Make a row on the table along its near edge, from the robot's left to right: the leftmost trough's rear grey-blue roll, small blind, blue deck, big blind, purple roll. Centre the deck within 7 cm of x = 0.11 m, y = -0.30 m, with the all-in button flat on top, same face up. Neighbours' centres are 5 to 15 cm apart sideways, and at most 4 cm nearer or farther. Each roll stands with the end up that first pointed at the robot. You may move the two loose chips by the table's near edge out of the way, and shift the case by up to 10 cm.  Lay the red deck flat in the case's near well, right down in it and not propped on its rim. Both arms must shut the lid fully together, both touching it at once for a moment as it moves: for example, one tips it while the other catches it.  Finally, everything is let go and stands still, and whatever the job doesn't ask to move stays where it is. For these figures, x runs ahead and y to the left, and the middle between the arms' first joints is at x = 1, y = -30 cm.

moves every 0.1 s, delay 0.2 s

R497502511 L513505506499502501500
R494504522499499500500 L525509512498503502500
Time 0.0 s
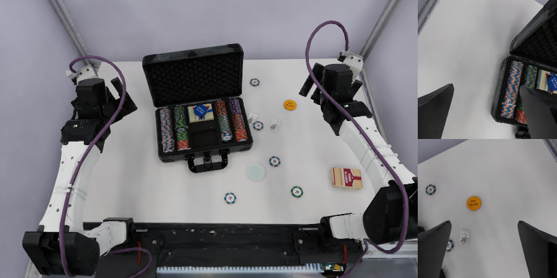C561 R582686398526550583591517461088 L424679380480557580590477538088

R489521536495497499495 L545513524498505504500
R486528547493496498495 L557512533499505505500
R482532554492495498493 L561512539500504505492
R480534556492495498500 L562508542502503505492
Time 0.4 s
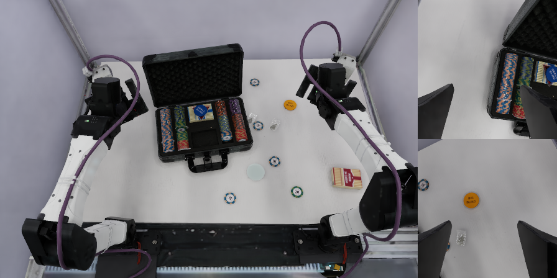C561 R581694402526556578591513461086 L434685383485561578593482532088

R478533556493494497495 L560508543503502505491
R478534553493493497500 L561511542502502505500
R482535542494494497500 L562513541501502505494
R485535534495495497500 L563514541501503505500
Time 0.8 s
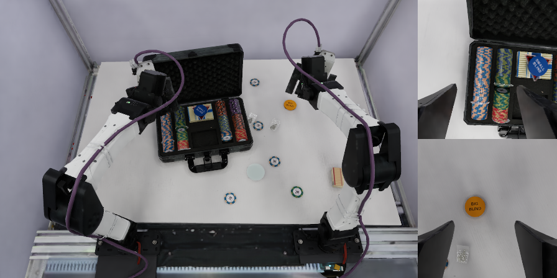C561 R577711417525566571592506462079 L456694393489566574597490523079

R490537517495496498500 L558514537501503504495
R492537509496496498500 L552515532501502504500
R493525507500497499500 L534524520499500505500
R494516508503497499500 L520533511498499505500
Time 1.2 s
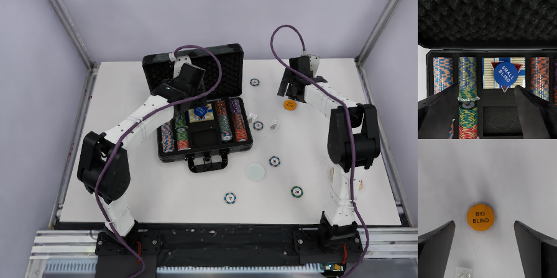C561 R574727424524573564593500464078 L477704404492569572599496515073

R494508507503498499500 L506531504499498505500
R495503507503498499500 L501523504501497503500
R494499507503498499500 L499511504503497501500
R495498506503498499500 L500503505504497501500
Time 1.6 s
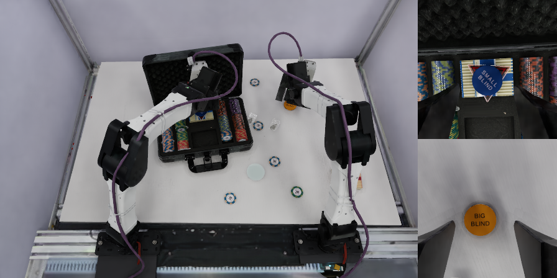C561 R574733424524574563594499465078 L484714407491572569599501512072

R495498505503498499500 L500499505504497501500
R495498505502498499500 L500498504504497501500
R496499504 L499499503503497501500
R497500502 L499499503503498501500
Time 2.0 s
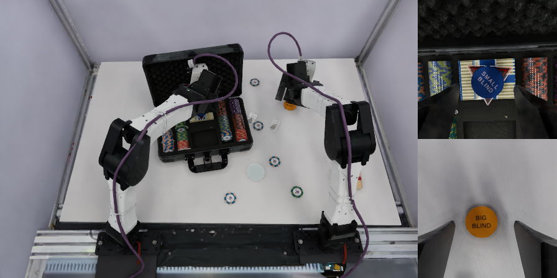C561 R573733425523573564594500465078 L484716407491572569599501512072

L499500502
hold
hold
hold
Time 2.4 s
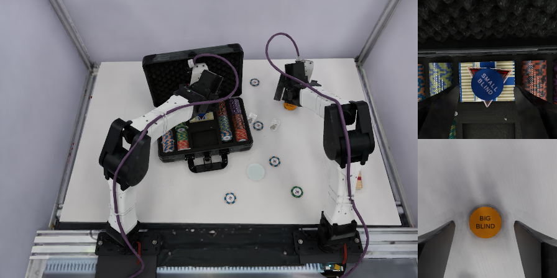C561 R572733425523573565594500467078 L484716407489570570599502513072

hold
hold
hold
hold
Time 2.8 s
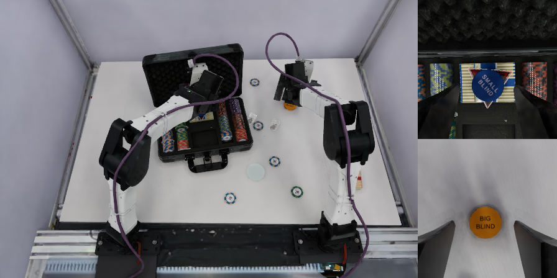C561 R572733425523573565594500467078 L484716408489569571599502514072

R501506500 L500506500
R501513499 L500510500499499500500
R501515499 L501515501
R502516497 L501516501
R502514496 L501513501
R502511497 L501508502
R502509498 L501504503
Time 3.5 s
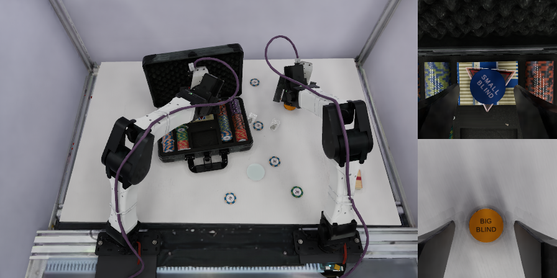C561 R572737426523573565594500467078 L484721407488571570599503515072

R502509498 L501504503
R502508497 L501503502
R502507496 L500502501
R502506495
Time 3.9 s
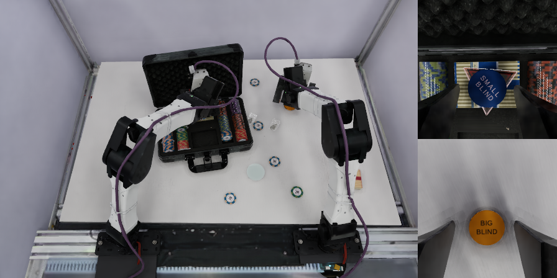C561 R572738426523572566594500467078 L484723407488570570599502515072

R502506495 L500498501
R502506495 L500498501
R502504496 L500498501
R502502498500500500460 L500498501501499499460
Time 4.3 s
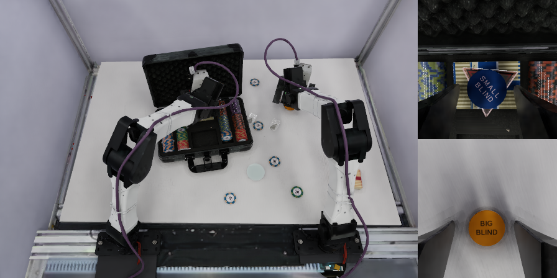C561 R572739426523572565594500467078 L484724408488570570599502515072

R501500499500500500460 L500498501501499500460
R501500499500500500460 L500498501500500500460
R500501498499500500460 L500499500500500500460
R500501498499500500460 L500499500500500500460
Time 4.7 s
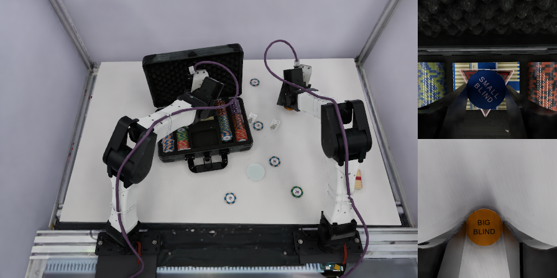C561 R572739426523572565594499467048 L484724408488570570599502515048

R500500498499500500460 L500499500500500500460
R499474504502500501490 L502474499503502498490
R498448509506500501490 L504449498505503496490
R491445487504498501490 L499451473504514498490
R483442466502495501490 L494454449502526499490
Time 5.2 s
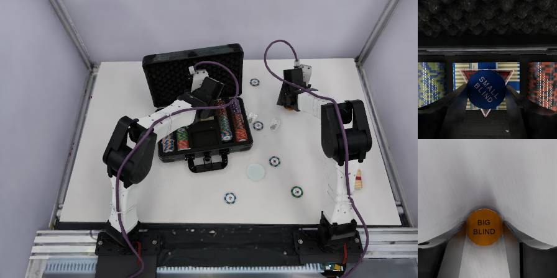C561 R572739425523572565594499467048 L484724408488570570599502515048

R472448447504493501490 L492466430502538499490
R463465432503490501490 L495480426501546499490
R460482427502490501490 L501488433502551498490
R462489429502491501490 L505493436503554498490
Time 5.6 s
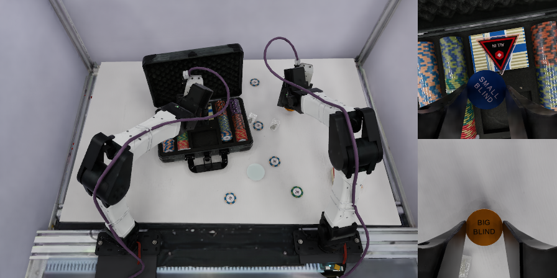C561 R568728414520572566596499472048 L479715392500570571600502497048

R464487435505493502490 L506492438503555497490
R464482438507494503490 L505491438504555497490
R463481439508494504490 L503491437504555497490
R464483438507495504490 L502495431502556498490
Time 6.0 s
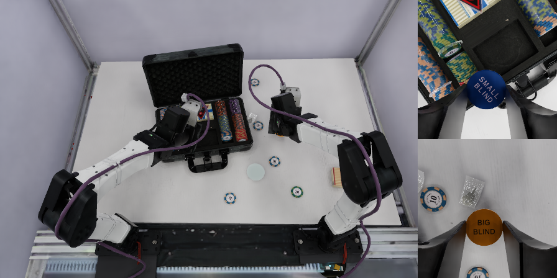C561 R556729388511576565599497486048 L477715370531571563589501454048

R466487435505496503490 L500500425500557499490
R469491432503497502490 L498503420499557499490
R471494429502497501490 L496506415498558499490
R474496428501498500490 L495508410497558499490
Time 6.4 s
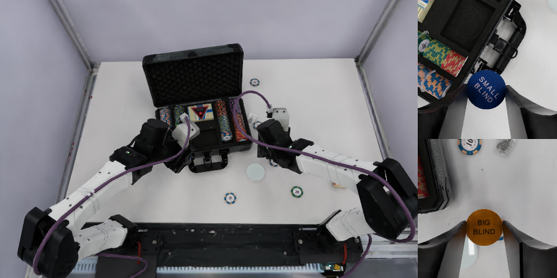C561 R542726367500572569600500499048 L475712354557569545560503420048

R472494430501499501490 L495517414497553498490
R469492432502500501490 L495526418496548497490
R474491437502501501490 L496538435494536497490
R475489443503502502490 L499542451493527496490
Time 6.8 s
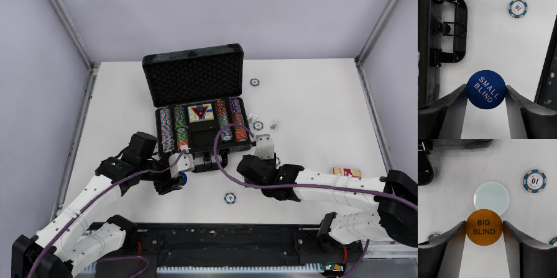C561 R529726342490573568599501513048 L472715333569571515517505402048

R486501459503504500490 L504538470495518495490
R498514470503505498490 L507533482497512493490
R505518487504507498490 L510522492499508492490
R506516497504506499490 L512514496501506491490
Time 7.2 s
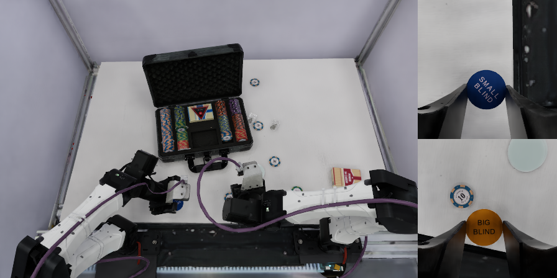C561 R521728322486574566598501520048 L468729320567574496495499400048

R506509503504505500490 L512503498501505491490
R503502505504504500490 L512497497500505491490
R500497505504503501490 L510494495499505492490
R500496505504503501490 L509495493498505492490
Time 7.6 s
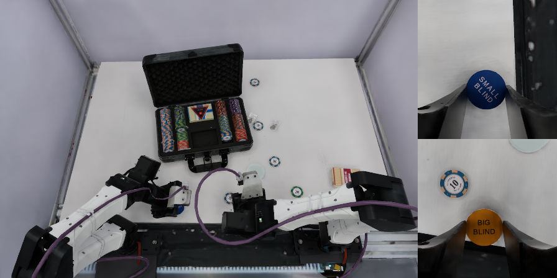C561 R522734319490574566599498517048 L468736320567574495493500400048

R500495505504502501490 L509495492497505493490
R500495505505502500490 L509495492497504493490
R500496505504502500490 L508495491497504494490
R500497503503501500490 L506496493497503494490
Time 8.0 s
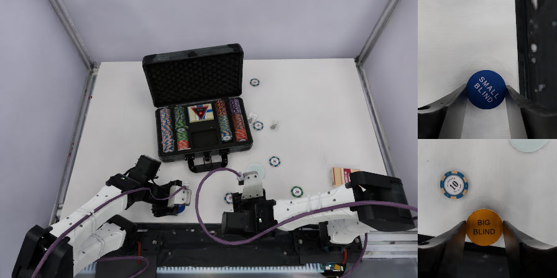C561 R522734319490574567599499515048 L469735320568573495492501400048

R500497501 L504497494498502496490
R500497500 L502499495498501498490
R500498500 L501499497
hold
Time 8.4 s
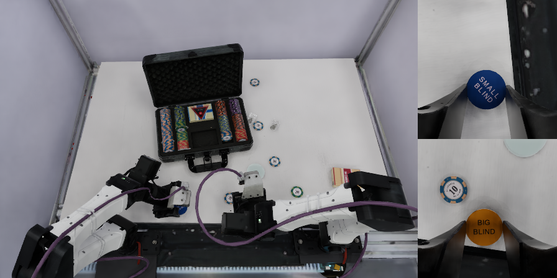C561 R522734320491572569599499514048 L471734319572569492489500401048

hold
hold
R499498500
R498498500
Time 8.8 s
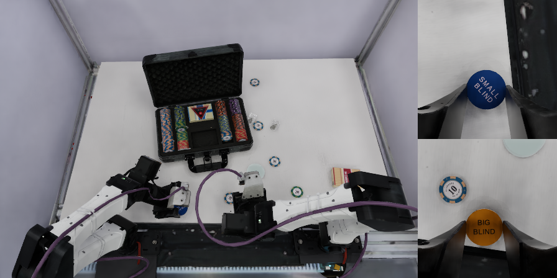C561 R522734320491571569599499514048 L471734318572569491489499401048

R498498500
R498498500
R498498500
R498499500
hold
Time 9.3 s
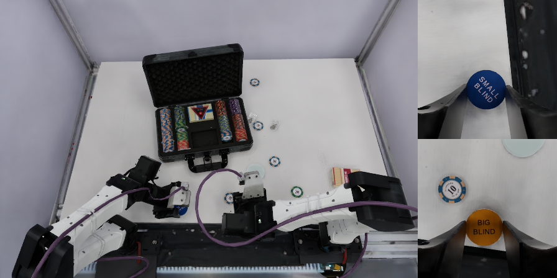C561 R522734320492571569599498514048 L471734318572569491489499401048

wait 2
R501506499 L499507501
R503512498 L499513501
R503516498 L499516502
R505520498 L500516503
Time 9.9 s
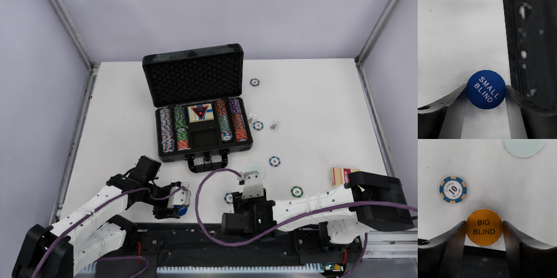C561 R522733320491571569599499514048 L471735318572569491489498401048

R505521499 L502511507503500499490
R504521500499500497490 L502508508504500498490
R504518500499500497523 L502504508504500498524
R506515499499500497523 L501503506504500499524
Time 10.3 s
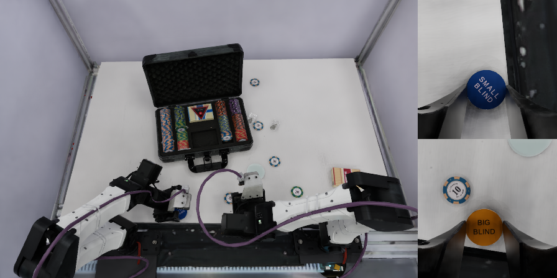C561 R521735320489571569599502514048 L470739316571569489489495401048

R507513498499500497522 L500503503503501499522
R508513498499500496500 L499503503
R508513499499500496500 L499503504
R508512499499500496500 L499503503
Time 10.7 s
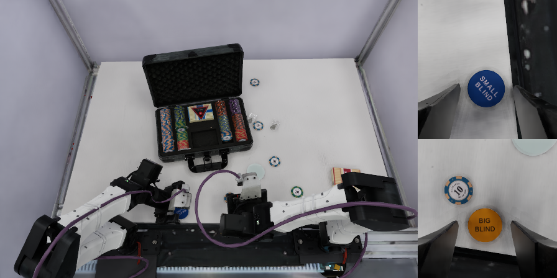C561 R520736320489571570599502514070 L471739317572568490489497401071

R508511499 L499503502
R500487499500500501500 L501482507504500499500
R491463499500500505500 L503461512506499498500
R502445503499506506500 L503441512505499499500
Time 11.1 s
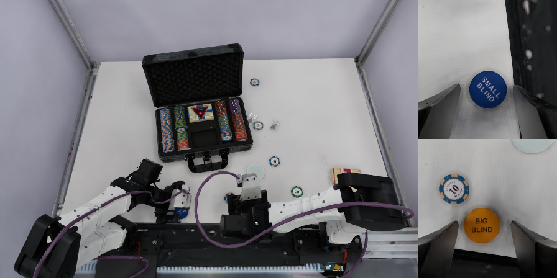C561 R521738320491571569599499514070 L471740318573568490488499401070

R512431508499512507500 L504427514505499498500
R547450513498525504500 L505436524500496500500
R579475517496535498500 L505451533495493502500
R595494518495543495506 L509470552493490501504
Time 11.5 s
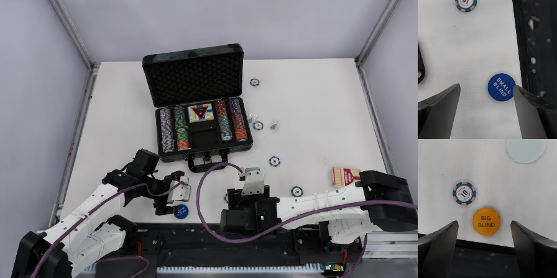C561 R521725321489571570599506510070 L473724323575566497488508401070

R597499517495547496506 L513479568495489500500
R591499514495548498507 L517481578498487498506
R586497512495548500500 L521478585502487496500
R583497510495547501500 L523473590506486494505
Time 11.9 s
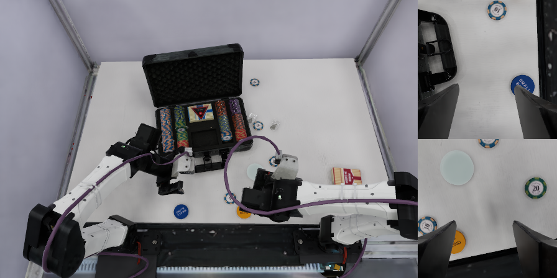C561 R544721329518573566595506469076 L476717338573569497496499400074

R580497508495546501500 L523473592506486494500
R575493511496544503505 L522474592505485494500
R570488515497543504505 L522474592505485495500
R569490516496541503506 L521474591504484495505
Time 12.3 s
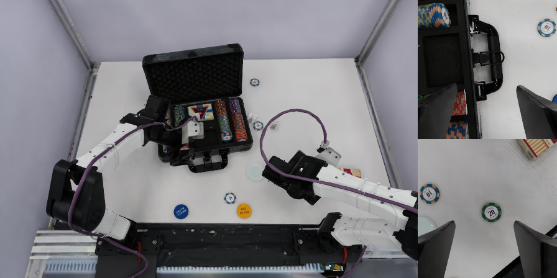C561 R569720337546575547566507425078 L482714363574567505508500400079

R566491519496538504500 L521474590504484495505
R561491523497534504500 L519478584503485495505
R558492524498531504500 L516482578503486495500
R544503520499522504500 L510502556501488497500
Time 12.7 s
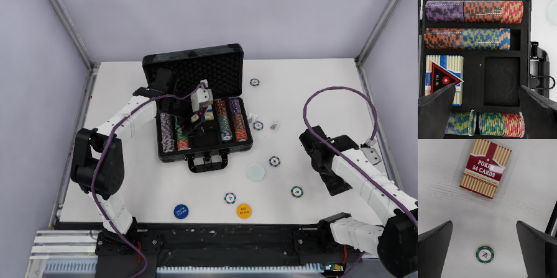C561 R594719340562577514519503402084 L489711389575564516520502402084

R532514516499516503500 L506519538499490498500
R515521508500507503500 L502524519498493499500
R505521505500503502500 L501520513500495499500
R499514503 L500509509501496498500
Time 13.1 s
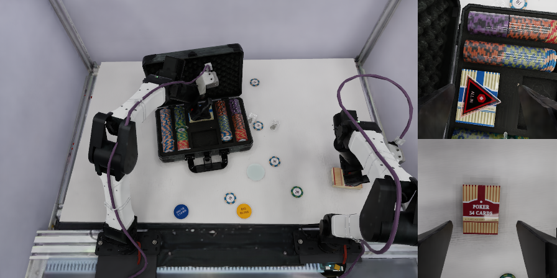C561 R610722343562578493490498400085 L492716405574564522529500404085

R498508501 L500499509502497498500
R498503501 L501492510503497498500
R498501500 L501492509503497498500
R498501499 L500492508502497498500
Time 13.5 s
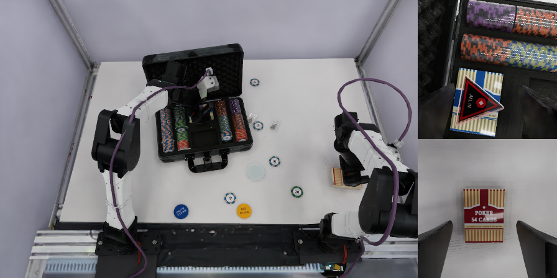C561 R611726344561579492489499401085 L492721405573565522530499405085

R498501498 L500493507502498499500
R498501498 L500494506
R498501498 L500494505
R499501498 L500494504
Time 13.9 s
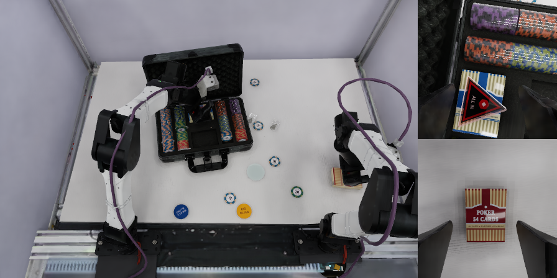C561 R611726345561579493489500401085 L492721406573564524531499405085

R499501498 L501494504
R499500498 L501494504
R500500498 L501495503
L501497502
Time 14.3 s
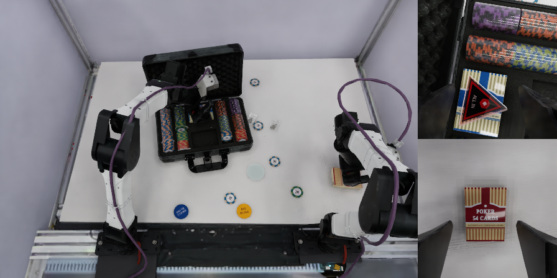C561 R610726344560579493489499401085 L492721406573564524532499405085

hold
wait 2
R502509500 L498508501
R503518499 L497516502499502500500
R504526499 L496523502
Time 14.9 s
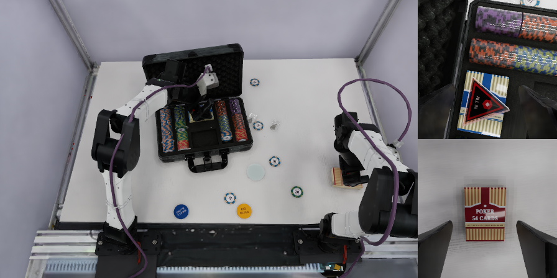C561 R610727344560579493489499401085 L492719407573563525532500405085

R504527504 L497528500
R504521508503501500500 L499523498
R503515511505501500500 L501519496500503499500
R500500500500500500500 L500500500500500500500
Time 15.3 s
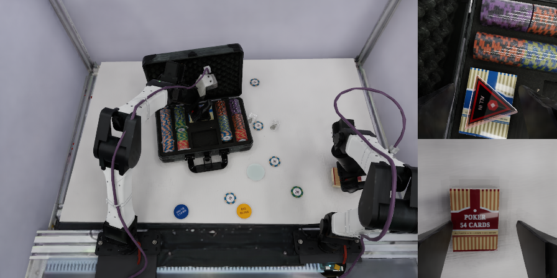C561 R610734341560579490489495401085 L491724409573564525533500406085

R500500500 L500500500
R499499498
L500501498
L499502498
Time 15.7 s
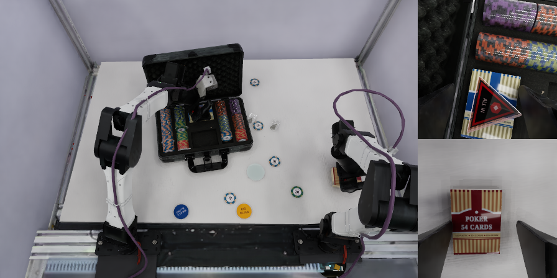C561 R610735342560579490489496401085 L491725410573563526533501406085

L499502498
R501498503501500500500 L500502495499501500500
R502498506502501500500 L500503492498502500500
R502498508503501500500 L500503490498503500500
R502499510504501500500 L500503489498503500500
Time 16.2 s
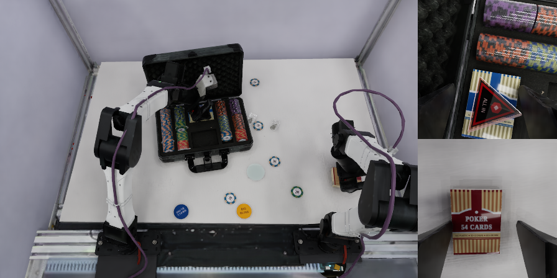C561 R610735342560579490489496401085 L491724410573563526533501406085

R502498510504501500500 L500503490498503499500
R502498509504501500500 L501502491499503499500
R502500508503501500500 L501506491499503499500
R502502508503500499500 L501510491499503499500
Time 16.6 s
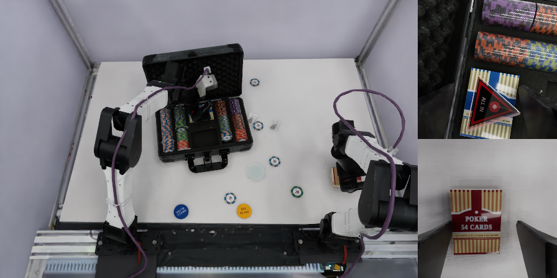C561 R611735342560580490489496401085 L491725410573564526533500406085

R502504508503500499500 L501513491499503499500
R502506508 L501515492499503499500
R502505507 L501513493500503499500
R501504505 L502510494500503499500
R501502505 L502510494500503499500
R501501505 L502509494500503499500
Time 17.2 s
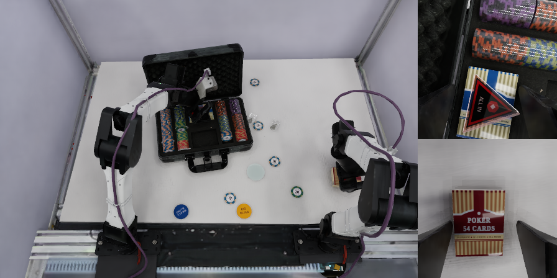C561 R611736343560580491489497401085 L491726409573564525533499406085

R502501504 L502509494500503499500
R502501504 L501509493499503499500
R502501504 L501509493499503499500
R501501502 L500509493
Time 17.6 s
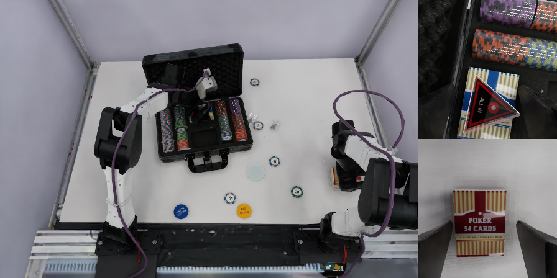C561 R611736343560580491489497401085 L491726409573563525533500405085

L500509493
L498509494497500503500
L497509494497500503500
L497508495497499504500
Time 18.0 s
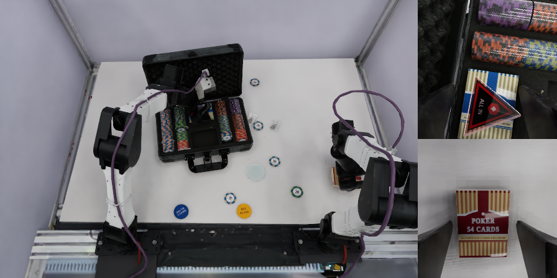C561 R611736344560580492489499401085 L491726409576560525531500405085

R500500500500500500460 L497508495497499504462
R500500500500500500460 L497508495497499503462
R500499500500500500460 L497507497498499503471
R500499499499500500460 L496507500498497503480
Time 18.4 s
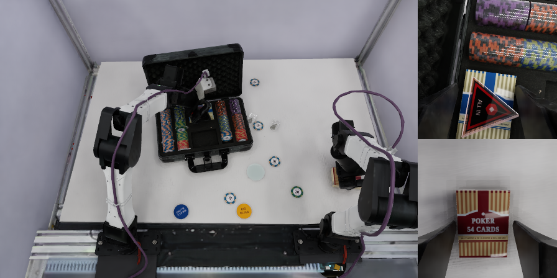C561 R611736344560580492489499401070 L492726408576560523529500404072

R500500499499500500460 L496507500498497503480
R500500499499500500460 L496507500498497503480
R500499499 L496507500498498503490
R500500499 L496507500498497503490
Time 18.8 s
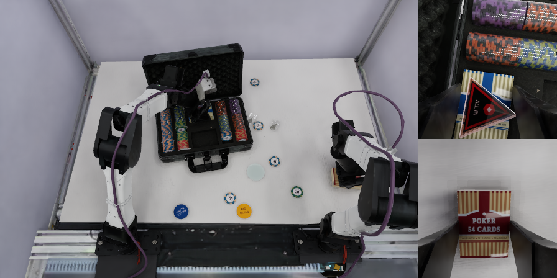C561 R611736344560580492489499401065 L492726408576560523529500404067

R500500500 L496506500498497503490
L496507500498498503490
L496507500498498503490
L496506500499497503490
L496506501499497503490
L496507500498497503490
L496507500498497503490
L496507500498498503490
L496507500498498503490
L496507500498497503490
L496507500498497503490
R502479507504500499490 L498483505501497502490
R503459513507500499490 L499459509505497501490
R502440512507500499490 L500444505504498501490
R502426511508500499490 L500431501505498499490
R489425505504492501490 L505428481503499497490
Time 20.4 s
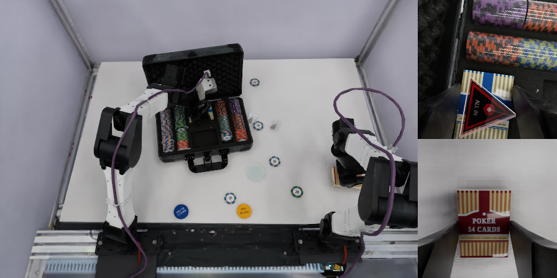C561 R611733345560580492489498401065 L492726407574563523529500404067

R476430499499484503490 L511428460501501496490
R455451501494469506490 L517430439501502495490
R437468507492456509490 L526439419498504494490
R428485511491447511490 L536453404493506492490
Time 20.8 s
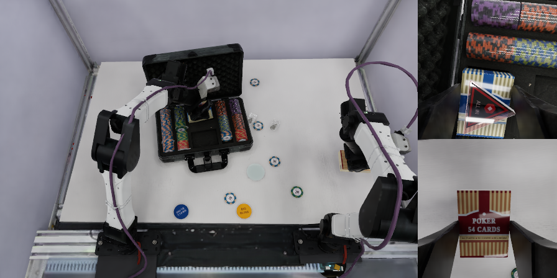C561 R609713350561580501496504400065 L491719405570567526529506404067

R427492514491444512490 L539455418500506491490
R428492518493443513490 L532454433505504489490
R428490524495442514490 L527453439508502488490
R425490529497441515490 L524456441509502486490
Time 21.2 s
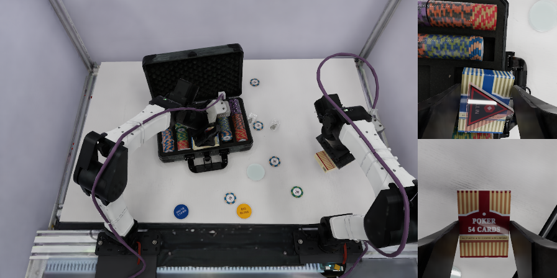C561 R589710352549586516544492410065 L497716372568573510520495402067

R422491531497440516490 L522460441509502485490
R418491531499439516490 L517466441508502484490
R415488531502438516490 L513471441508502483490
R412486532507437516490 L511476443507502482490
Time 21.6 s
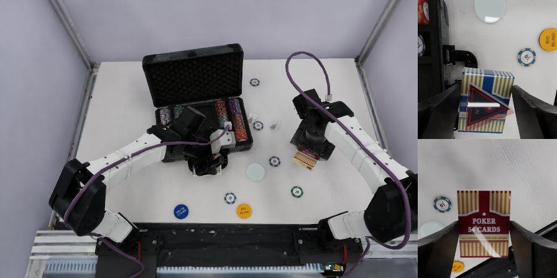C561 R570710357526593527585491447065 L498716347567574505514495401067

R410484532510437516490 L511479445507502481490
R412483532515437515490 L515487459506501481490
R413481532519437516490 L518495471505499481490
R416480532522438516490 L523502489503497483490
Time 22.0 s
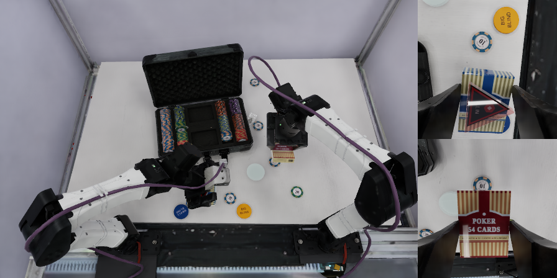C561 R548712363499595531600500502065 L494721323567574502506496400067

R417477532524438517490 L527506501503496483490
R416475533526437518490 L532494510504497482490
R415472532527437519490 L536485514505497480490
R413470530527436520490 L534475513504498481490
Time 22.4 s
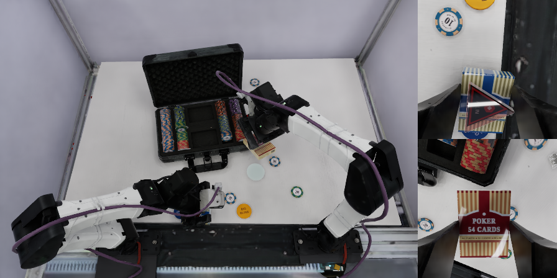C561 R530713368475592531584505555065 L490733314565576501506496400067

R412469528527436521490 L532471512504499481490
R413468525526438521490 L530469510503499483490
R417467522525441521490 L528470509503499484490
R426471516522449519490 L527470508503499484490
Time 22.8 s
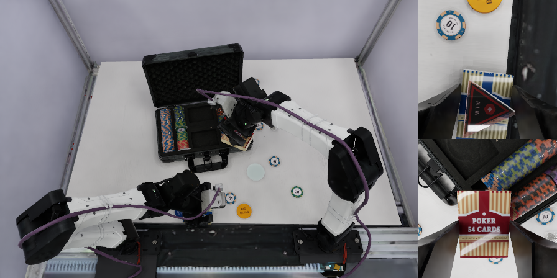C561 R511715375451584522542501591065 L492736315567574503507497400066

R435476511519456518490 L527470508503499484490
R455489500512468514490 L526471508503500485490
R471500492506478512490 L523473507503501487490
R480495490503485510490 L520476505502501489490
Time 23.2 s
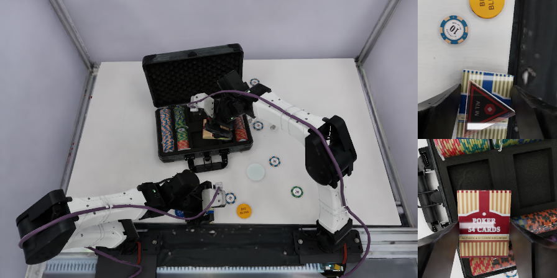C561 R495716382438578509501489599065 L493735316570572504509497400066

R483489492503490511490 L516480504502501491490
R484488492502492510490 L512484504502501493490
R484488493501493510490 L507490503502501496490
R485488493501493509490 L503496501
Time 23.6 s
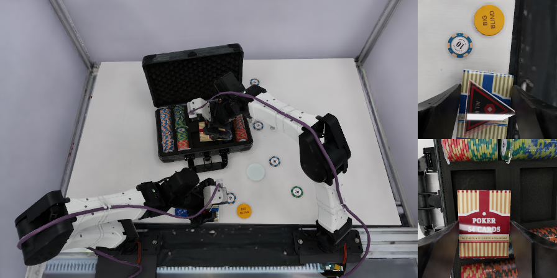C561 R493718381436577504491487599065 L497731317575566505509498400066

R485488493501494509490
R486488493501495509490 L499502500
R488488495501496508490 L498503500
R491487496501497506490 L498503500
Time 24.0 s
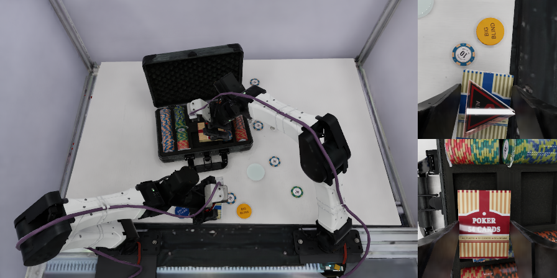C561 R492718381434575503489486598065 L499728318578563505508498400066

R494485500502498504490 L498503500
R496486502502499503490 L498503500
R498488502 L498503500
R499488503 L498503500
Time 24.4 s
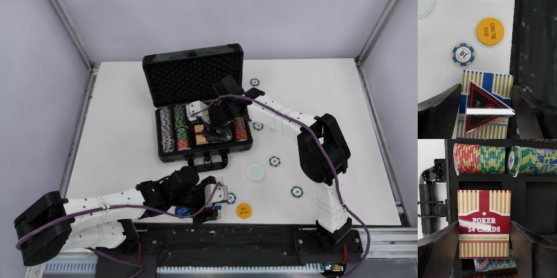C561 R489719379431572500486487598065 L499728318578563505508498400066

R499489503 L498502500
R499489503 L498503500
R499491503 L498503500
R500494503 L498502500
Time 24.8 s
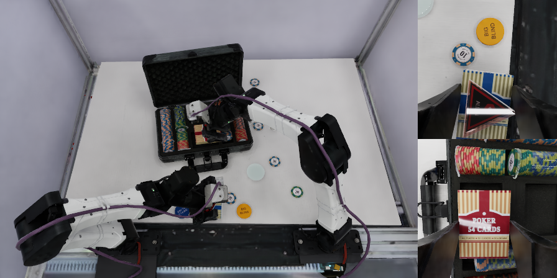C561 R489718379430572500486487598065 L499728318578563505508498400066

R500497502 L498502500
L499502500
R501502500
R502502500
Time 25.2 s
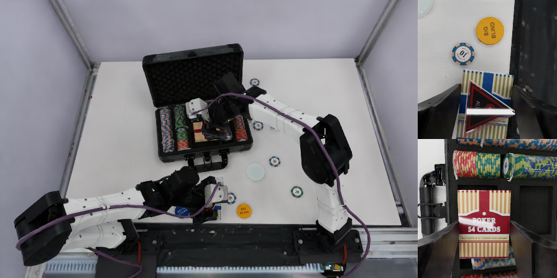C561 R489715380429571501486485598065 L499728318577563505508498400066

R502503500
R502503500
R502502500
R501502500
R501502500
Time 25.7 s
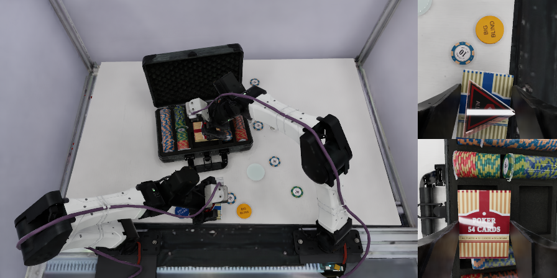C561 R489715379429571501486485598065 L499729318577564505508498400066

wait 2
R496506501500500501490 L498507500
R492510501501500503490 L495513500
R488514501501500504490 L496518500
R485519501501499506490 L496521500
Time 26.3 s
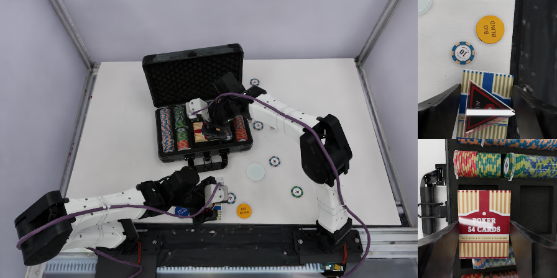C561 R489715379429571501486485598065 L499729318577564505508499400066

R488525498499499504490 L497519499
R492530495497500503490 L499514501
R494531494496500501490 L503509502501500497490
R496532494495500501490 L506508503501500497490
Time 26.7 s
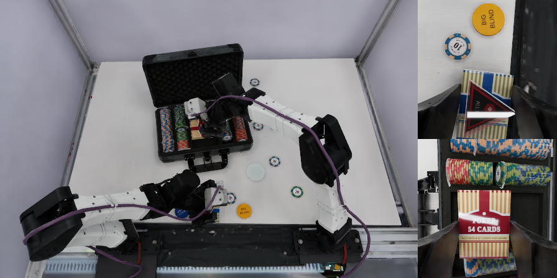C561 R486715381426567504486479597065 L497735317575566504507498400066

R496530493494500500490 L504506502
R497528493494500500490 L502504502
R503528490494500499490 L498504501
R508529487493499499490 L497505501
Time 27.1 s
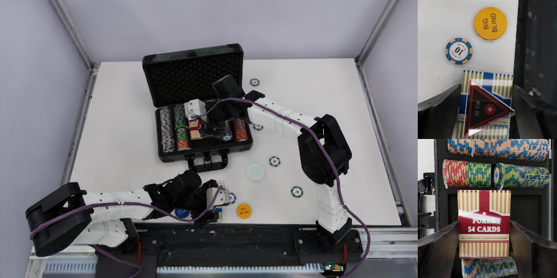C561 R485716382425566505487477596065 L499736318577564505507499400066

R514529485493499498490 L497505500
R516522485494500499490 L497505500
R515514487496500500490 L497504499500500500515
R512507486 L496504499499500500515
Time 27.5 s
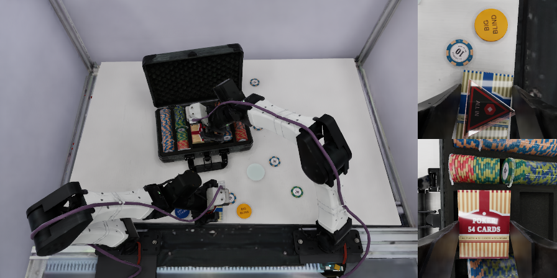C561 R486720379426567502486481597065 L500736318577563505507499400066

R510507485 L496504498499500501514
R507510485 L496504498
R506512491 L502477501500500499500
R508511498 L507451505502500496500
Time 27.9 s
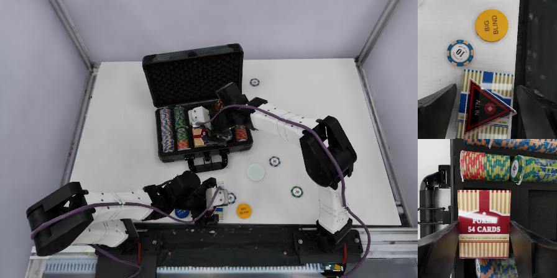C561 R488720376425566501485481597065 L500736318578562505507500400080

R506512500496501498490 L503439506502500496500
R505513501494501496490 L498435506502500496500
R501515500491501493490 L479456502
R499517501489501491490 L464474498496501506500
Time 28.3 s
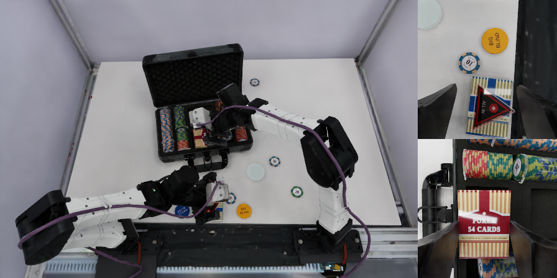C561 R489720376425567501485482597065 L502723320582557508508503400080

R499522501489501491490 L462486496496501507500
R503529498487501489490 L467488494497503506500
R506530494488501490518 L477503489495504507500
R505526495491501492518 L483517486493504508500
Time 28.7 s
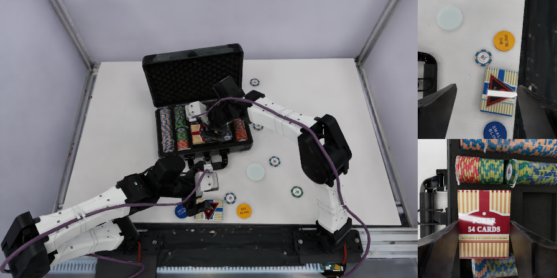C561 R487718378427569499485485598065 L494713323582557511511504401080

R505523495493501494517 L490516487493504507500
R505522496494501495500 L494512490495503505500
R502503500496502496500 L495508492495502503500
R498483505498502498500 L496505493496501502500
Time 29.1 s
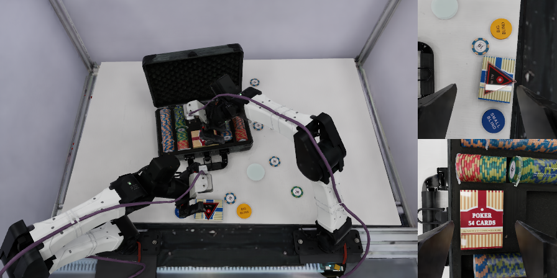C561 R486719379429571496484489598082 L490715322579560508509502400080

R499471504498502498500 L496504493497501502500
R502468500497501497500 L496504493497501502500
R510502490492501493500 L497503494497501502500
R514532483487501489500 L498502495
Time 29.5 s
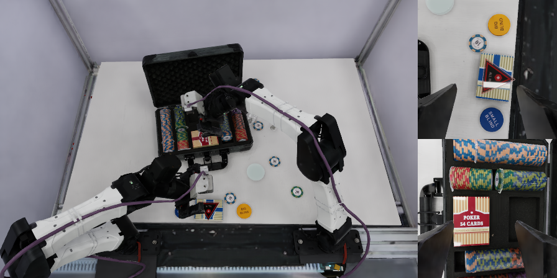C561 R484707382427568500485484598082 L490716321578562507508501400080

R514544483487501489500 L499500497
R512542486488501490500
R510540488490501491500
R509538489490501492500 L501498501
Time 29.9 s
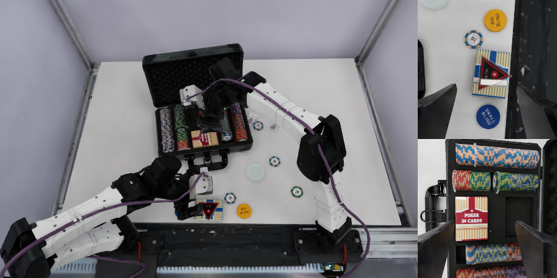C561 R485703381427569499485485598082 L489717320577564505508498400080

R509538490491501492500 L501498501
R509538490491501492500 L501498501
R508535491492501493500 L501498501
R505526495494501495500 L501498501
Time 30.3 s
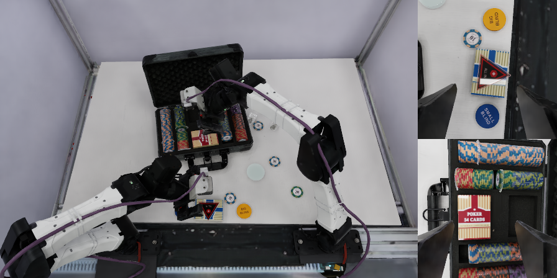C561 R486705380429570497484488598082 L489718320577564504507498400080

R503513498497501497500 L501498501
L501498501
R500496502 L501498501
R500495502 L501498501
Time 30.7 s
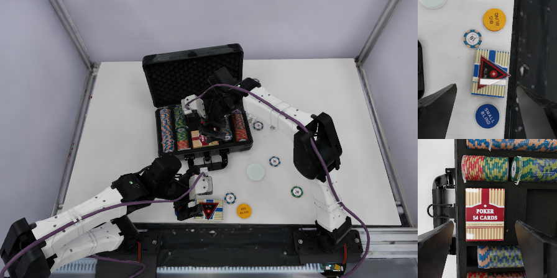C561 R487714378433574492484496599082 L489717320577564504507498400080

R499495501 L501498501
R499495501 L501498501
R499495501 L501498501
R499495501 L501498501
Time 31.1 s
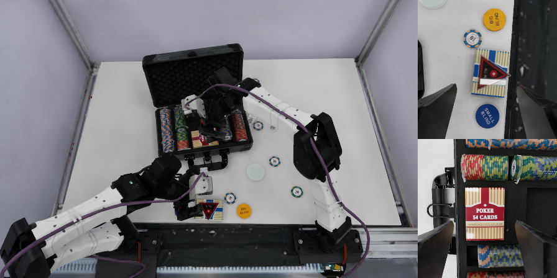C561 R487714378433574493485496599082 L489717320577564504507498400080

R499495501 L501499502
R499495501 L501499502
R499495501 L501499501
R504483506502507503500 L499481513503495496500
R508471510504513505500 L498463525506490494500
R517472521506528509493 L485470546506477495495
R526475531508540512493 L472487560503466497495
R529482541509550514490 L460509571499455501492
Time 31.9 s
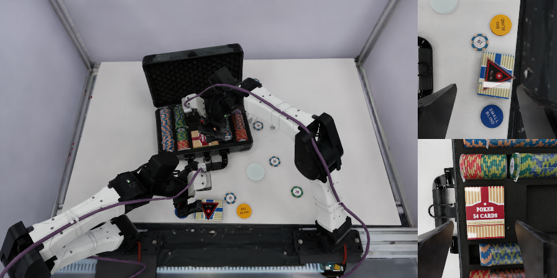C561 R488712378433574496490496599081 L489711324579560511512502401080

R528486552510556516494 L458516577498450501495
R525488555512559517491 L461505583501448498493
R527487555512560517494 L463493590505446495495
R528488554513561517491 L461487593507443494493
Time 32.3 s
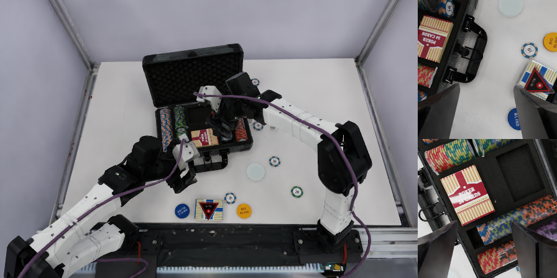C561 R499711384434569528533493594070 L480708344570557543550503413071

R529489554513561517495 L460482595509442493495
R528481553514558518492 L458478597511441492493
R526474552515555519495 L455479595512441492495
R525493541512547514494 L454485588511445493493
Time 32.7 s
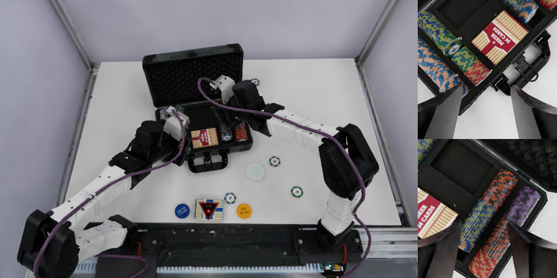C561 R507713396454561564577492563060 L470710369542557570585503447063

R525517530508539510500 L455488580511448494500
R517527520506527506500 L460509556508459496500
R511528513505517504500 L466529534505468499500
R506518508504510502500 L474534515503479500500
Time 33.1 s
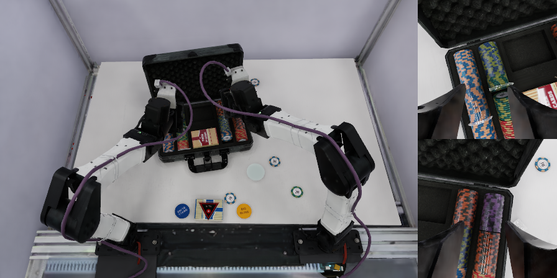C561 R514712406479552583597498526054 L461709394507552585600502491056

R503509506504506502500 L480530506503485500500
R501503506504504502500 L484518502503490500500
R501503505504503501500 L486507502504492500500
R501505504503503500500 L488503501503493501500
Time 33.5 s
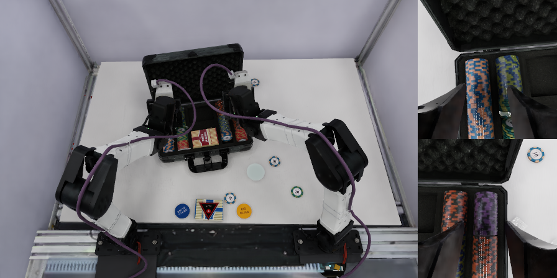C561 R516717407486551585599499517054 L456718400493551586600501508056

R502505503503503500500 L488505499501493501500
R501506502502502500500 L488507498500494502500
R501507500 L488508497500494502500
R500504500 L489508497499495502500
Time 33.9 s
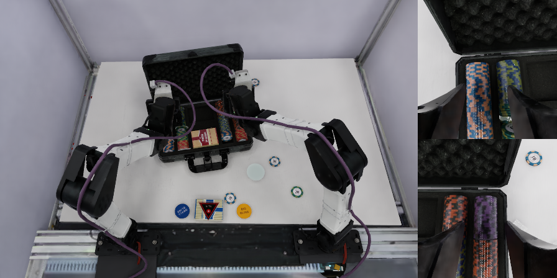C561 R516716408487549586599500515054 L456717401492548587600499510056

L491507497499496501500
L495503499
hold
hold
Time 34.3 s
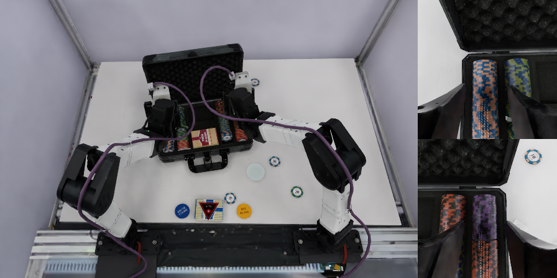C561 R516718408488548587599499514054 L453719400487549586599501514056

hold
hold
R500508503500500500492 L501507501500501500491
R500516506500499500492 L500514502500501500491
R500522506499499500494 L500519502500501500493
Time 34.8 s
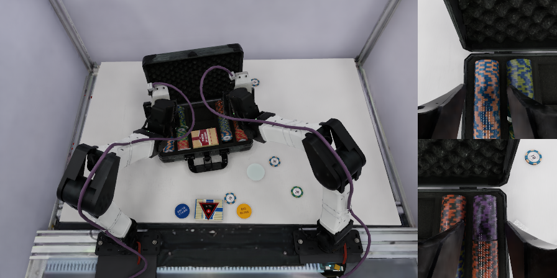C561 R516718408488548587599500514053 L453719400486548586599501515055

R501524504 L500519502
R501519503 L502512502
R501512504 L503507503
R501505505 L503504502
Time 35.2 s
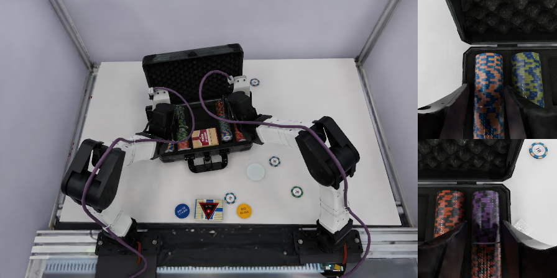C561 R516724409488549586599499514047 L452725400485550586599502516047

R502504504 L502504501
R502504502 L502503500
R502504502 L501503499
R501504501 L501504499
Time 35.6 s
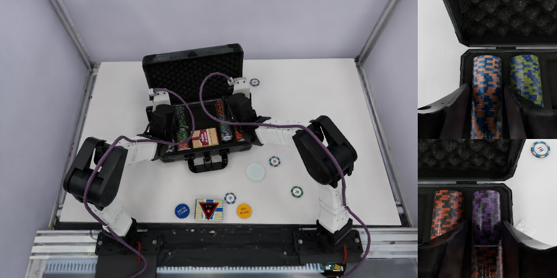C561 R515725409488548587599500514047 L452726401486547587599500516047

R500504500 L501504499
R500504499499499499460 L501503499498502501460
R501504498499499499460 L502503499498502501460
R498504497499499499462 L501504498498502501463
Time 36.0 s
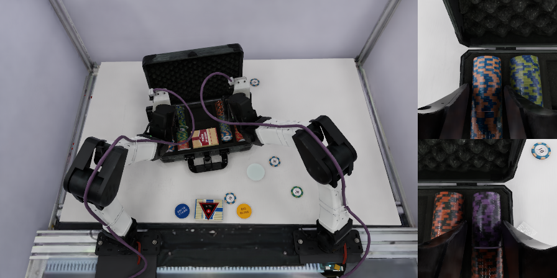C561 R516725410488547587599500514043 L452726401486547587599500516043

R499504497499499499462 L501504498498502501463
R500504497499500499462 L501504498498502501463
R497477502501500501490 L502479504501501500490
R495451506504500503490 L504455509504501498490
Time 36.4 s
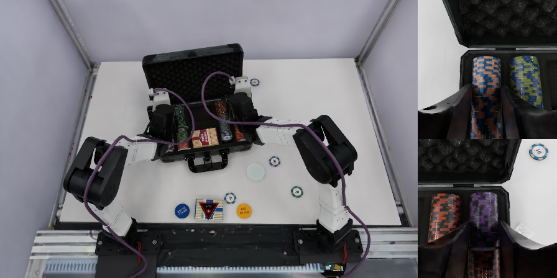C561 R516725411488547587599500514039 L452726401486547587599500516039

R495432506504500502490 L503437508504501498490
R496415506504500503490 L503421507506500498490
R498398501504501505490 L502406506508499497490
R500383498505503507490 L501400504508498496490
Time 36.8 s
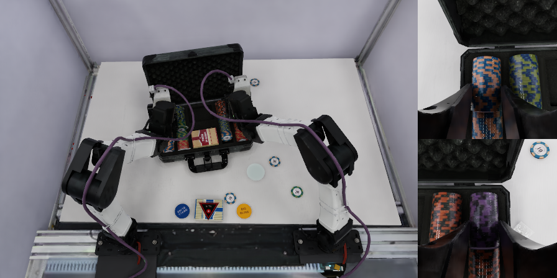C561 R516725410488551585599498515039 L452723400487552585599502514039

R509393474495508511490 L499416481496496492490
R518413450483512513490 L498434459485493487490
R525440427472516515490 L496458437473491484490
R529461414464517515490 L494476424466489482490
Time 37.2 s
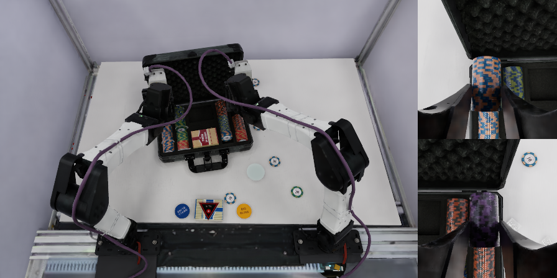C561 R517707407489557581599500514039 L453704400488555583599501514039

R531475407460519514490 L493492417461488481490
R532480404459519514490 L493500413459487481490
R535485402458521513490 L495501411458486481490
R537489400457521512490 L498499412459486481490
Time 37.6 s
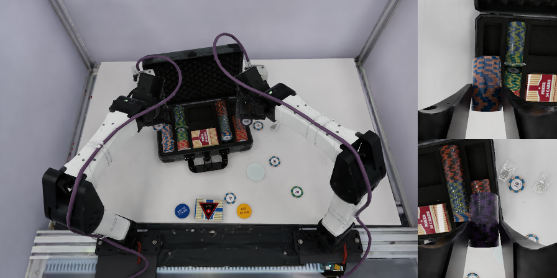C561 R524703385492582556599511498039 L451700381492581558597494522039

R537492401458522512490 L499503410458486482490
R536498399456521511490 L499509406456487483490
R533501398455520511490 L500511406456488482490
R528500400455519512490 L500513404455488482490
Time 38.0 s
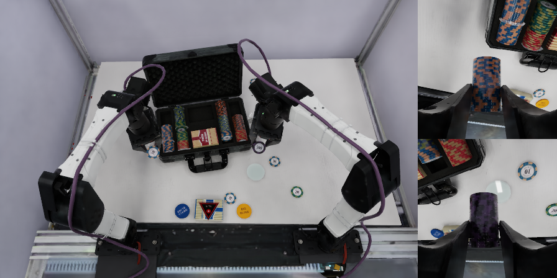C561 R534705359491598519595514474039 L448704357500598518593493537039

R524502407459517512490 L502514413458489483490
R520504413462516512490 L504516423463491484490
R512513434471511509490 L507521444474495487490
R505521454478508507490 L507524462483497490490
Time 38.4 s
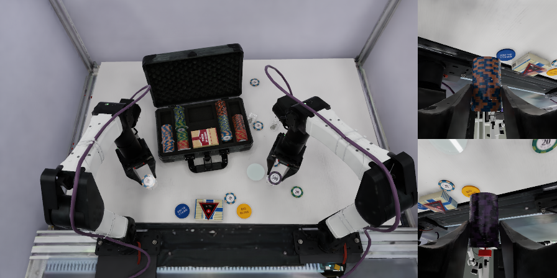C561 R544711334484597481588505452039 L446713333514596477586499551039

R499524474487504505490 L508525481491499493490
R495525488493502505490 L507527492496499495490
R494519495496502504490 L506520496498499497490
R495513497498501504490 L505514496498499497490
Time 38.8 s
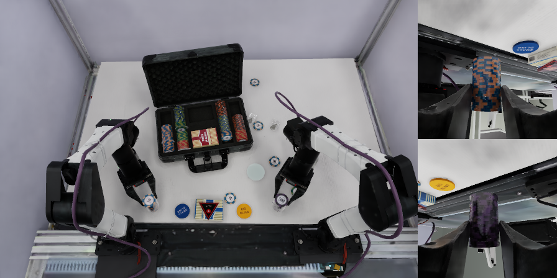C561 R548721320478590463583497445039 L446722322522589461584503554039

R496502496498501504490 L504504496498499497490
R497495494497501503490 L504498494497499498490
R498491492496501502490 L504493491496499498490
R499489490495501502490 L504491489495499498490
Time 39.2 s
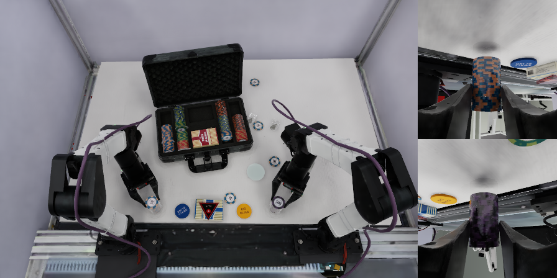C561 R547728322477591465583500444039 L447729323523590463584501554039

R499489489494501502490 L504491488494499498490
R500489488494501502490 L504490488494499498490
R500489488494500501490 L504491488494499498490
R501490489494500500490 L503491488495499498490
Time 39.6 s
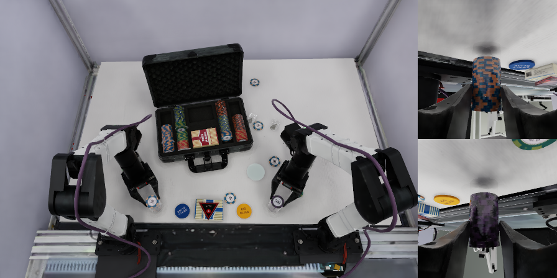C561 R546729322475591466583501444039 L447730324523590464584500554039

R502492490495500500490 L502493490496500499490
R502493494 L501495493
R501495498 L500496497
R500497500 L500498500
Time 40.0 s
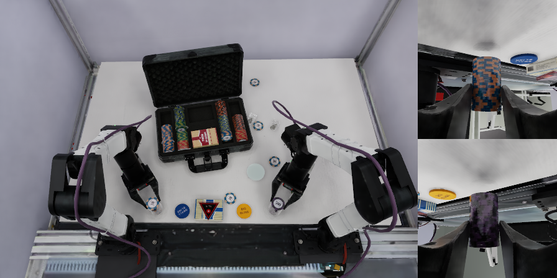C561 R546727320474588461583499444039 L448728321525588461584501554039

R500498502
R499499503
R499500503 L499501502
R499500503
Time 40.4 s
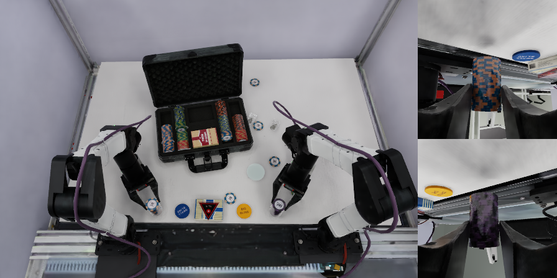C561 R547726318475588460583498444039 L448727320525588460584501555039

R499500503
R499500503
R499500503
R499500503
R499500503
R499500503
R500501502
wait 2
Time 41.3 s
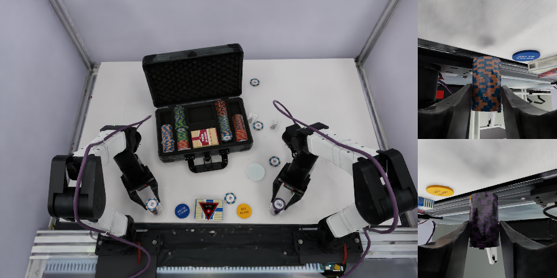C561 R547726319474588460583499444039 L448727320525588460584501555039

hold
R502507499 L500507501
R504514496 L499513501
R504519496499500501490 L499517500
R505522493 L499520499
R502521493496499500490 L499518499
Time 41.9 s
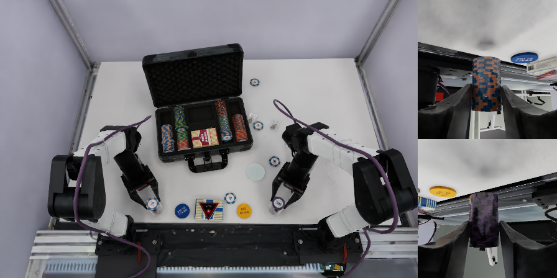C561 R546727320473589462582501443039 L448729321525589461584500554039

R499520495496499499490 L500516500
R498515494496499499490 L500512500
R500511493496500499490 L499508499
R501508491496500499538 L499506497498500501539
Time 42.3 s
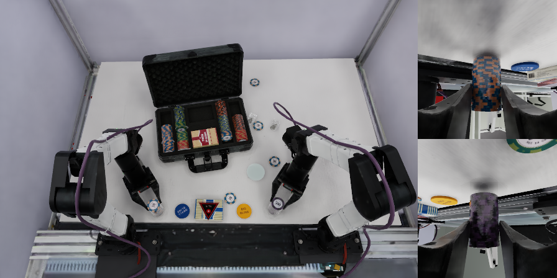C561 R547731321473589463582501443039 L448733321525589462584500554039

R501507489496500499538 L499504496497500501539
R501507489495500499536 L499504495497500501536
R503508489496499498500 L499504496
R504508491496499497500 L499504497
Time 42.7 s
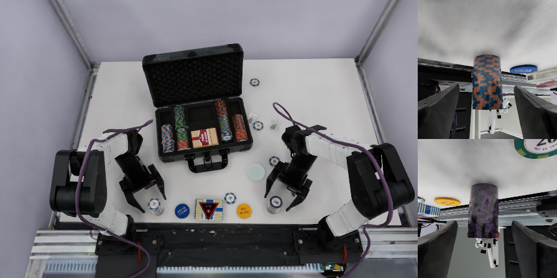C561 R546731322471588463582503443074 L448733322525589462584499554075

R504507493498499497500 L499504498
R503505498 L499503500
R500486506504500500500 L500486507504500501500
R497467514507500501500 L500469515508500500500
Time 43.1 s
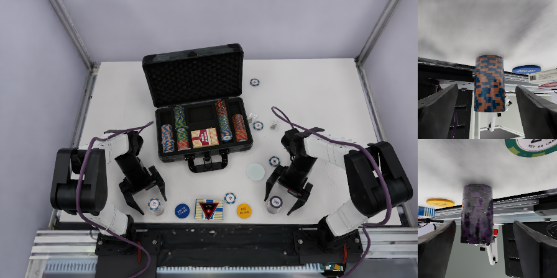C561 R546732319472587459582499443076 L448734321525588460584501554077

R497450514508500501500 L500452514508500500500
R498437513508500501500 L499440513508500500500
R498437520510497500500 L498438516509502500500
R498441527511495499500 L496439522511505501500
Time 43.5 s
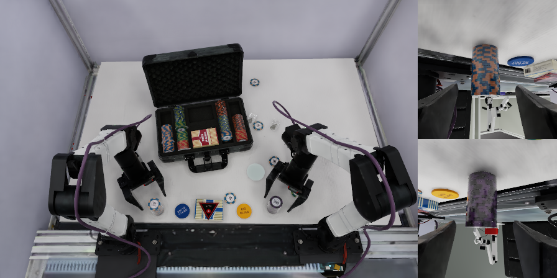C561 R545726321471588463582504443076 L448727324525590465584498554077

R495453549521490499500 L493450544521511501500
R492463566530486500500 L490461562530516501500
R491473577537482501500 L487470572537519502500
R490477584543480502500 L486475579541521502500
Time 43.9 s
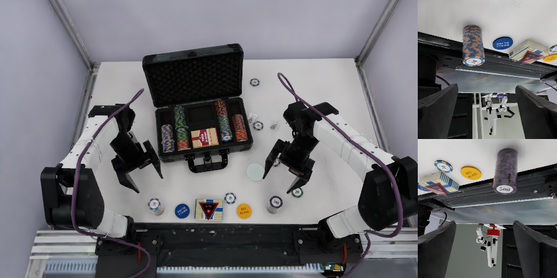C561 R542709332470592476584514448076 L448710334525594478586489550077

R489477589548479503505 L486476585546522502506
R487475594552479504505 L486473591550522502506
R486474596554479504505 L486472595552521502506
R484473598555479504500 L487470598554522502500
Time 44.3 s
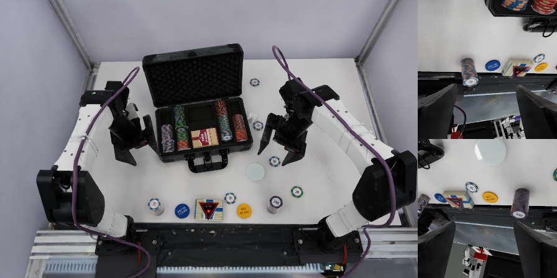C561 R539704351469595502590530470079 L445703353524597505593475528080

R484474599555479504500 L489472598554522501500
R485475600555479505500 L491474599554523500500
R485472604557479505500 L492471601555524500500
R484469604557479506500 L493469603555524500500
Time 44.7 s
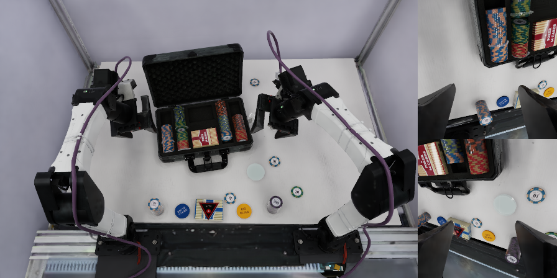C561 R535701372461586532592540503082 L441700374528588538595470500083

R481456609560479507500 L493455608558524500505
R477441612563478509500 L494439612562524501505
R477435611563478509506 L503444602552529499500
R478429609563478509506 L512448592543534499500
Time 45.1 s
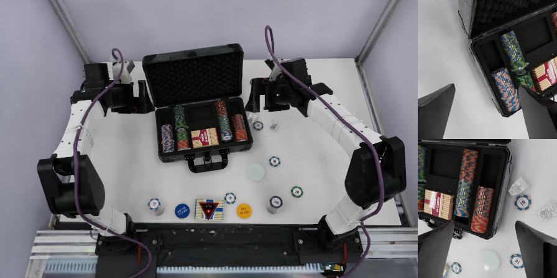C561 R531700397449566555586537535082 L438699398540567562592472471086

R473429597555474511505 L520457570531536499489
R469433582547470511500 L524470548522536500489
R467443559535468510491 L523478525515529500481
R467453538526467508491 L520483512510524500489
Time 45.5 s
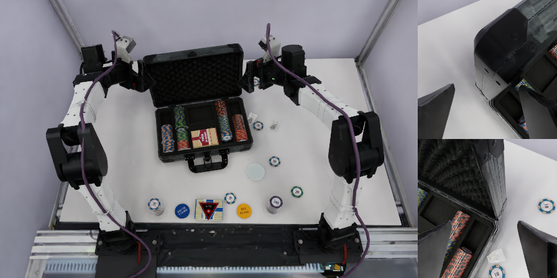C561 R524697425432537563573525563087 L440694424559546566579481442081

R474462519518472506483 L515491500506516499474
R480468508514477504490 L510496497504511499481
R490482499508485502475 L507495497504507499487
R497492497505491501481 L502494502506503500500
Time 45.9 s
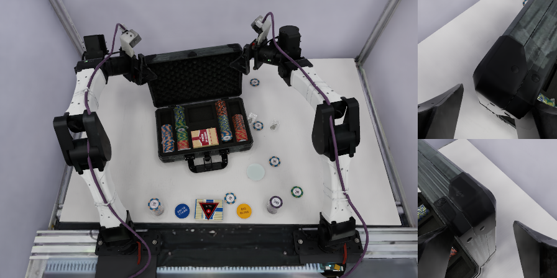C561 R515691439415520548552518584073 L444694428572544554566482427056

R501493499504495501486 L503492504506503500500
R502490502506497501500 L502491505507503500500
R503490503506498501500 L502489506507503500500
R502490503506498501500 L502488506507503500500
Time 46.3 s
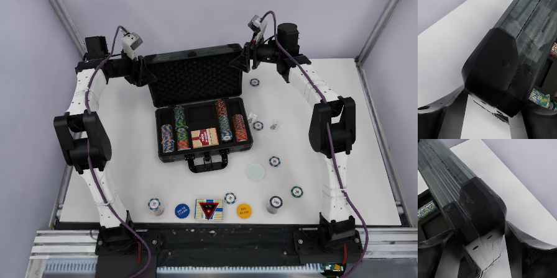C561 R513691438411520541544518588051 L445696426573545552564480426049

R502490503506498501500 L502488506507502500500
R502490503506498501500 L502489506506502500500
R502490503505498501500 L501490506506501500500
R502490503505499501500 L501492504504501500500
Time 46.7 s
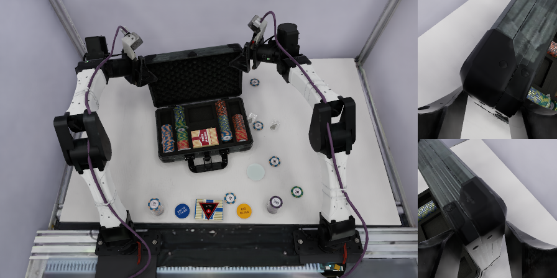C561 R513691438411520540543518588051 L445695427574543551563482425049

R501490503504500501500 L501494503
R501489504504501501500 L500496501
R500490504504501501500
R501491504503501500500
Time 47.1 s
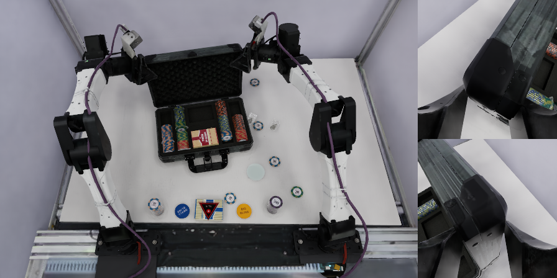C561 R514691437410519538541517589051 L445693428575541552562485423049

R501493503
R501497502
R501502501
R501505500
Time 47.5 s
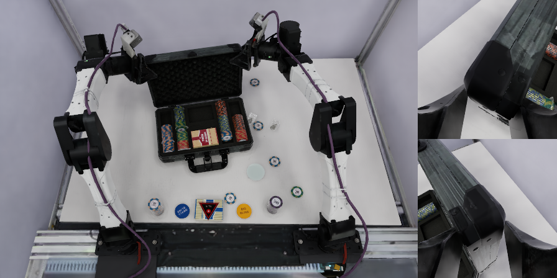C561 R513687438409516539541514590051 L445693428575541553562485423049

R501505500
R501505500
R501504500
R501504500
R501504500
R501503500
R501502500
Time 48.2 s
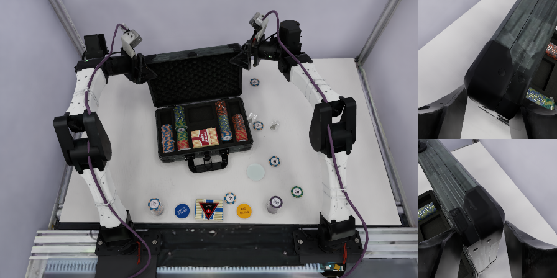C561 R514687438409517539541514590051 L445693428575541553562485423049

hold
hold
hold
hold
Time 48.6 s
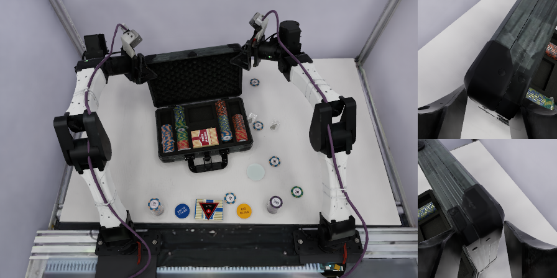C561 R514688438410517540542514590051 L445693428575541553562485423049

R500501497502498500495 L500500497501501501495
R501500494503497499495 L500499494502502502495
R502499487507493498494 L502498487505505505494
R503497478510489496494 L501496481509506508494
R504493467514485494494 L503494471512509511494
R504484458519481492494 L504489464515511513494
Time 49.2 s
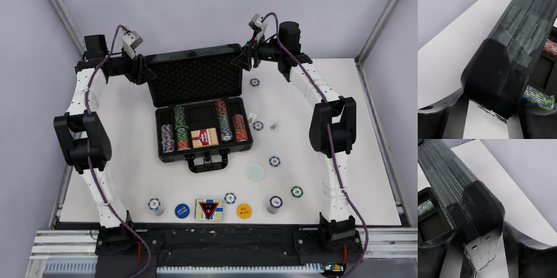C561 R514690438410518538541512590045 L446694427575541551561488421043

R505474452524480490494 L505491459516513516494
R505471448526478488494 L505494456517514518495
R507475445526479486495 L505497455517513519507
R508479443527479486507 L505499455517511520500
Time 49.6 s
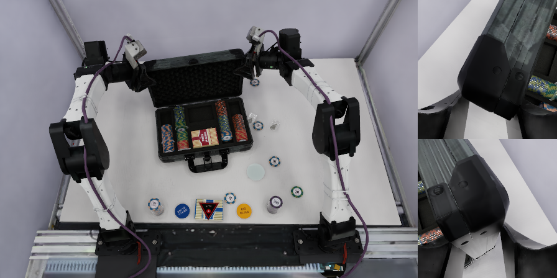C561 R515695431408524530530496595041 L446693420574543551554506416043

R508483442528480485500 L505502456516508520500
R508486443528482485507 L504505457515506519507
R508490445528484484500 L503508460513503518536
R508494448529486483507 L502511462513501517536
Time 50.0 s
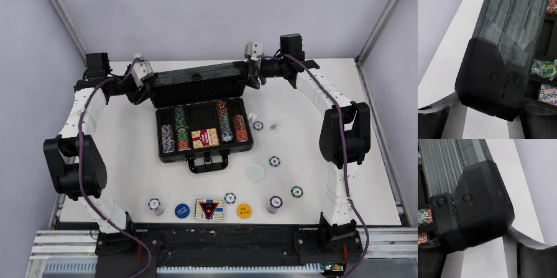C561 R518695420409533524513470594045 L448693408571548551541531414045

R508498452529488483500 L498512465514498517528
R507500455528490484500 L494511471518497517500
R506504457527491487507 L488505473519495515500
R504508459526492489500 L483499473520494513500
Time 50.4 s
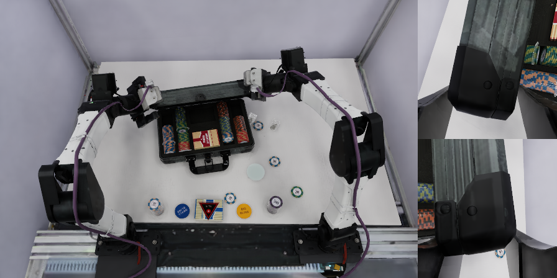C561 R521698408413543524495444583047 L450698394566553553532544416080

R502512461525493490500 L479492474517493510500
R501515463524493490500 L478488474515494508500
R500519465522493492507 L465481488512489505500
R499522466521493494500 L452479500510483503500
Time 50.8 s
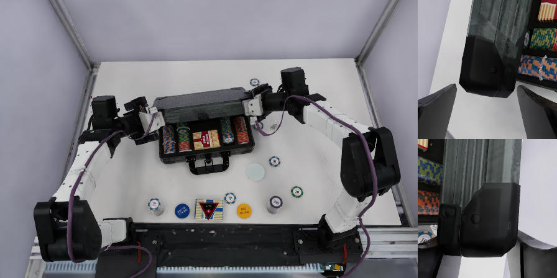C561 R523703399418547533482425564049 L448699382559551562529558424080

R498525468519493496500 L447480506507480501500
R497526470517493497500 L449482506505481500500
R495524474514493498507 L458480505505484499500
R495524476511494498500 L464478504506485499500
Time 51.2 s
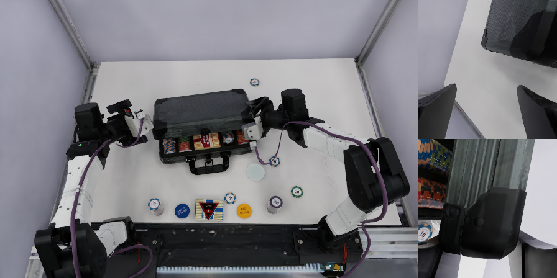C561 R524709394421544543476413543051 L436693380549547574537566434080

R494522478507494498500 L477480504505490499500
R494521480504494499500 L487484503504493499500
R497517480501494499515 L491487504504495500500
R501514479498494499515 L492489504503496500500
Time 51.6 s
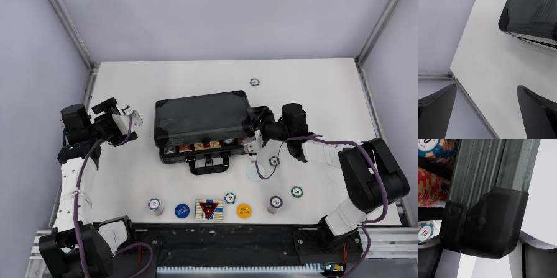C561 R525713391421539548473408530052 L427690381541545580544567440080

R506510478497495500512 L492490504503496500500
R510499482499495502500 L492489504503496500500
R512491482501496503500 L493490503503496500500
R512485482503495504500 L495492503503497500500
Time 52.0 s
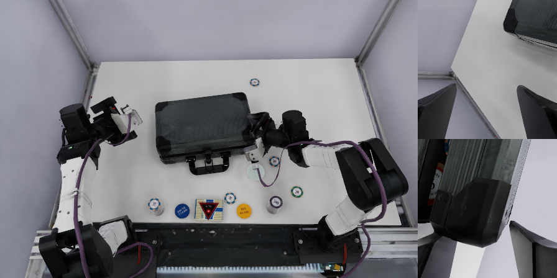C561 R527720387422543546469410532066 L427689381540544580545567441080

R513481480502495503500 L497495502
R514479479500495503500 L498498501
R512476479498495502500
R509475479498495502500
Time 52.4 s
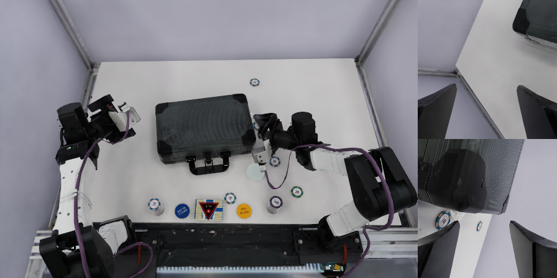C561 R533716384422541547470409528066 L425687382538542582546569444080

R504483481496495502500 L501502499
R501488485496495502500 L501502499
R498492489497496502500 L501502499
R497491493499496502500 L501502499
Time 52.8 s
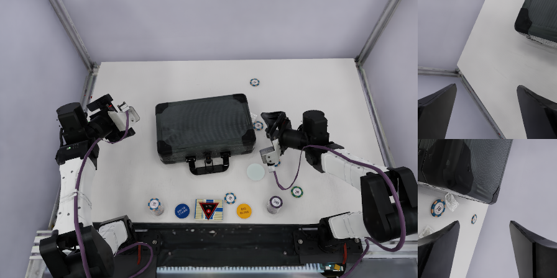C561 R537710381421540547470409528066 L425687382538541583547569444080

R495488496501497503500 L501503499
R495487497501497503500 L501502499
R495487498502497504500 L501503499
R495487498502497503500 L501503499
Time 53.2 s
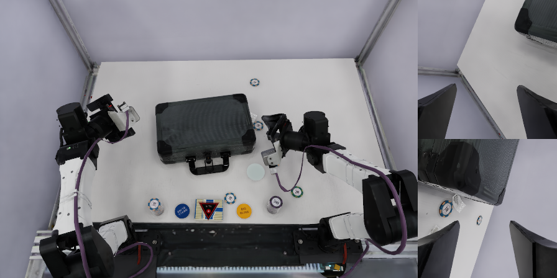C561 R538711379421543545469410531066 L425687382538541583547569445080

R495487498502497503500 L501503499
R497490499501498503500 L501503499
R498494500 L501503499
L501503500
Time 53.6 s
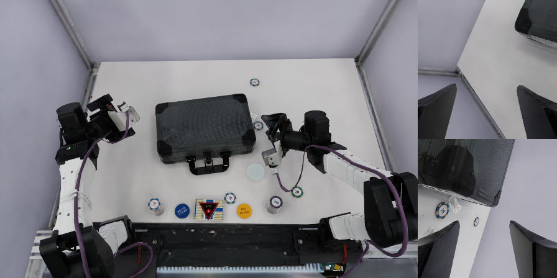C561 R537708379420540544470409529066 L425687382538541583547569445080

L501503500
R500502501 L501503499
R501502501 L500503500
R501502501
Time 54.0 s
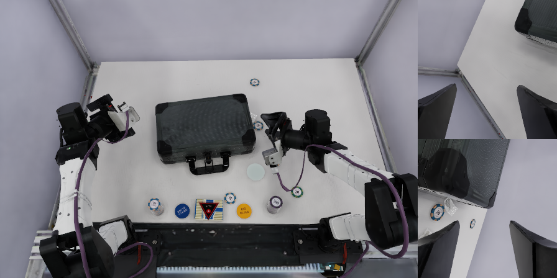C561 R536707379418539543471408527066 L425687382538541583547569445080

R501503500
R501503500
R500503500
R500503500
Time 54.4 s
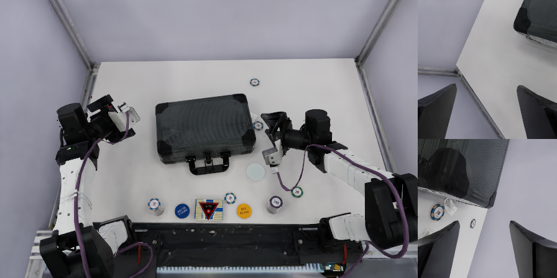C561 R536707379418539543471408528066 L425687382538542583547569444080

R500502500
R501502500
R501502500
R501502500
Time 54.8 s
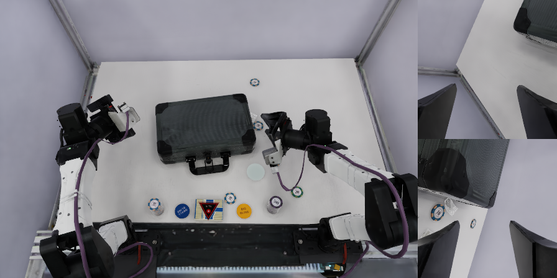C561 R536707379418539543472408528066 L425687382538542583547569444080

R500502500
R500502500
R500502500
hold
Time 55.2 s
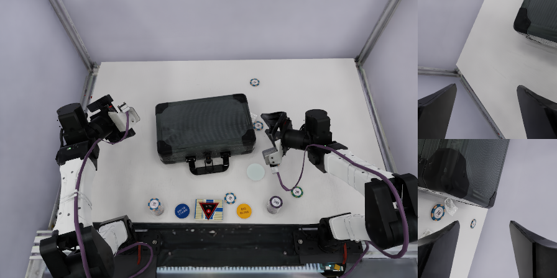C561 R536707379418539543472408528066 L425687382538542583547569444080

hold
hold
hold
hold
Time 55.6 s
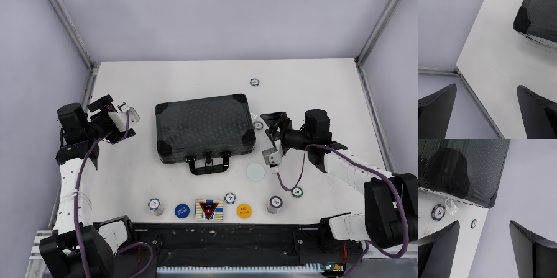C561 R536707379418539543471409529066 L425687382538542583547569444080

done
